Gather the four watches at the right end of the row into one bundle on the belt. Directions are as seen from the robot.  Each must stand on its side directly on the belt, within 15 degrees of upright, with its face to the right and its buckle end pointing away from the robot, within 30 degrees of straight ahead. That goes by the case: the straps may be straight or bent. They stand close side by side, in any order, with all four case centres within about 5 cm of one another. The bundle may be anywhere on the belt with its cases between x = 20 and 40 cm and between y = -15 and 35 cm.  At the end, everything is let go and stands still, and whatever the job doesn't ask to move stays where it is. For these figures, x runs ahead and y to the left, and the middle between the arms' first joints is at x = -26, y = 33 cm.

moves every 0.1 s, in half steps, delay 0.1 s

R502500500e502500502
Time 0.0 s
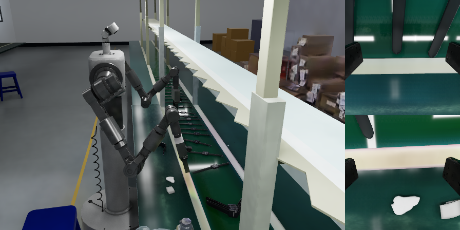C520 R518702606525597502511499401094e457685583 L505700819500600497515497401094e449672819

R505506505500496502500e503500505 L500504502
R511506508498490502500e507500509 L500504502
R519508511498486502500e510498516
R524510514496484501500e513498520
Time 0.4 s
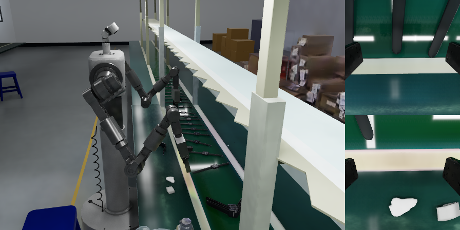C520 R521703606525597502517497402094e458685584 L505700819500600497515497401094e450672819

R528510514494480501500e517498525
R532510517493474503500e520496529
R535512521493472503500e523494534
R537512524493470503500e523492536
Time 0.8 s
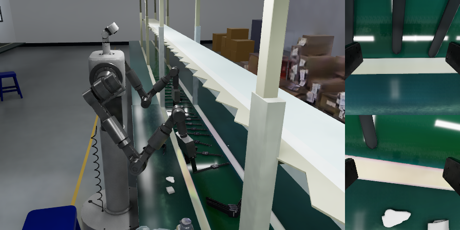C520 R528704609523597501535492407094e462684590 L505700819500600497515497401094e450672819

R539514524491466505500e525490538
R541514526489464504500e526488542
R540514528487462504500e526488544
R540514530487458506500e528486545
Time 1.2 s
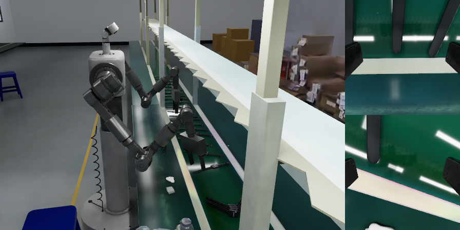C520 R536706613520598498560486421094e468682599 L505700819500600497515497401094e450672819

R538514532487456506500e528484545
R536512532485456506500e526482546
R534512533485454508500e526480546
R534510533485454508500e526478546
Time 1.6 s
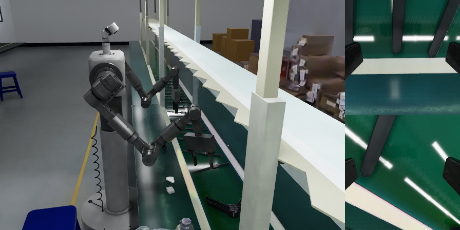C520 R544709619517598493584482449094e473678609 L505700819500600497515497401094e450672819

R532508531483454508500e524478546
R530506533482452510500e522476546
R528504532484452510500e522476544
R524504530484454510500e518478541
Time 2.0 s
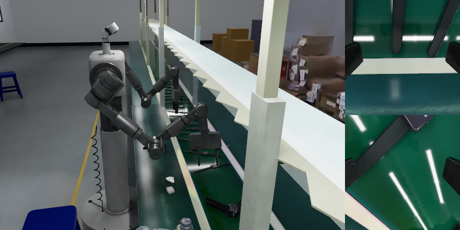C520 R551709625514598486597484485094e478673618 L505700819500600497515497401094e450672819

R522502530484458510500e517478539
R520500527484460510500e515478537
R519500525485462508500e511480532
R515500522487464508500e508484529
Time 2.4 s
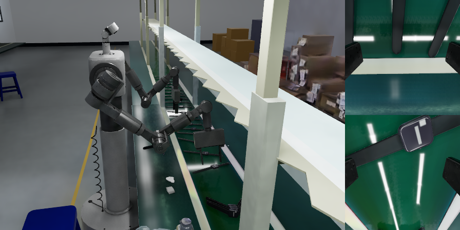C520 R556709631513597479598491517094e481668626 L505700819500600497515497401094e450672819

R512498518487468508500e508484525
R510500518489474506500e507486521
R508500515493480505500e504490517
R506502511495486505500e504492513
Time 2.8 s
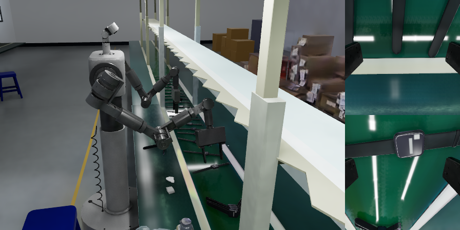C520 R558708634513596473593498537094e483665630 L505700819500600497515497401094e450672819

R503502507495492503500e503496507
R499504504e500500502
R500506502
R500506502
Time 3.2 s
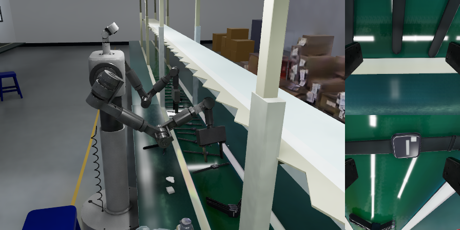C520 R559707634513595472592500540094e484664632 L505700819500600497515497401094e450672819

R500504502
R500504502
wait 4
R504522501500498500500e494506497
R512562504500494500500e487514494
R514566504500494500500e487514494
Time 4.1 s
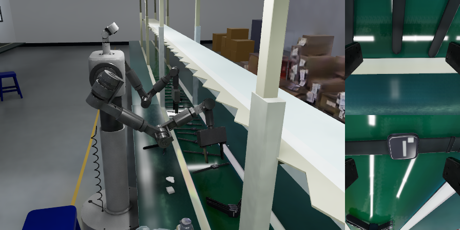C520 R561713635514595472591499543094e483665632 L505700819500600497515497401094e450672819

R504532503e492508497
R500506500
hold
hold
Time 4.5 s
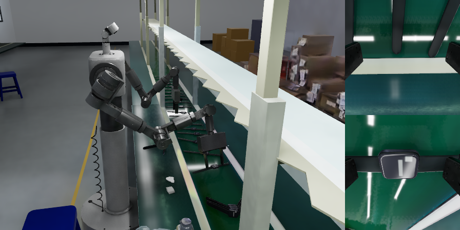C520 R561718636514595472590500544094e482666631 L505700819500600497515497401094e450672819

hold
hold
hold
hold
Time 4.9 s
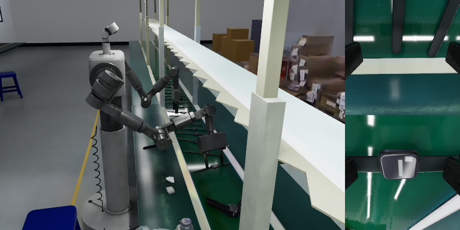C520 R561718636514595472590500544094e482666631 L505700819500600497515497401094e450672819

R500500500500500500460
R500500500500500500460
R500500500500500500460
R500502500500500500471
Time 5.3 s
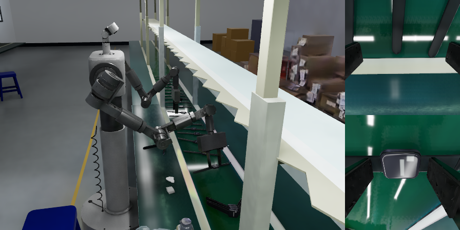C520 R561718636514595472590500544043e482666631 L505700819500600497515497401094e450672819

R500500500500500500486
R500500500500500500489
R500500500500500500489
R500500500500500500489
R498492498513506506490
R495484495527512512490
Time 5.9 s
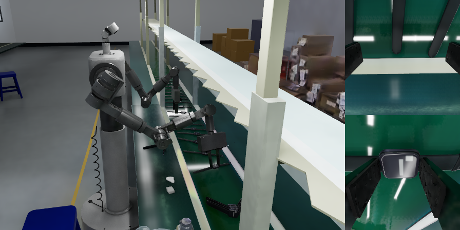C520 R561717636512596476591499542041e483665630 L505700819500600497515497401094e450672819

R497482492532514513490
R499482492532514513490
R501484490531514511490
R505484491531512511490
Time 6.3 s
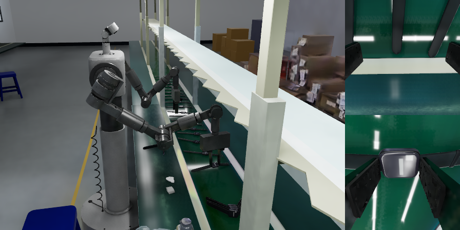C520 R560714634501600499595499532041e488662625 L505700819500600497515497401094e450672819

R503488490533512511490
R501488490533514509490
R498492488533514507490
R498496488533514507490
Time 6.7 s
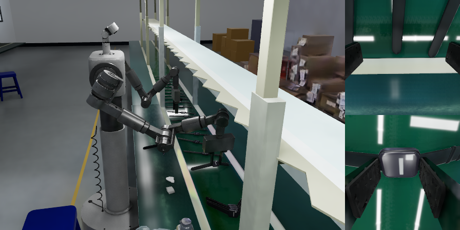C520 R561711632496597524597498523041e492660617 L505700819500600497515497401094e450672819

R498496488533514507490
R496498487533514507490
R494500487534514505490
R494502487534512505490
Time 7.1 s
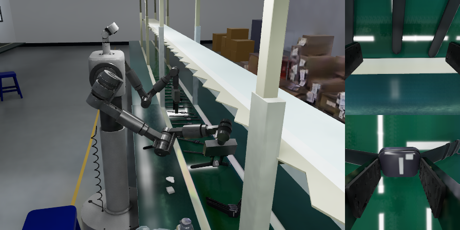C520 R560711629495587549599499512041e492661609 L505700819500600497515497401094e450672819

R494504487534512503490
R494506487532514503490
R492508487532514503490
R492508489534514501490
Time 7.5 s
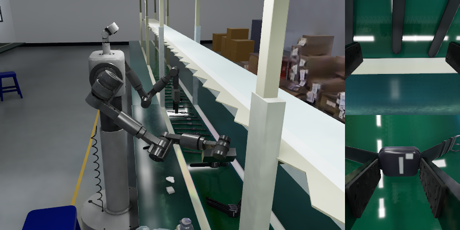C520 R558712627498572569600500502041e489664602 L505700819500600497515497401094e450672819

R495506493520508501490
R495504493516508498490
R493506491524510500490
R495506493520508499490
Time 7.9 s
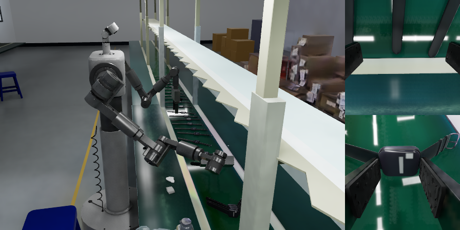C520 R557713625504558581600500495041e486667598 L505700819500600497515497401094e450672819

R495504493518508499490
R493504493523510497490
R493502493523510497490
R495504493514504500490
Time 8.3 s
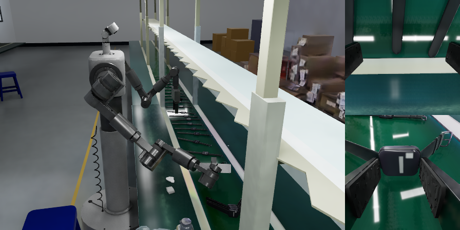C520 R555714624510545589599499489041e483669594 L505700819500600497515497401094e450672819

R497504493506500501490
R495504493504500499490
R497502493504500499490
R499502494
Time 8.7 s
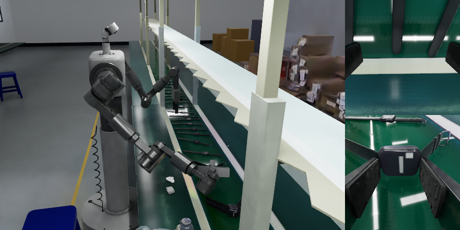C520 R555715623510541590599500489041e482670591 L505700819500600497515497401094e450672819

R499502496504500501490
R499502496
R499502496
R498502498
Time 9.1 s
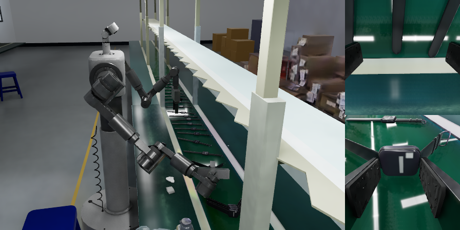C520 R554715622510540591599500489041e482669589 L505700819500600497515497401094e450672819

R498502498
R499502496
R499502496
R499502496
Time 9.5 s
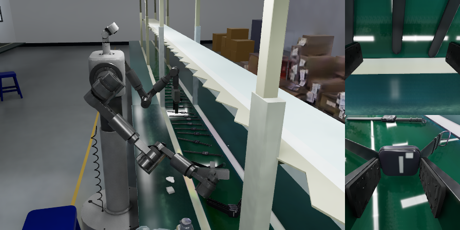C520 R554715621510540591599500489041e482669588 L505700819500600497515497401094e450672819

R499502496
R499502496
R499502496
hold
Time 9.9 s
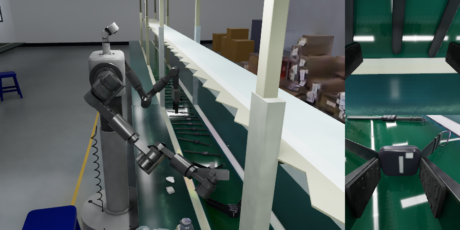C520 R554716620510540591599500489041e482669588 L505700819500600497515497401094e450672819

hold
hold
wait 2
R498500500500500498516
R498500500500500498516
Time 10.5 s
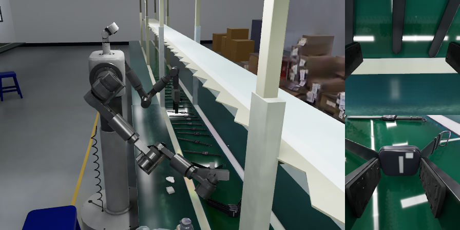C520 R553716620510540591599500489051e481669587 L505700819500600497515497401094e450672819

R500500500500500500505
hold
R501492496
R499484494
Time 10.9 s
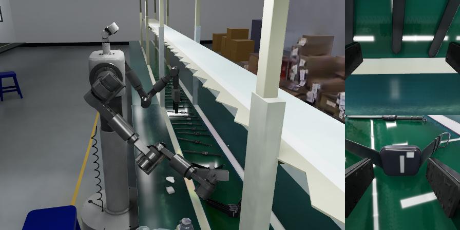C520 R553716620510539591599500489057e481670589 L505700819500600497515497401094e450672819

R499478494484500502500
R499476494467500503500
R498478500463500505500
R500478500463500505500
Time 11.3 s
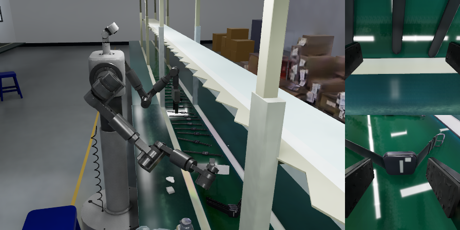C520 R553711617510557582599500487057e482670594 L505700819500600497515497401094e450672819

R500476502463498503500
R500476500463498503500
R500476500463500505500
R500476498463500505500
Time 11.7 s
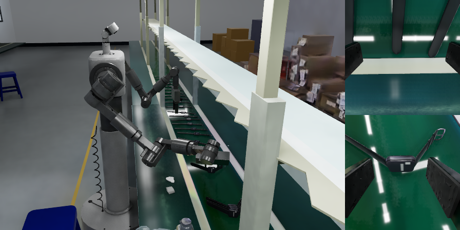C520 R553706617508578563599500487057e484669602 L505700819500600497515497401094e450672819

R500486500480498501500
R500496502
hold
hold
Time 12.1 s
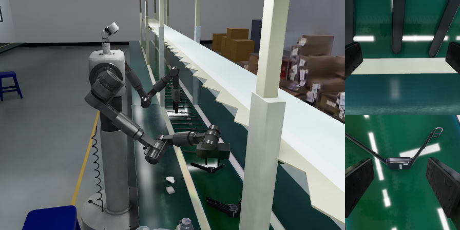C520 R554703617507583555599499488057e485668605 L505700819500600497515497401094e449673819

hold
L504502499e500500500
L517508492503502494500e498502498
L535514483504502488500e495506495
L548522475506504485500e493508493
L562526465507506481500e491510493
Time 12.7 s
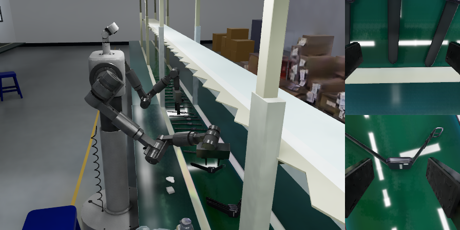C520 R554704617507583555599499488057e485668605 L512703816507600500513499401094e448674818

L572528452507508477500e489512490
L580528439508512473500e488514488
L584526423507516469500e484516486
L582524409505518466500e482518483
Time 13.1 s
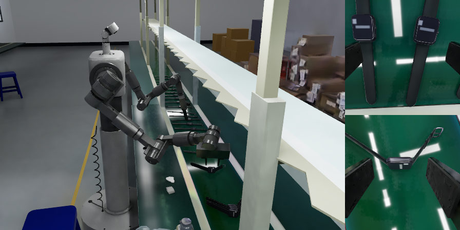C520 R554704617507583555599499488057e485668605 L530708803528596504505502400094e446676815

L579520392501520466500e482518483
L569514373499524465500e481518481
L557506363497528463500e481518481
L542500351495530465500e478518483
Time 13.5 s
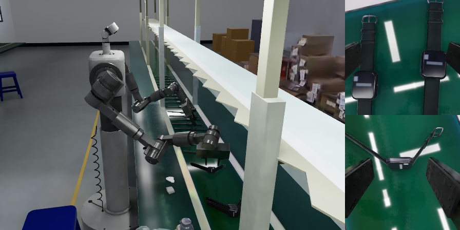C520 R554704617507583555599499488057e485668605 L545711776553584496487503401094e442680811

L525496344493530469500e481516481
L509490342490530470500e481514481
L494488348488530472500e480514483
L483484358487528476500e482512485
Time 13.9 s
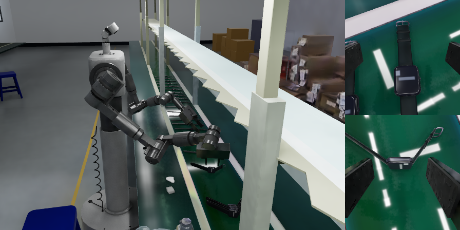C520 R554704617507583555599499488057e485668605 L548709742568569476466501406094e438683808

L474484375489524480500e486510486
L473484397492522485500e490508486
L477488426494516489500e493504491
L486494458495508495500e497502495
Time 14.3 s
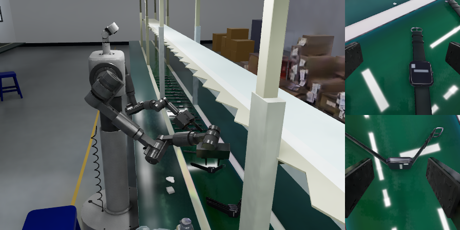C520 R554704617507583555599499488057e485668605 L543705720571558460451500413094e436685805

L494498485e498500498
hold
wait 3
L498526500e486506498
L492572497500498500500e463518492
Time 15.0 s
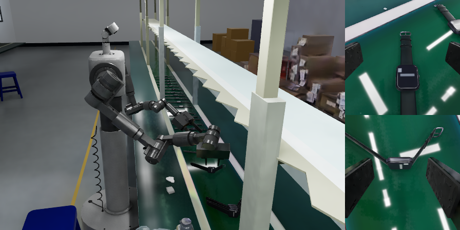C520 R554704617507583555599499488057e485668605 L542707717571557459450499413094e434686805

L485582494e459520490
L488540496e479510495
L498506500
hold
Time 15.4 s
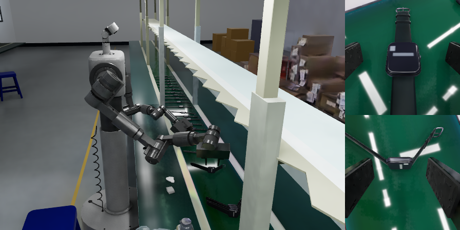C520 R554704617507583555599499488057e485668605 L540718717571558460451500413094e429688803

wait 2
R502502514499500504500e503498508
R503508549496500512500e510488528
R502514595489500521500e518478555
R501512632482498528500e527464577
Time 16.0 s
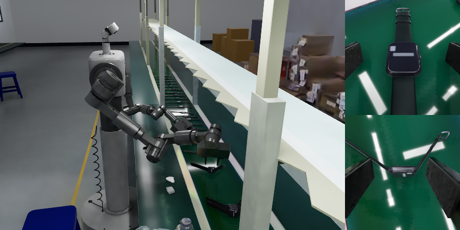C520 R553706627500586552599508487057e487664612 L540718717571558460451500413094e429688803

R496510651472496528500e529450591
R490506652460496524500e525442603
R485500641451498517500e518434608
R486492621445500506500e511432605
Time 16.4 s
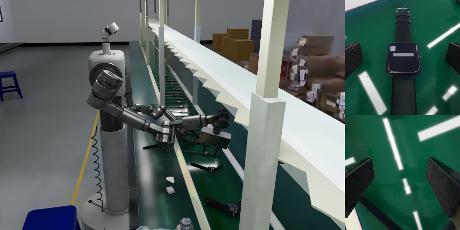C520 R551708659481595525596523482057e492654631 L540718717571558460451500413094e429688803

R488484595444500496500e502434597
R496476566445500486500e495438586
R503474547452502481500e491448572
R508474529464502483500e492458551
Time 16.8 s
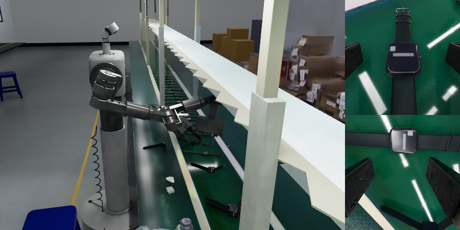C520 R550704674489598486596507473057e493642649 L540718717571558460451500413094e429688803

R506482515479500489500e496474530
R501492506495500495500e496492512
hold
hold
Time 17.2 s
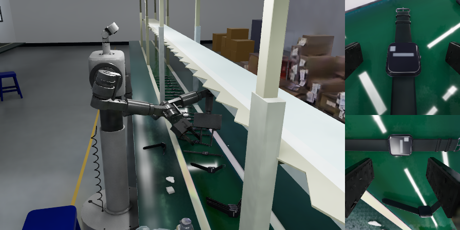C520 R551701676494597477596499473057e491637654 L540718717571558460451500413094e429688803

hold
hold
R500534498498500500500e500504498
R497598493496502501500e497516492
R491608493e496518489
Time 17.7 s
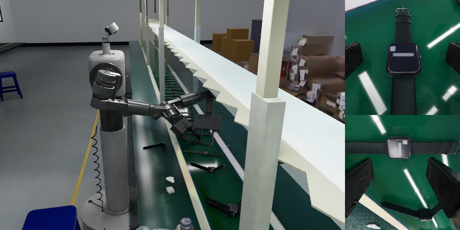C520 R551711676494597476596499472057e491638654 L540718717571558460451500413094e429688803

R493550495e497512495
R498510498
hold
hold
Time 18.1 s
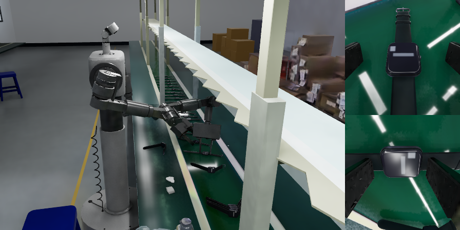C520 R550718675493597475596499472057e491640653 L540718717571558460451500413094e429688803

hold
hold
hold
hold
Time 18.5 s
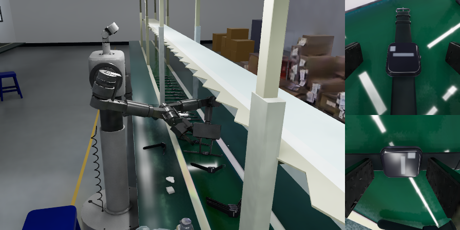C520 R550718675493597475596499472057e491640653 L540718717571558460451500413094e429688803

R500500500500500500473 L500500500500500500460
R500500500500500500473 L498500500500500500460
R498500500500500500489 L500500500500500500460
R500500500500500500489 L500502500500500500466
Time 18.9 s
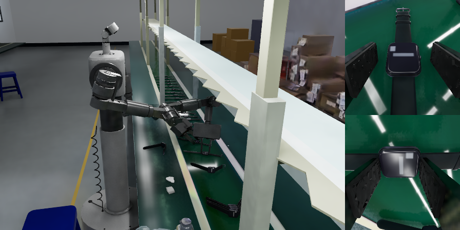C520 R550718675494597476596499472041e491640653 L540718717571558460451500413042e429688803

R500500500500500500489 L500500500500500498482
L500500500500500500489
L500500500500500500489
L500500500500500500489
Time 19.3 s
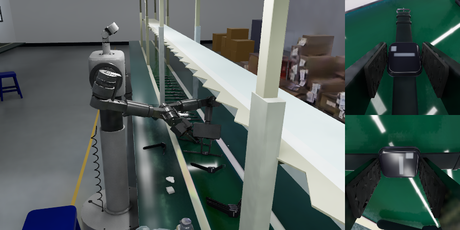C520 R550718675494597476596499472041e489643652 L541717717571557460451499413036e429688803

R501492496515498496490
R503484492532496491490
R498490488536496491490 Le481508477
R496490485535496493490 Le476510470
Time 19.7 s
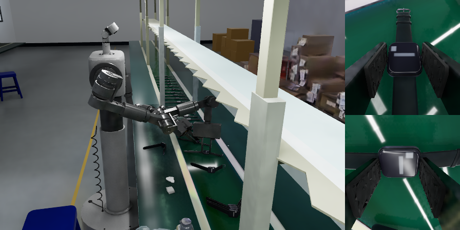C520 R551715674500600493597499475041e484653648 L541717717572557460451500413036e428689803

R497488481536498491490
R499490480536498491490e478558442
R499494480535496493490e483552435
R502496474535496493490 Le481508477
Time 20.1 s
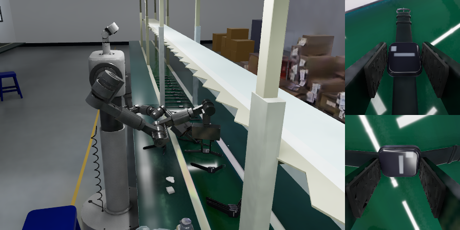C520 R551712670506598521598499478041e478665639 L541718717571557460451499413036e426689800

R501496478537498493490 Le481508475
R502498476535498493490
R502502476535496493490
R504504476537496493490
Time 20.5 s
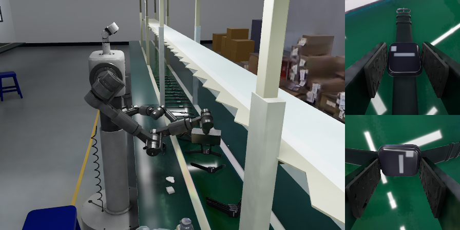C520 R551712666509588547598500482041e474672629 L541718717571557460451499413036e425690798

R504504474537498493490
R504504474537498493490e485522451
R502506474535496495490e489518452
R502508474535496495490 Le492504489
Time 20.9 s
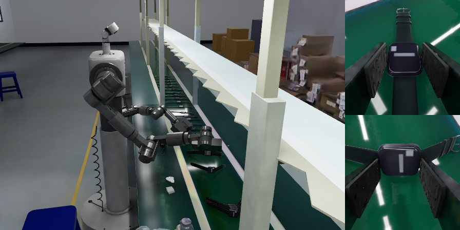C520 R552712661511571570599499485041e471677620 L541718717571557460451499413036e424690797

R505510477537496495490 Le492504489
R505510477537496495490
R504506476537498495490
R503504478537498495490
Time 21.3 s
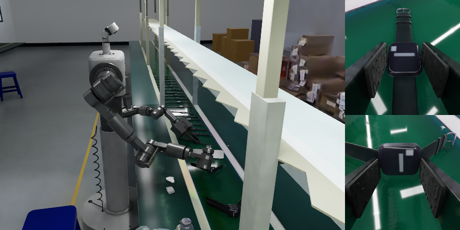C520 R553714656511548587599499488041e471678611 L541718717571557460451500413036e423690796

R503494480533498497490
R503482480529500498490
R501480480514502498490
R501480480
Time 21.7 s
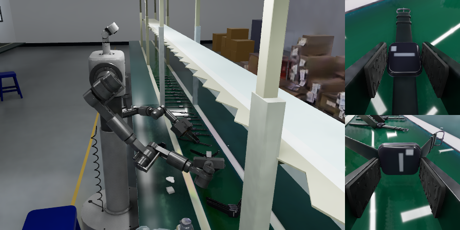C520 R553713652511530595599500489041e473677604 L541718717571557460451499413036e423691796

R501482480
R501482480
R501482478
R501484478
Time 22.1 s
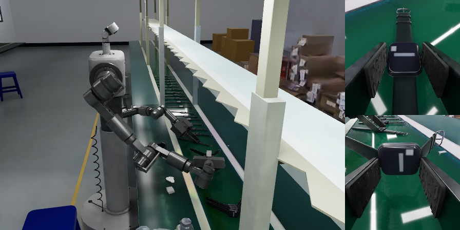C520 R553709648511530595599500489041e473677602 L541718717571557460451499413036e423691796

R500488476
R500492474
R502496472 L501490496
R502498472 L501482492
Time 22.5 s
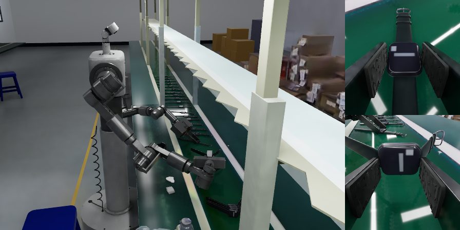C520 R553707642511530595599500488041e474676599 L541717717571558460451499413036e424690795

R500498474 L504482488
R500498474 L507482483
R502500472 L505486479
R502500472 L505490477
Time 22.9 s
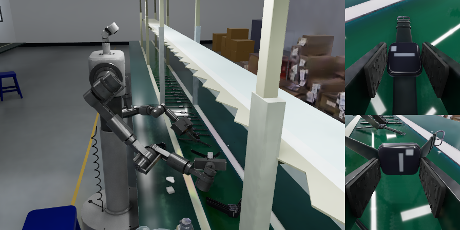C520 R553707637511530595599500488041e475675594 L542713713571557459451499413036e425690793

R500500472 L505496477
R500498472 L506498475
R500498472 L506498475
R502500472 L504498474500502500490
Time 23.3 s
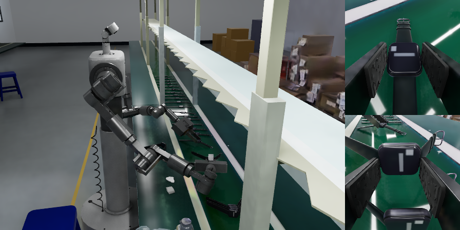C520 R553707631511530595599500488041e476674590 L543713708571558460451499413036e427689788

R502500472 L504500474
R500498474 L504500474
R500500474 L502500474
R500500472 L502498474e513494492
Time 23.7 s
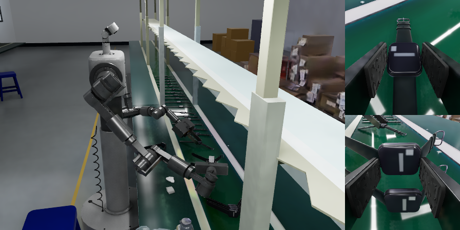C520 R554707625512529595599500488041e477673585 L543713703571558459450499413036e429688784

R502498472 L504498474e517492494
R502500472 L506498475500502498490
R500500472 L504498474
R500498472 L504498474
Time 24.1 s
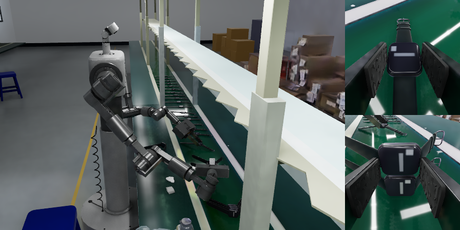C520 R554707619512529595599500488041e478671580 L544713697571557459450500414036e431686782

R502498472 L504498474
R502500472 L504498474500502500490
R500500472 L504498474
R500500472 L504498474
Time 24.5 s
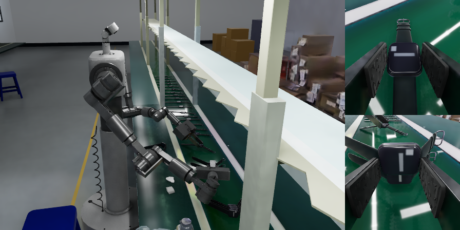C520 R554707614511529595599500488041e479668575 L545713692570557458449500414036e433685778

R502504474 L504500474
R500508474 L504500474e517490492
R500512476498500500490 L504498474e521488495
R501516480496500501490 L506496475500502500490
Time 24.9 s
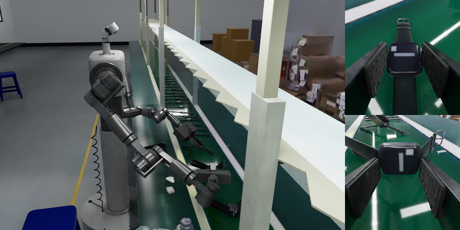C520 R554708608511530595599500488041e480666570 L545713686570557458449500414036e435683774

R500520486494500501490 L506498475
R499524490 L506500475
R498524500496500499490 L504500474500502500490
R499520506 L504500476
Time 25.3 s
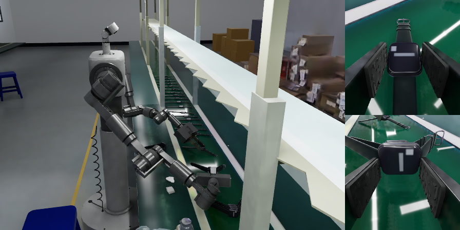C520 R554713606512533594599500488041e480664567 L547713681570558457448500415036e437681771

R499512506 L502498484
R498506512 L502498486
R500504516 L504500484
R499504518 L504498484
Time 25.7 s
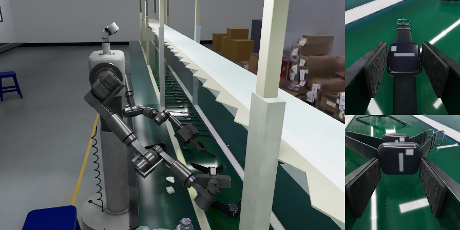C520 R554715608511534594599499488041e480665568 L547713677569558457448500415036e438679768

R500502516 L502500486
R498502514 L502502486e510494499
R498502512 L502504488e512494502
R500502512 L503502490
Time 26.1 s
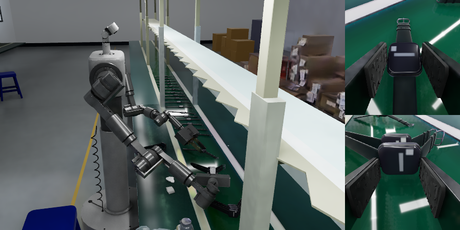C520 R554716611512534593599499488041e479667571 L547713674569557457448499415036e439678766

R501500508 L501502492
R499500508 L501502494
R499500508 L501504494
R499500510 L501506494
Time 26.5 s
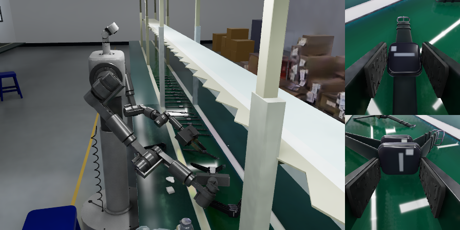C520 R554716613512534593599499488041e479668573 L548714673570558457448500415036e440677766

R501500508 L501504496
R499502506 L501504496
R499500506 L501504496
R499500506 L503502496
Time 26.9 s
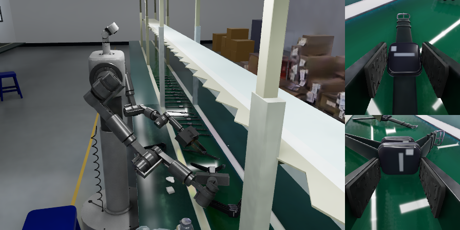C520 R554716614512534593599499488041e479668574 L548715672569558457448499415036e440677765

R501500504 L502502498
R501500504 L500504498
R499500504 L500504498
R499500504 L500504498
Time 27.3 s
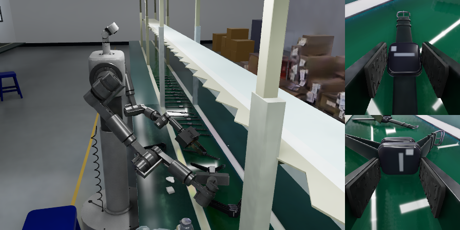C520 R554716615512534593599499488041e478669575 L548716671569558457448499415036e441677765

R499500506
R499500506 L500504498
R499500504 L500504498
R499500504 L500504500
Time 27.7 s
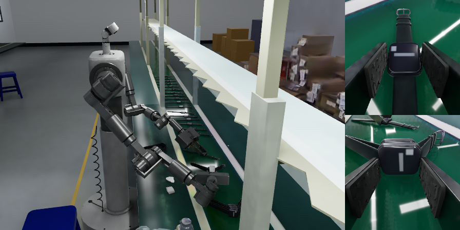C520 R554716616512534593599499488041e478669576 L548717671570558457448499415036e441676765

R499502506 L502504500
R499500506 L502504498
hold
hold
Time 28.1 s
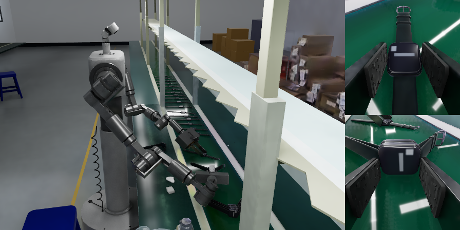C520 R554716617512534593599499488041e478670577 L548718671570558457448499415036e441676765

hold
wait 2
R500500500498500502516 L498500500500500500524
R500500498498500502516 L500500500500500500524
R500500500500500500505 L500500500500500500510
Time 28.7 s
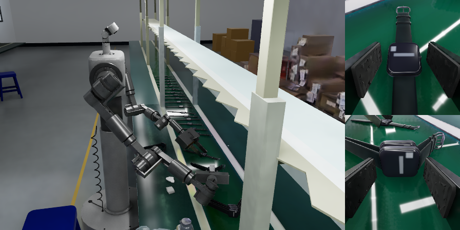C520 R554716617512534593599500488056e478670577 L548717671570558457448500415059e441676765

R500500500
R501492496 L500492500
R501484494 L500486500
R499480494484500502500 L500484500
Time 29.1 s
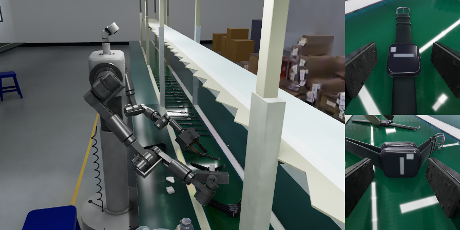C520 R554715616511535593599500488056e478671578 L548716671570557457448499415059e442676765

R499478492467500503500 L500484500
R499476496463498503500 L500482500
R500478500463498505500 L500482500
R500478500463500505500 L500484500
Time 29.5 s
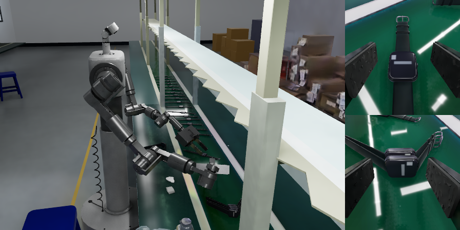C520 R553710615510558581599500488056e477673584 L548712671570557457448499415059e442676765

R500476500461500502500 L500484500
R500476500461500502500 L500482500
R500476498463500505500 L500482500
R500476498463500505500 L500484500
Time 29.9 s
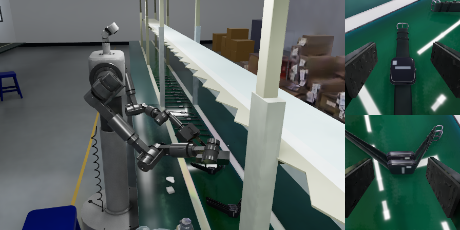C520 R553705614507579561599500488056e480671590 L548708671570557457448499415059e443675765

R500474498463500505500 L498484500
R500474498463500505500 L498484500
R500474498463500503500 L500484500
R500484498478500501500 L500490500
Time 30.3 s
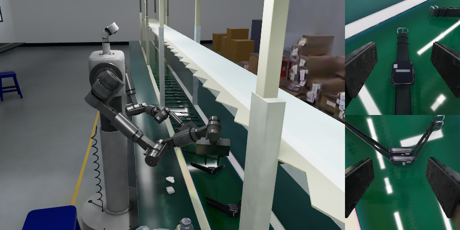C520 R553700614505593537599500488056e485668593 L548705671570557457448499415059e444675765

R502496500
hold
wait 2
L503506519e498506512
L508518570500492502500e491522545
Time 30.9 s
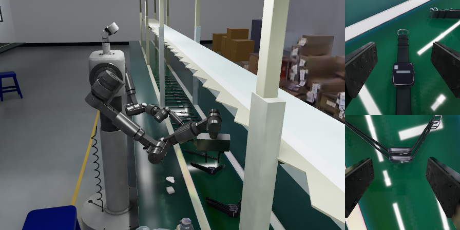C520 R553698614505594534599499488056e487667595 L548704671570557456447499415059e443676770

L509532633500482502500e483536586
L506538681500478502500e472544619
L501532714502476502500e463542642
L491516725502476500500e459530652
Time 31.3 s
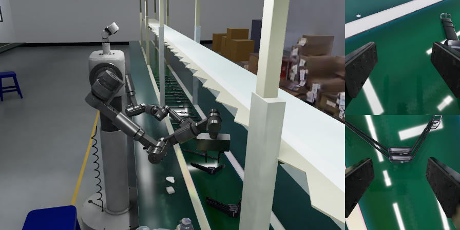C520 R553698614505594534599499488056e487667595 L550710708575558467461498408059e438682790

L480500715502478498500e455518651
L477488687502480498500e458506631
L479484644502486498500e467496602
L485488587502492500500e478496564
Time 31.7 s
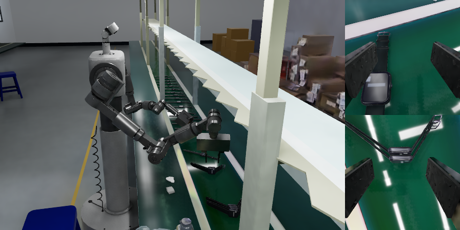C520 R553698614505594534599499488056e487667595 L546708748579557479475500403059e431686815

L493496531e493498523
L499500504
hold
hold
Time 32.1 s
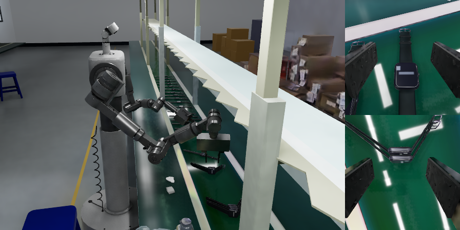C520 R553698614505594534599499488056e487667595 L545707752580557481476500403059e428686821

hold
L498520500e488506498
L492560497e469514493
L488568496e465516493
L492534499e481508495
L498506500
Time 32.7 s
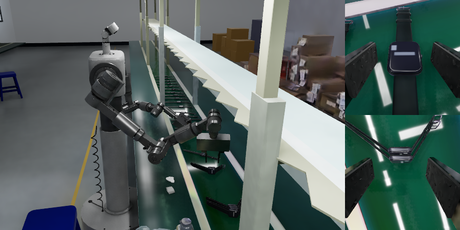C520 R553698614505594534599499488056e487667595 L543718751579558481477500403059e424687820

hold
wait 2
R501504508499502504500e503498507
R505514535499508510500e512492530
R510528568495516519500e518484559
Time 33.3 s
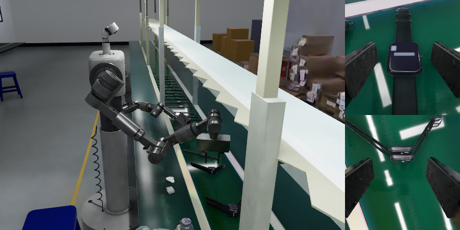C520 R553700617503594533599503484056e488666599 L543718751579558481477500403059e424688820

R510536598488522527500e526472585
R503538620482524528500e525464605
R493534632474522526500e521454618
R482528633464518523500e516444622
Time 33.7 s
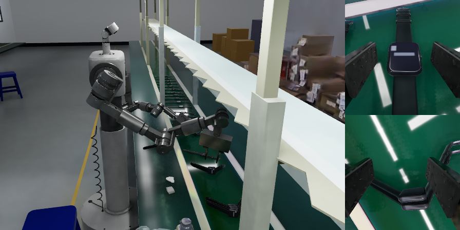C520 R554709640487597521591520464056e492659618 L543718751579558481477500403059e424688820

R478518624458516514500e508440621
R473508611455512505500e499440617
R474498591458506498500e491442602
R480490570463502492500e487450585
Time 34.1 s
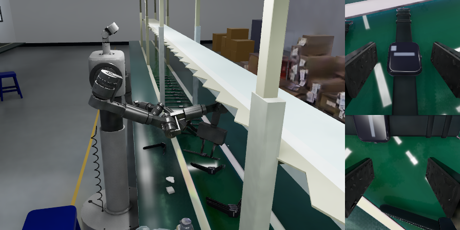C520 R548712664482598491585511449056e493647641 L543718751579558481477500403059e424688820

R485488548471502492500e487460563
R492490529485500494500e493476535
R498496512e496492514
hold
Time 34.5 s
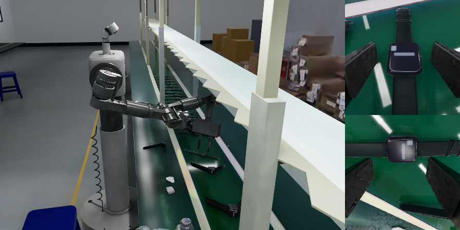C520 R546710671486596477585499447056e491641652 L543718751579558481477500403059e424688820

hold
hold
hold
R500516500e502500498
R502544502e503502496
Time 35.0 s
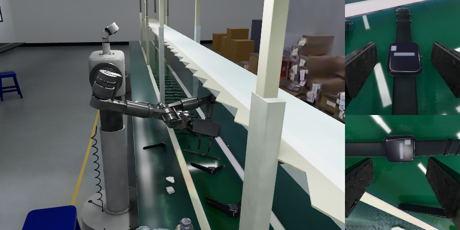C520 R547711671487596477585499448056e491641652 L543718751579558481477500403059e424688820

R500548502500498500500e503502496
R500524500e502500498
R500506500
hold
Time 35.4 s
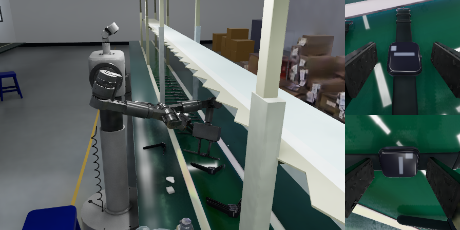C520 R547717671487596477586499448056e491642651 L543718751579558481477500403059e424688820

hold
hold
R500500500500500500473 L500500500500500500465
R500500500500500500473 L500500500500500500465
R500500500500500500489 L500500500500500500484
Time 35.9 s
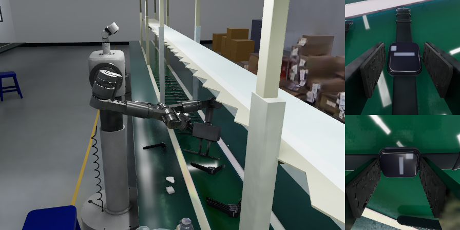C520 R547717671487596477586499448041e491642651 L543718751579558481477500403036e424688820

R500500500500500500489 L500500500500500500489
R500500500500500500489 L500500500500500500489
L500500500500500500489
R501492496513496492490
R501482494529492484490
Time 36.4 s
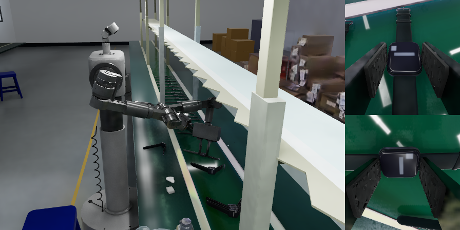C520 R548716671491598481587499450041e488646651 L543718751579558481477500403036e423688819

R497484492533492483490 Le483510479
R494490489533492485490 Le479512475
R496490487533494485490e463568450
R498490486533494485490e468564443
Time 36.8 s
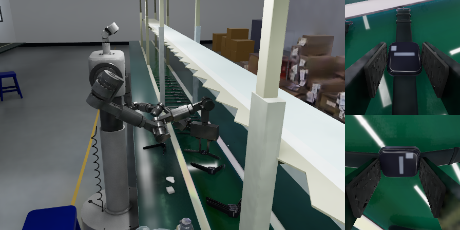C520 R547712670503600506589500455041e477662645 L543718751579558481477500403036e422689817

R501494482531492484490
R498496484533492485490 Le481510477
R499498482535492485490 Le481510475
R501500482534492487490e467542447
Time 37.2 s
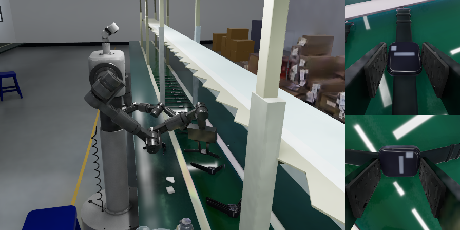C520 R547711666513594531592499462041e470673635 L544718751579558481477500403036e421690815

R500504484534492487490e470538445
R503504480534492487490
R501506482534494489490 L501490496
R501506482534494489490 L501482492
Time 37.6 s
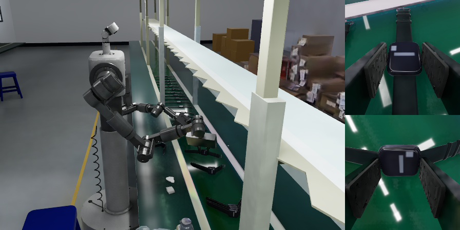C520 R548711663519581556595499468041e464680626 L543717751579558481477500403036e420690813

R500508484536492489490 L502480486e498504473
R502510484536492491490 L501482482e497506467
R502510484536492491490 L502488476
R502510484536492491490 L502492474
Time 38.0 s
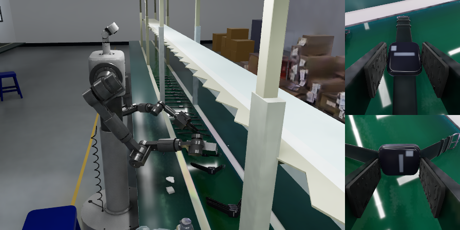C520 R548713660521561576597499475041e460683619 L544713747579558480477499403036e421691809

R502508484535492493490 L502494474
R504506486537494493490 L502498474
R502496484533496493490 L502498474500502498490
R503484482529496494490 L502498474e494504471
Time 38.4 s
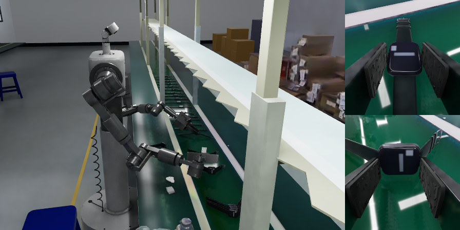C520 R549714657519537591598499480041e461683612 L544713742579557480476500403036e422691804

R503482482514496498490 L502500474500504500490e496502471
R503484480502496500490 L500500472
R503480480500496500490 L502500474500504500490
R503480480500496500490 L502500474500506500490
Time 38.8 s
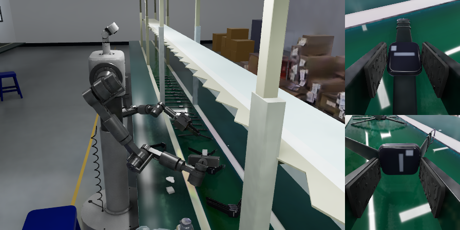C520 R549710653517531594598500482041e464682607 L544713736579557478473500404036e422691800

R503484480500496500490 L502498474
R503486478500496500490 L502498474500504500490
R504488476 L502500472
R504490474500496500490 L504500474500504500490e500500476
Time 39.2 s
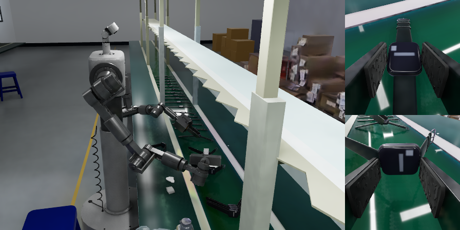C520 R550707648514531594599499485041e468681603 L544713730578558476470500404036e424690797

R502494474 L502498474
R504496472500496500490 L502500474498504500490
R504500472 L502500472
R504500472 L502500472500504500490
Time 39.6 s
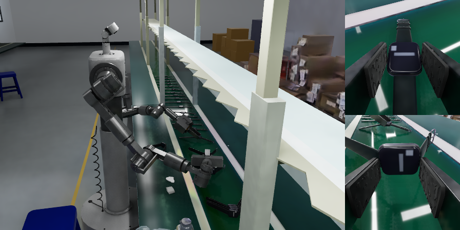C520 R550706643512531594599500488041e470679598 L545713725577557473468499405036e425690794

R502500472 L502498472500506500490
R502500474 L502498476
R504500476 L502500474500504500490
R504500474 L502500472
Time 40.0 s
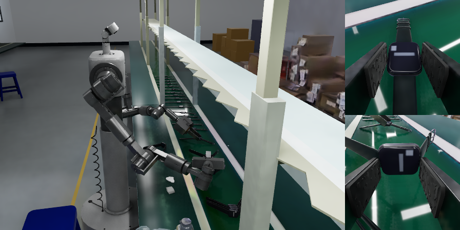C520 R551706637511531594599500488041e472678594 L545713719577557471465499407036e426689791

R502500472 L502498474500504500490
R502500474 L502498474
R504500474 L504498474500504500490
R504500472 L502498472
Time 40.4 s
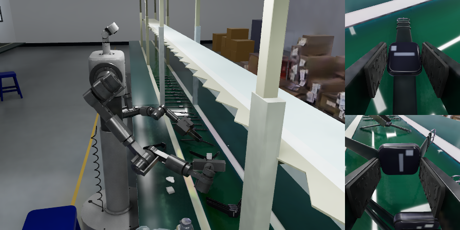C520 R551706632511531594599500488041e473676590 L546713713576557468462499408036e428688788

R504498472 L502498474500504500490
R502500474 L502498472500506500490
R502500474 L502500474
R502500472 L502500472500504500490
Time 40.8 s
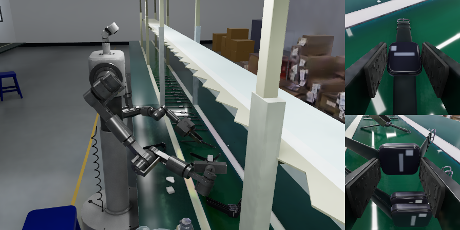C520 R552706626511531594599500488041e475674585 L546713707574558466459499409036e430687786

R504500474 L502498472
R504500474 L502498474500504500490
R504500472 L502498472
R504500472 L504498472500504500490
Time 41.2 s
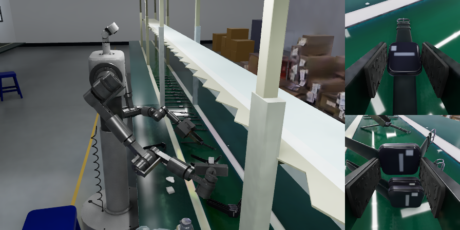C520 R553706620511531594599500488041e476672580 L546713701573558464457500410036e432686783

R502498474 L502498472500506500490
R502498474 L502498474
R504500472 L502498472500504500490
R504500472 L502498472500506500490
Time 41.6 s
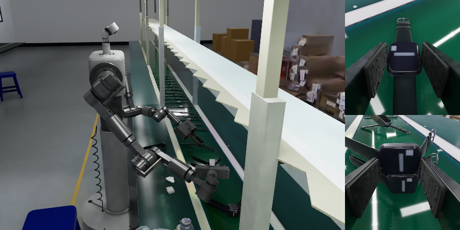C520 R553706615511531594599500488041e477670576 L547713696572558462454500411036e434684780

R502500472 L502498474
R502500472 L502498474500504500490
R504502474 L502498472
R504504474 L502498472498504500490
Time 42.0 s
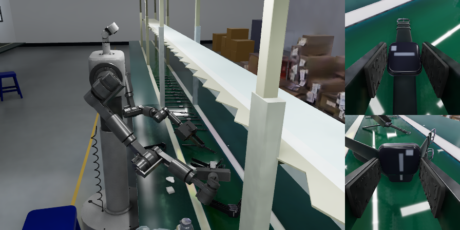C520 R554706609511531595599500489041e479667570 L547713690571558460451500413036e436683777

R502510476498500500490 L500498470498506500490
R501516478496500499490 L502498472
R500520484496500501490 L502498472500502498490
R500522488496500501490 L502498472500504498490
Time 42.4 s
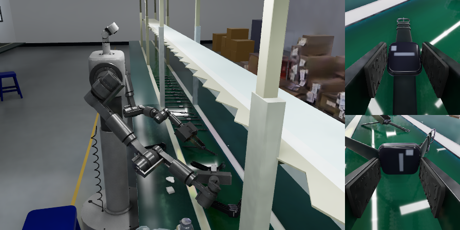C520 R554709605511532594599500488041e480664566 L547713684570557458448500414036e438681774

R499522496494500501490 L502498474
R498522502 L502498476
R498516502 L501498482
R499508508 L502498484
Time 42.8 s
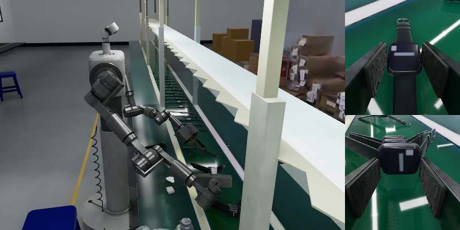C520 R554713604511535593599500488041e480663565 L547713679570557457447500415036e439680771

R498506514 L501498482
R498506514 L501498482
R498506516 L502502484
R498504516 L502502486e509492493
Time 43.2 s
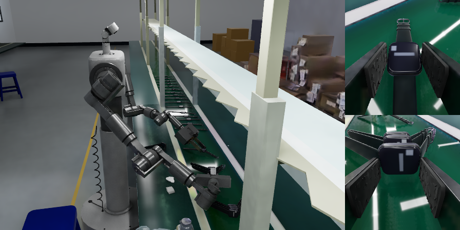C520 R553715606511536593599500489041e480665567 L548713676570557457447500415036e439679768

R498502514 L500502486e509492493
R498500512 L502502488
R499500508 L501502492
R499502508 L499502492
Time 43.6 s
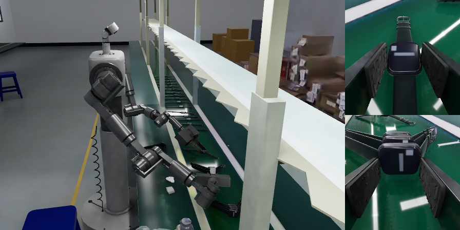C520 R553715609511536593599500488041e479666569 L548714673570557457447500415036e440678767

R501502508 L499504494
R499502508 L499504494
R499500508 L501504494
R499500508 L501504494
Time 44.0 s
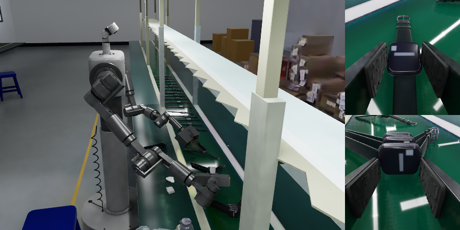C520 R553716610511536593599500488041e478667570 L548714673570557457447500415036e440677766

R499500506 L501502494
R499502506 L501502496
R499500506 L501502496
R499500506 L498502498
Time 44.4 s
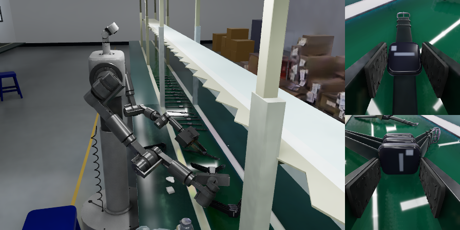C520 R553716611511536593599500488041e478668571 L548716672570557457447500415036e440677765

R499500506 L500502498
R499500504 L501504496
R499502504 L501504496
R501502506 L501502496
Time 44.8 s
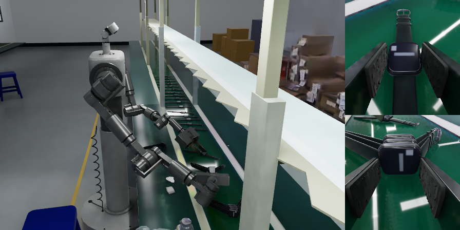C520 R553716612511536593599500489041e478668572 L548717672570557457447500415036e440677765

R499500506 L498502498
R499500504 L498502498
R499502506 L501504496
R499500506 L501504496
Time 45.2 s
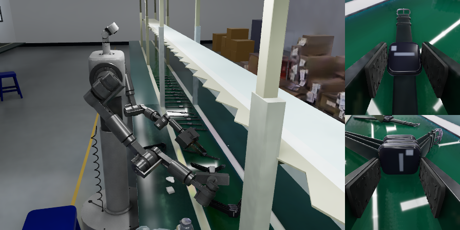C520 R553716613511536593599500489041e478669573 L548717671570557457447500415036e441677765

hold
hold
hold
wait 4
R500500500498500500516 L500500500500500500525
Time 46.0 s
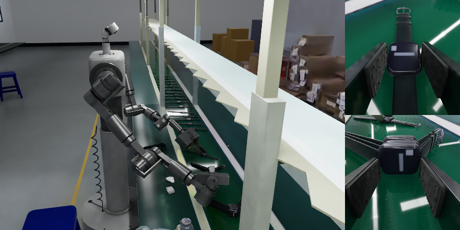C520 R553716614511536593599500488041e477669574 L548717671570557457447500415036e441677765

R500500498498500500516 L500500500500500500525
R500500500500500500506 L500500500500500502510
hold
R501492496 L500492500
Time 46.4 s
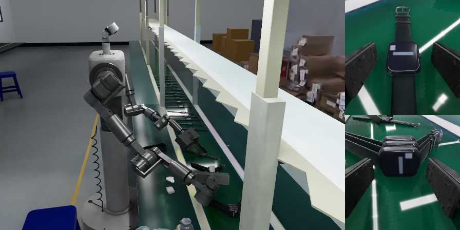C520 R553716614511536592599500488056e477670574 L548717671569557456447499415060e441676765

R499484494 L500486500
R499480494484500502500 L500484500
R499478494467500503500 L500484500
R498478498463498503500 L500482500
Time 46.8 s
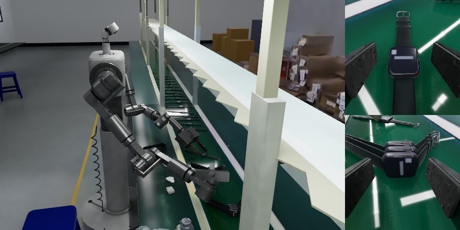C520 R553711612511547588599500487056e476671577 L548714671569557457447499415060e441676765

R498478500463498505500 L500482502
R500476500463500505500 L500484500
R500476500463500503500 L500484500
R500476500463500503500 L500484500
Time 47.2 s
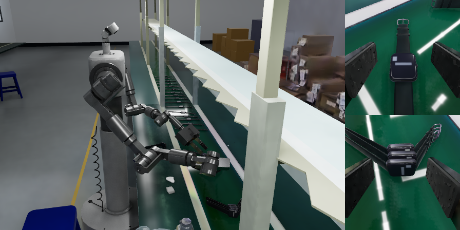C520 R552707611509570571599500488056e478672583 L548710671569557457447499415060e442676765

R500476498461500502500 L500484500
R502476498461498504500 L500484500
R502474498463498505500 L500482500
R500474498463500503500 L500482500
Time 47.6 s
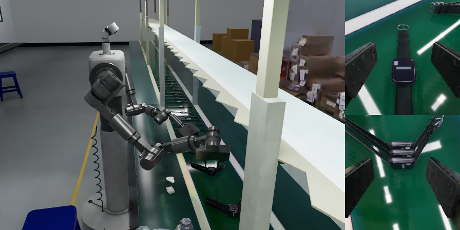C520 R552702611505588548599500488056e482669587 L548707671570557457447499415060e443675765

R500474498463500503500 L500484500
R502484500480500501500 L500492500
R502496502
hold
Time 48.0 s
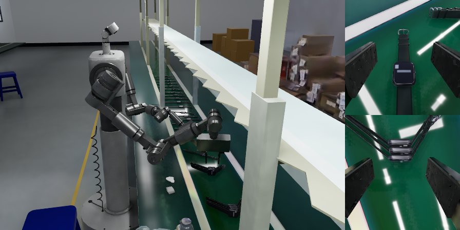C520 R553698611505594533599499489056e487667590 L548705671570557457447499415060e444675765

hold
hold
L500502514e496506512
L498508552500498500500e492520541
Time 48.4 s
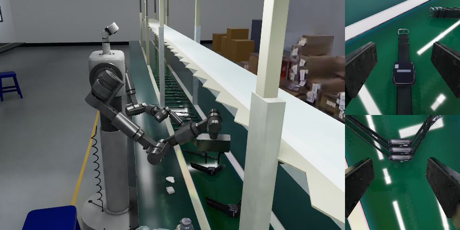C520 R553698611505594533599499488056e486667590 L548704671569557456447499415060e443676769

L498514599e486534579
L492514634500496502500e482538611
L484508651e477536628
L476498650e471528631
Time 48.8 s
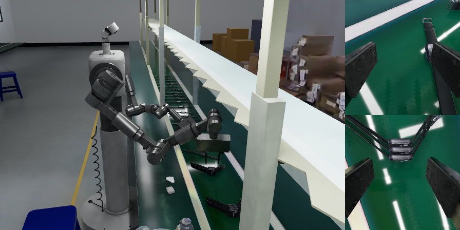C520 R553698611505594533599499488056e486667590 L546705697570557457449499414060e440682787

L472490635502502498500e470518623
L471486603e476508597
L481490562500502500500e485502560
L493498523e493500523
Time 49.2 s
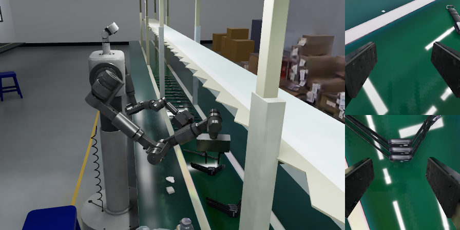C520 R553698611505594533599499488056e486667590 L541702720570557457448500415060e435685806

L497502504
hold
hold
hold
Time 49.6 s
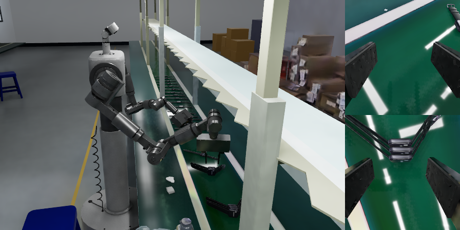C520 R553698611505594533599499488056e487666592 L541703720570557457448499415060e435685809

hold
R503502508499502504500e505496509
R509512536498510512500e515490535
R514526571495518519500e523484566
R513532603490522525500e529474593
R508532626482524528500e532462614
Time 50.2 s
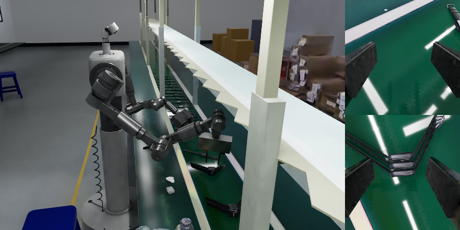C520 R555704624495596529596512474056e491662604 L541703720570557457448499415060e435685809

R498530639474524526500e528450627
R485520641466520523500e520440636
R474508634459514516500e510432635
R470496619454510507500e500432625
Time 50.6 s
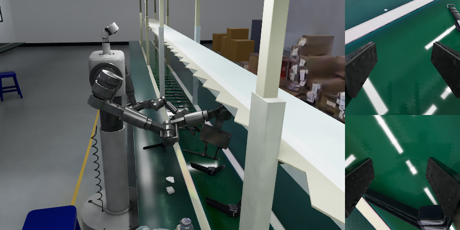C520 R552709653481598506586520454056e495651629 L541703720570557457448499415060e435685809

R472488597456506500500e492436610
R475484575462502494500e484446593
R482482552471500492500e484458568
R491488531483498493500e488478539
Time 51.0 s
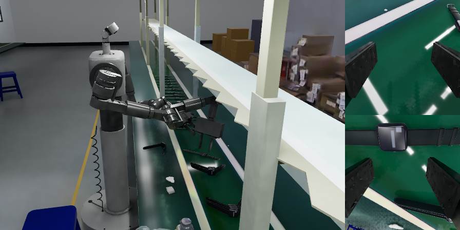C520 R547706669483596479585503447056e493640649 L541703720570557457448499415060e435685809

R498494512492498497500e496492516
R500498502
hold
hold
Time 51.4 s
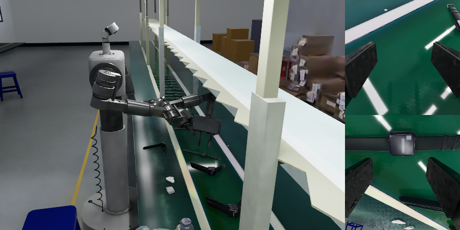C520 R546705671485596475585500448056e492639652 L541703720570557457448499415060e435685809

hold
R502526498e497510495
R502572498502500498500e494524489
R500578498504500499500e490528488
R498540498e495516495
R500508500
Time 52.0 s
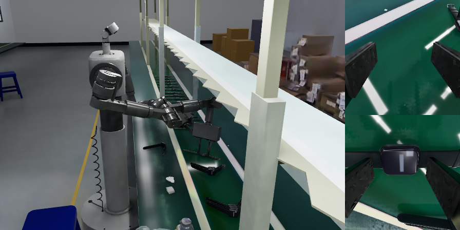C520 R546718671486596476585500448056e491641651 L541703720570557457448499415060e435685809

hold
hold
hold
R500500500500500498473
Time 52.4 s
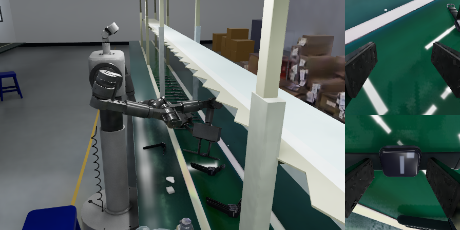C520 R546718671486596476585500448056e491641651 L541703720570557457448499415060e435685809

R500500500500500498473
R500500500500500500489
R500500500500500500489
R500500500500500500489
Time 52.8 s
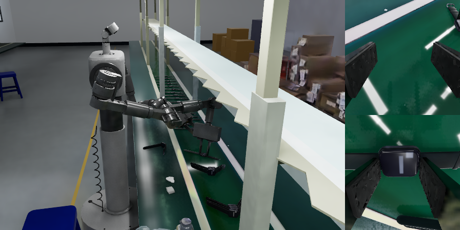C520 R547717671486596477585499448041e489644651 L541703720570557457448499415060e435685809

R499494496513496492490
R501486492529492484490
R495488491533494483490
R494490487531494482490
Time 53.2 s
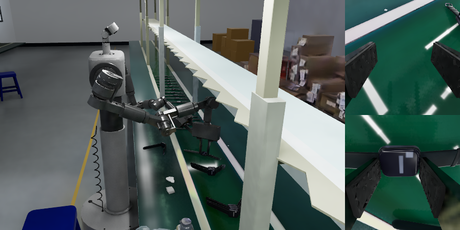C520 R548714670497600493588499452041e482655648 L541703720570557457448499415060e435685809

R496490485533492485490e463568450
R500492486533492485490e471562439
R503494480533492485490
R501496480533492485490
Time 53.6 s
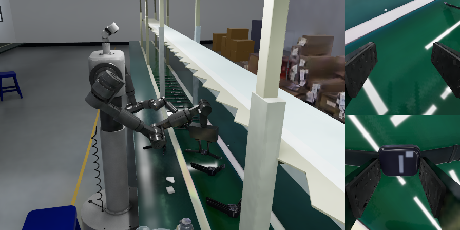C520 R547712667509598518591500458041e474669639 L541703720570557457448499415060e435685809

R501498480535492485490
R501500480534492487490
R501502478534494487490e469536447
R501504478534494487490e470534445
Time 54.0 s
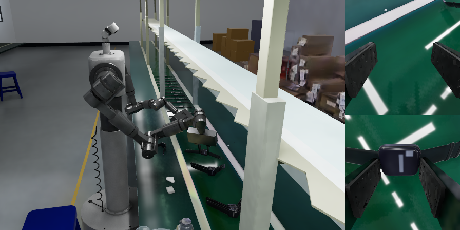C520 R548711663517588544593500464041e467677630 L541703720570557457448499415060e435685809

R501506478534492489490
R503506480534492489490
R503508478536492489490
R503510478536492489490
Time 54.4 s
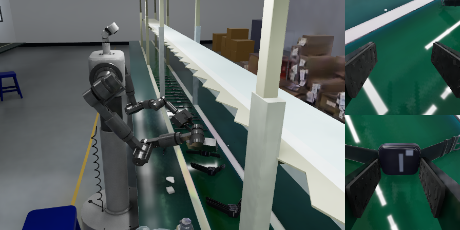C520 R549712659521571567596499471041e462682620 L541703720570557457448499415060e435685809

R503510480536494491490
R503510482536494491490
R503508482536492491490
R505506482535492493490
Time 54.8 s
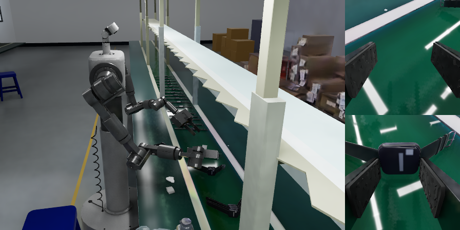C520 R549714656521549585597499477041e461684613 L541703720570557457448499415060e435685809

R505496482533494495490
R501486482529496496490
R501480482515496496490
R503482480502496498490
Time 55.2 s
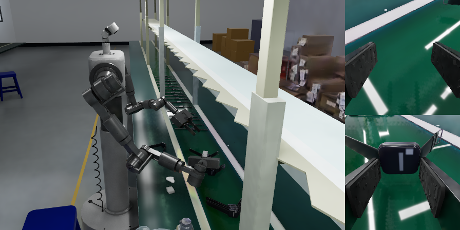C520 R549713652518531593598501481041e464683606 L541703720570557457448499415060e435685809

R503482480500496500490
R503482480500496500490
R503482480500496500490
R501484478500496500490
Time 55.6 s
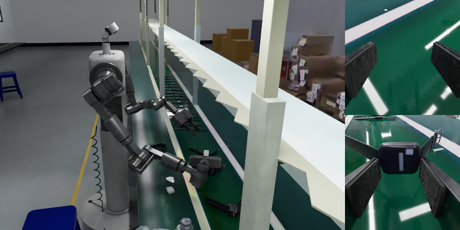C520 R550709647516531594599499483041e467681603 L541703720570557457448499415060e435685809

R502488476500496500490
R504490476500496500490
R504494474500494500490
R502498472
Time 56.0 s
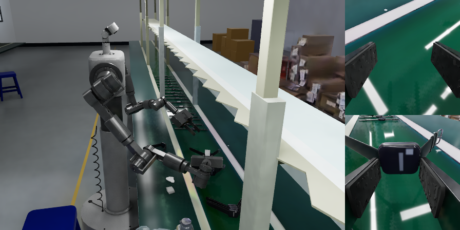C520 R551706642512531594599500487041e470679598 L541703720570557457448499415060e435685809

R502498472
R502500474
R502500472
R502500472
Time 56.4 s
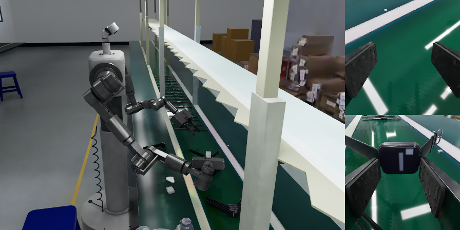C520 R551707637512531594599500488041e472678594 L541703720570557457448499415060e435685809

R504500472
R504500474
R502498474
R502500474
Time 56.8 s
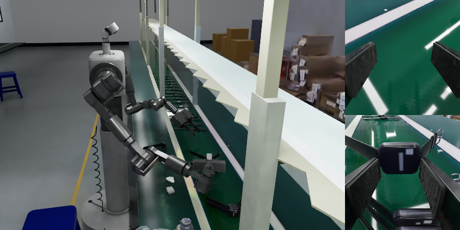C520 R551706631512531594599500488041e473676589 L541703720570557457448499415060e435685809

R502500474
R502500472
R502500472
R504498472
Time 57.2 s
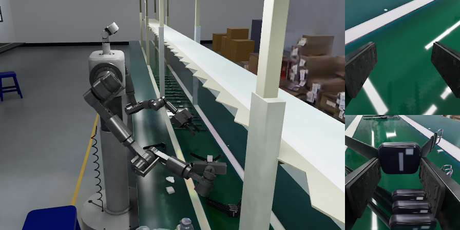C520 R552707625512531594599500488041e474675585 L541703720570557457448499415060e435685809

R504500474
R502500474
R502500472
R502500472
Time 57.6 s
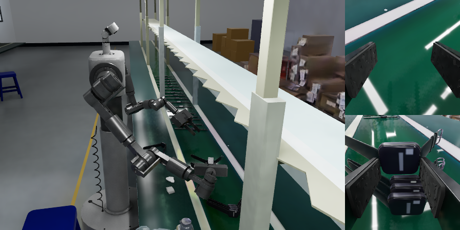C520 R552707620512531594599500488041e475673580 L541703720570557457448499415060e435685809

R502498474
R502500472
R504500472
R504498472
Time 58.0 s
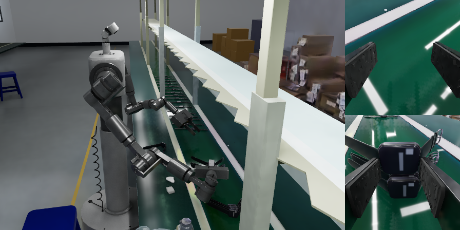C520 R552707614511531594599500488041e477670575 L541703720570557457448499415060e435685809

R502498474
R502500474
R502500472
R502500472
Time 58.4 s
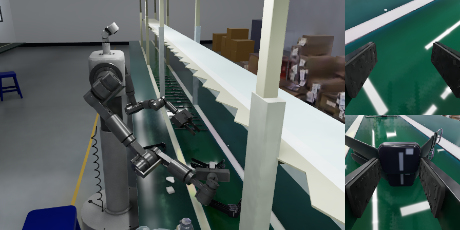C520 R553706608511531594599500488041e478667570 L541703720570557457448499415060e435685809

R502502474
R502506474
R502512476498500502490
R501516480496500501490
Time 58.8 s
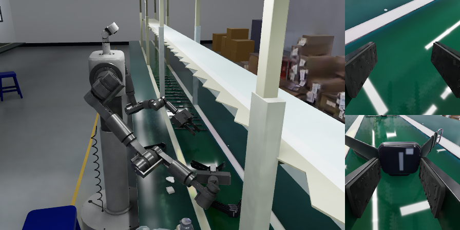C520 R553708603511531594599500488041e479664565 L541703720570557457448499415060e435685809

R500520486496500499490
R500522488496500499490
R499524496496500501490
R499522504496500501490
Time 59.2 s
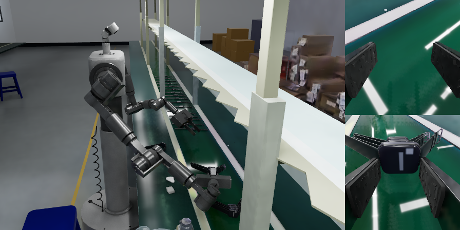C520 R553712601511534593599500488041e480662562 L541703720570557457448499415060e435685809

R499512504
R499506510
R500506516
R499506518
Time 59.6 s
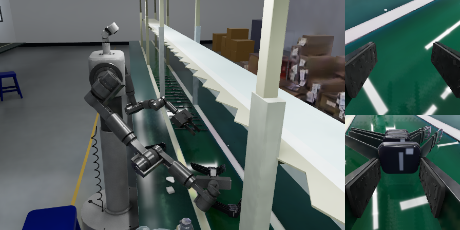C520 R553714602511535593599500488041e480662563 L541703720570557457448499415060e435685809

R498504516
R500502514
R500502514
R498502512
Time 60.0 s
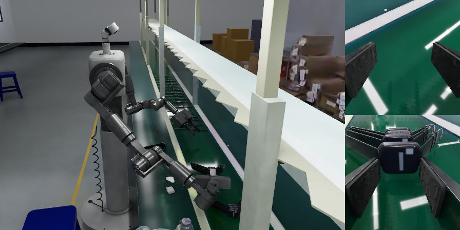C520 R553715605511536593599500488041e479664566 L541703720570557457448499415060e435685809

R499502508
R499500508
R499500508
R501502508
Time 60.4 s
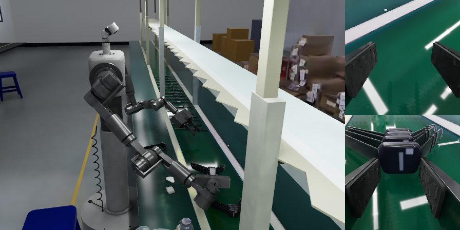C520 R553716607511536593599500488041e479666568 L541703720570557457448499415060e435685809

R501502508
R499500508
R499500506
R499500504
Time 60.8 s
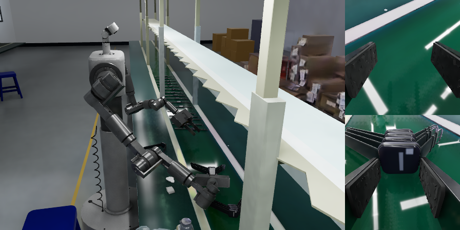C520 R553716608511536593599500488041e478667569 L541703720570557457448499415060e435685809

R499500504
R499502506
R501500506
R501500504
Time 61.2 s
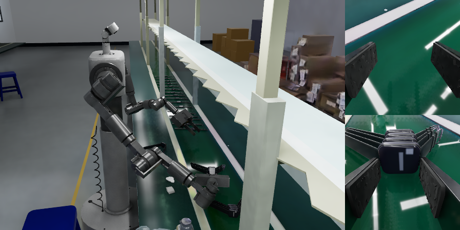C520 R553716609511536593599500489041e478667570 L541703720570557457448499415060e435685809

R499500506
R499500506
R499502504
R499500504
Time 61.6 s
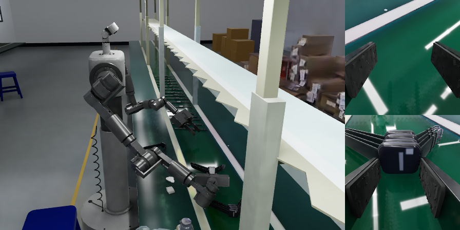C520 R553716610511536593599500488041e478668571 L541703720570557457448499415060e435685809

R501500506
R501500506
hold
hold
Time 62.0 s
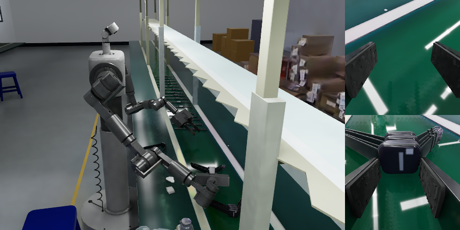C520 R553716611511536593599500489041e478668571 L541703720570557457448499415060e435685809

hold
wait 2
R500500500500500500516
R500500500500500500516
R500500498500500500506
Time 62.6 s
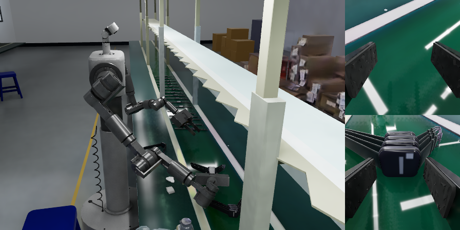C520 R553716611511536593599500488056e478668571 L541703720570557457448499415060e435685809

hold
R498492498
R499484496
R499480494484500502500
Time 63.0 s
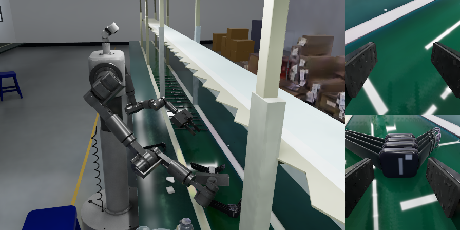C520 R553715610511536593599500488056e477669573 L541703720570557457448499415060e435685809

R499478492467500503500
R498480498463498503500
R498478500461498504500
R498478500461500504500
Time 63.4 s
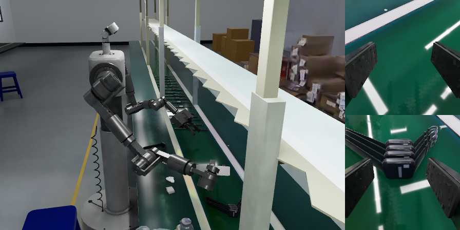C520 R552710609510559580599501488056e477672578 L541703720570557457448499415060e435685809

R500476500463500503500
R500476498463498503500
R502476498463498503500
R502476498463500505500
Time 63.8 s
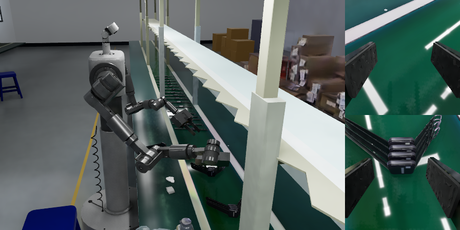C520 R552705608508580560599500488056e479671583 L541703720570557457448499415060e435685809

R500476498463500505500
R501474496463500503500
R501474496465500503500
R502486498482498501500
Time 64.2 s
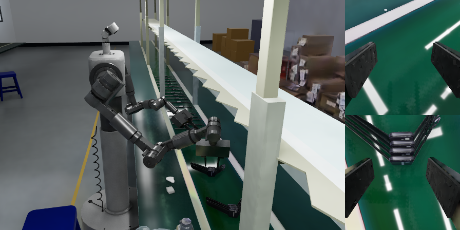C520 R552699608505593536599500487056e484668587 L541703720570557457448499415060e435685809

R502496500
hold
hold
hold
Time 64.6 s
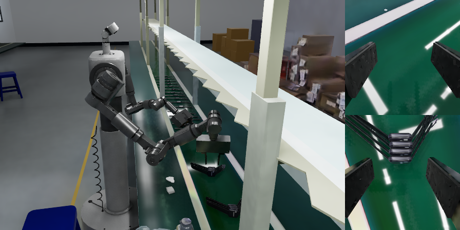C520 R553698609505594534599499489056e486667588 L541703720570557457448499415060e435685809

hold
hold
hold
hold
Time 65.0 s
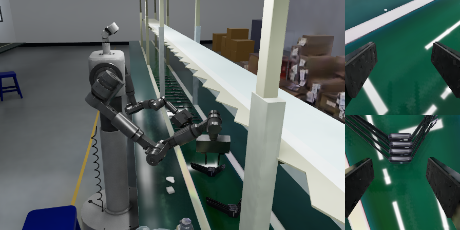C520 R553698609505594534599498489056e486667588 L541703720570557457448499415060e435685809

hold
hold
hold
hold
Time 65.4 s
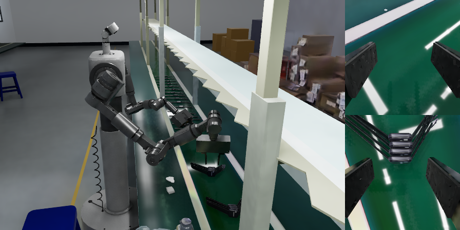C520 R553698609505594534599498489056e486667588 L541703720570557457448499415060e435685809

hold
hold
hold
hold
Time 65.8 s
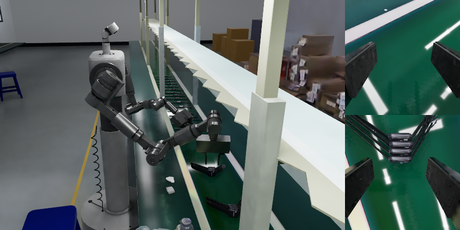C520 R553698609505594534599498489056e486667588 L541703720570557457448499415060e435685809

done
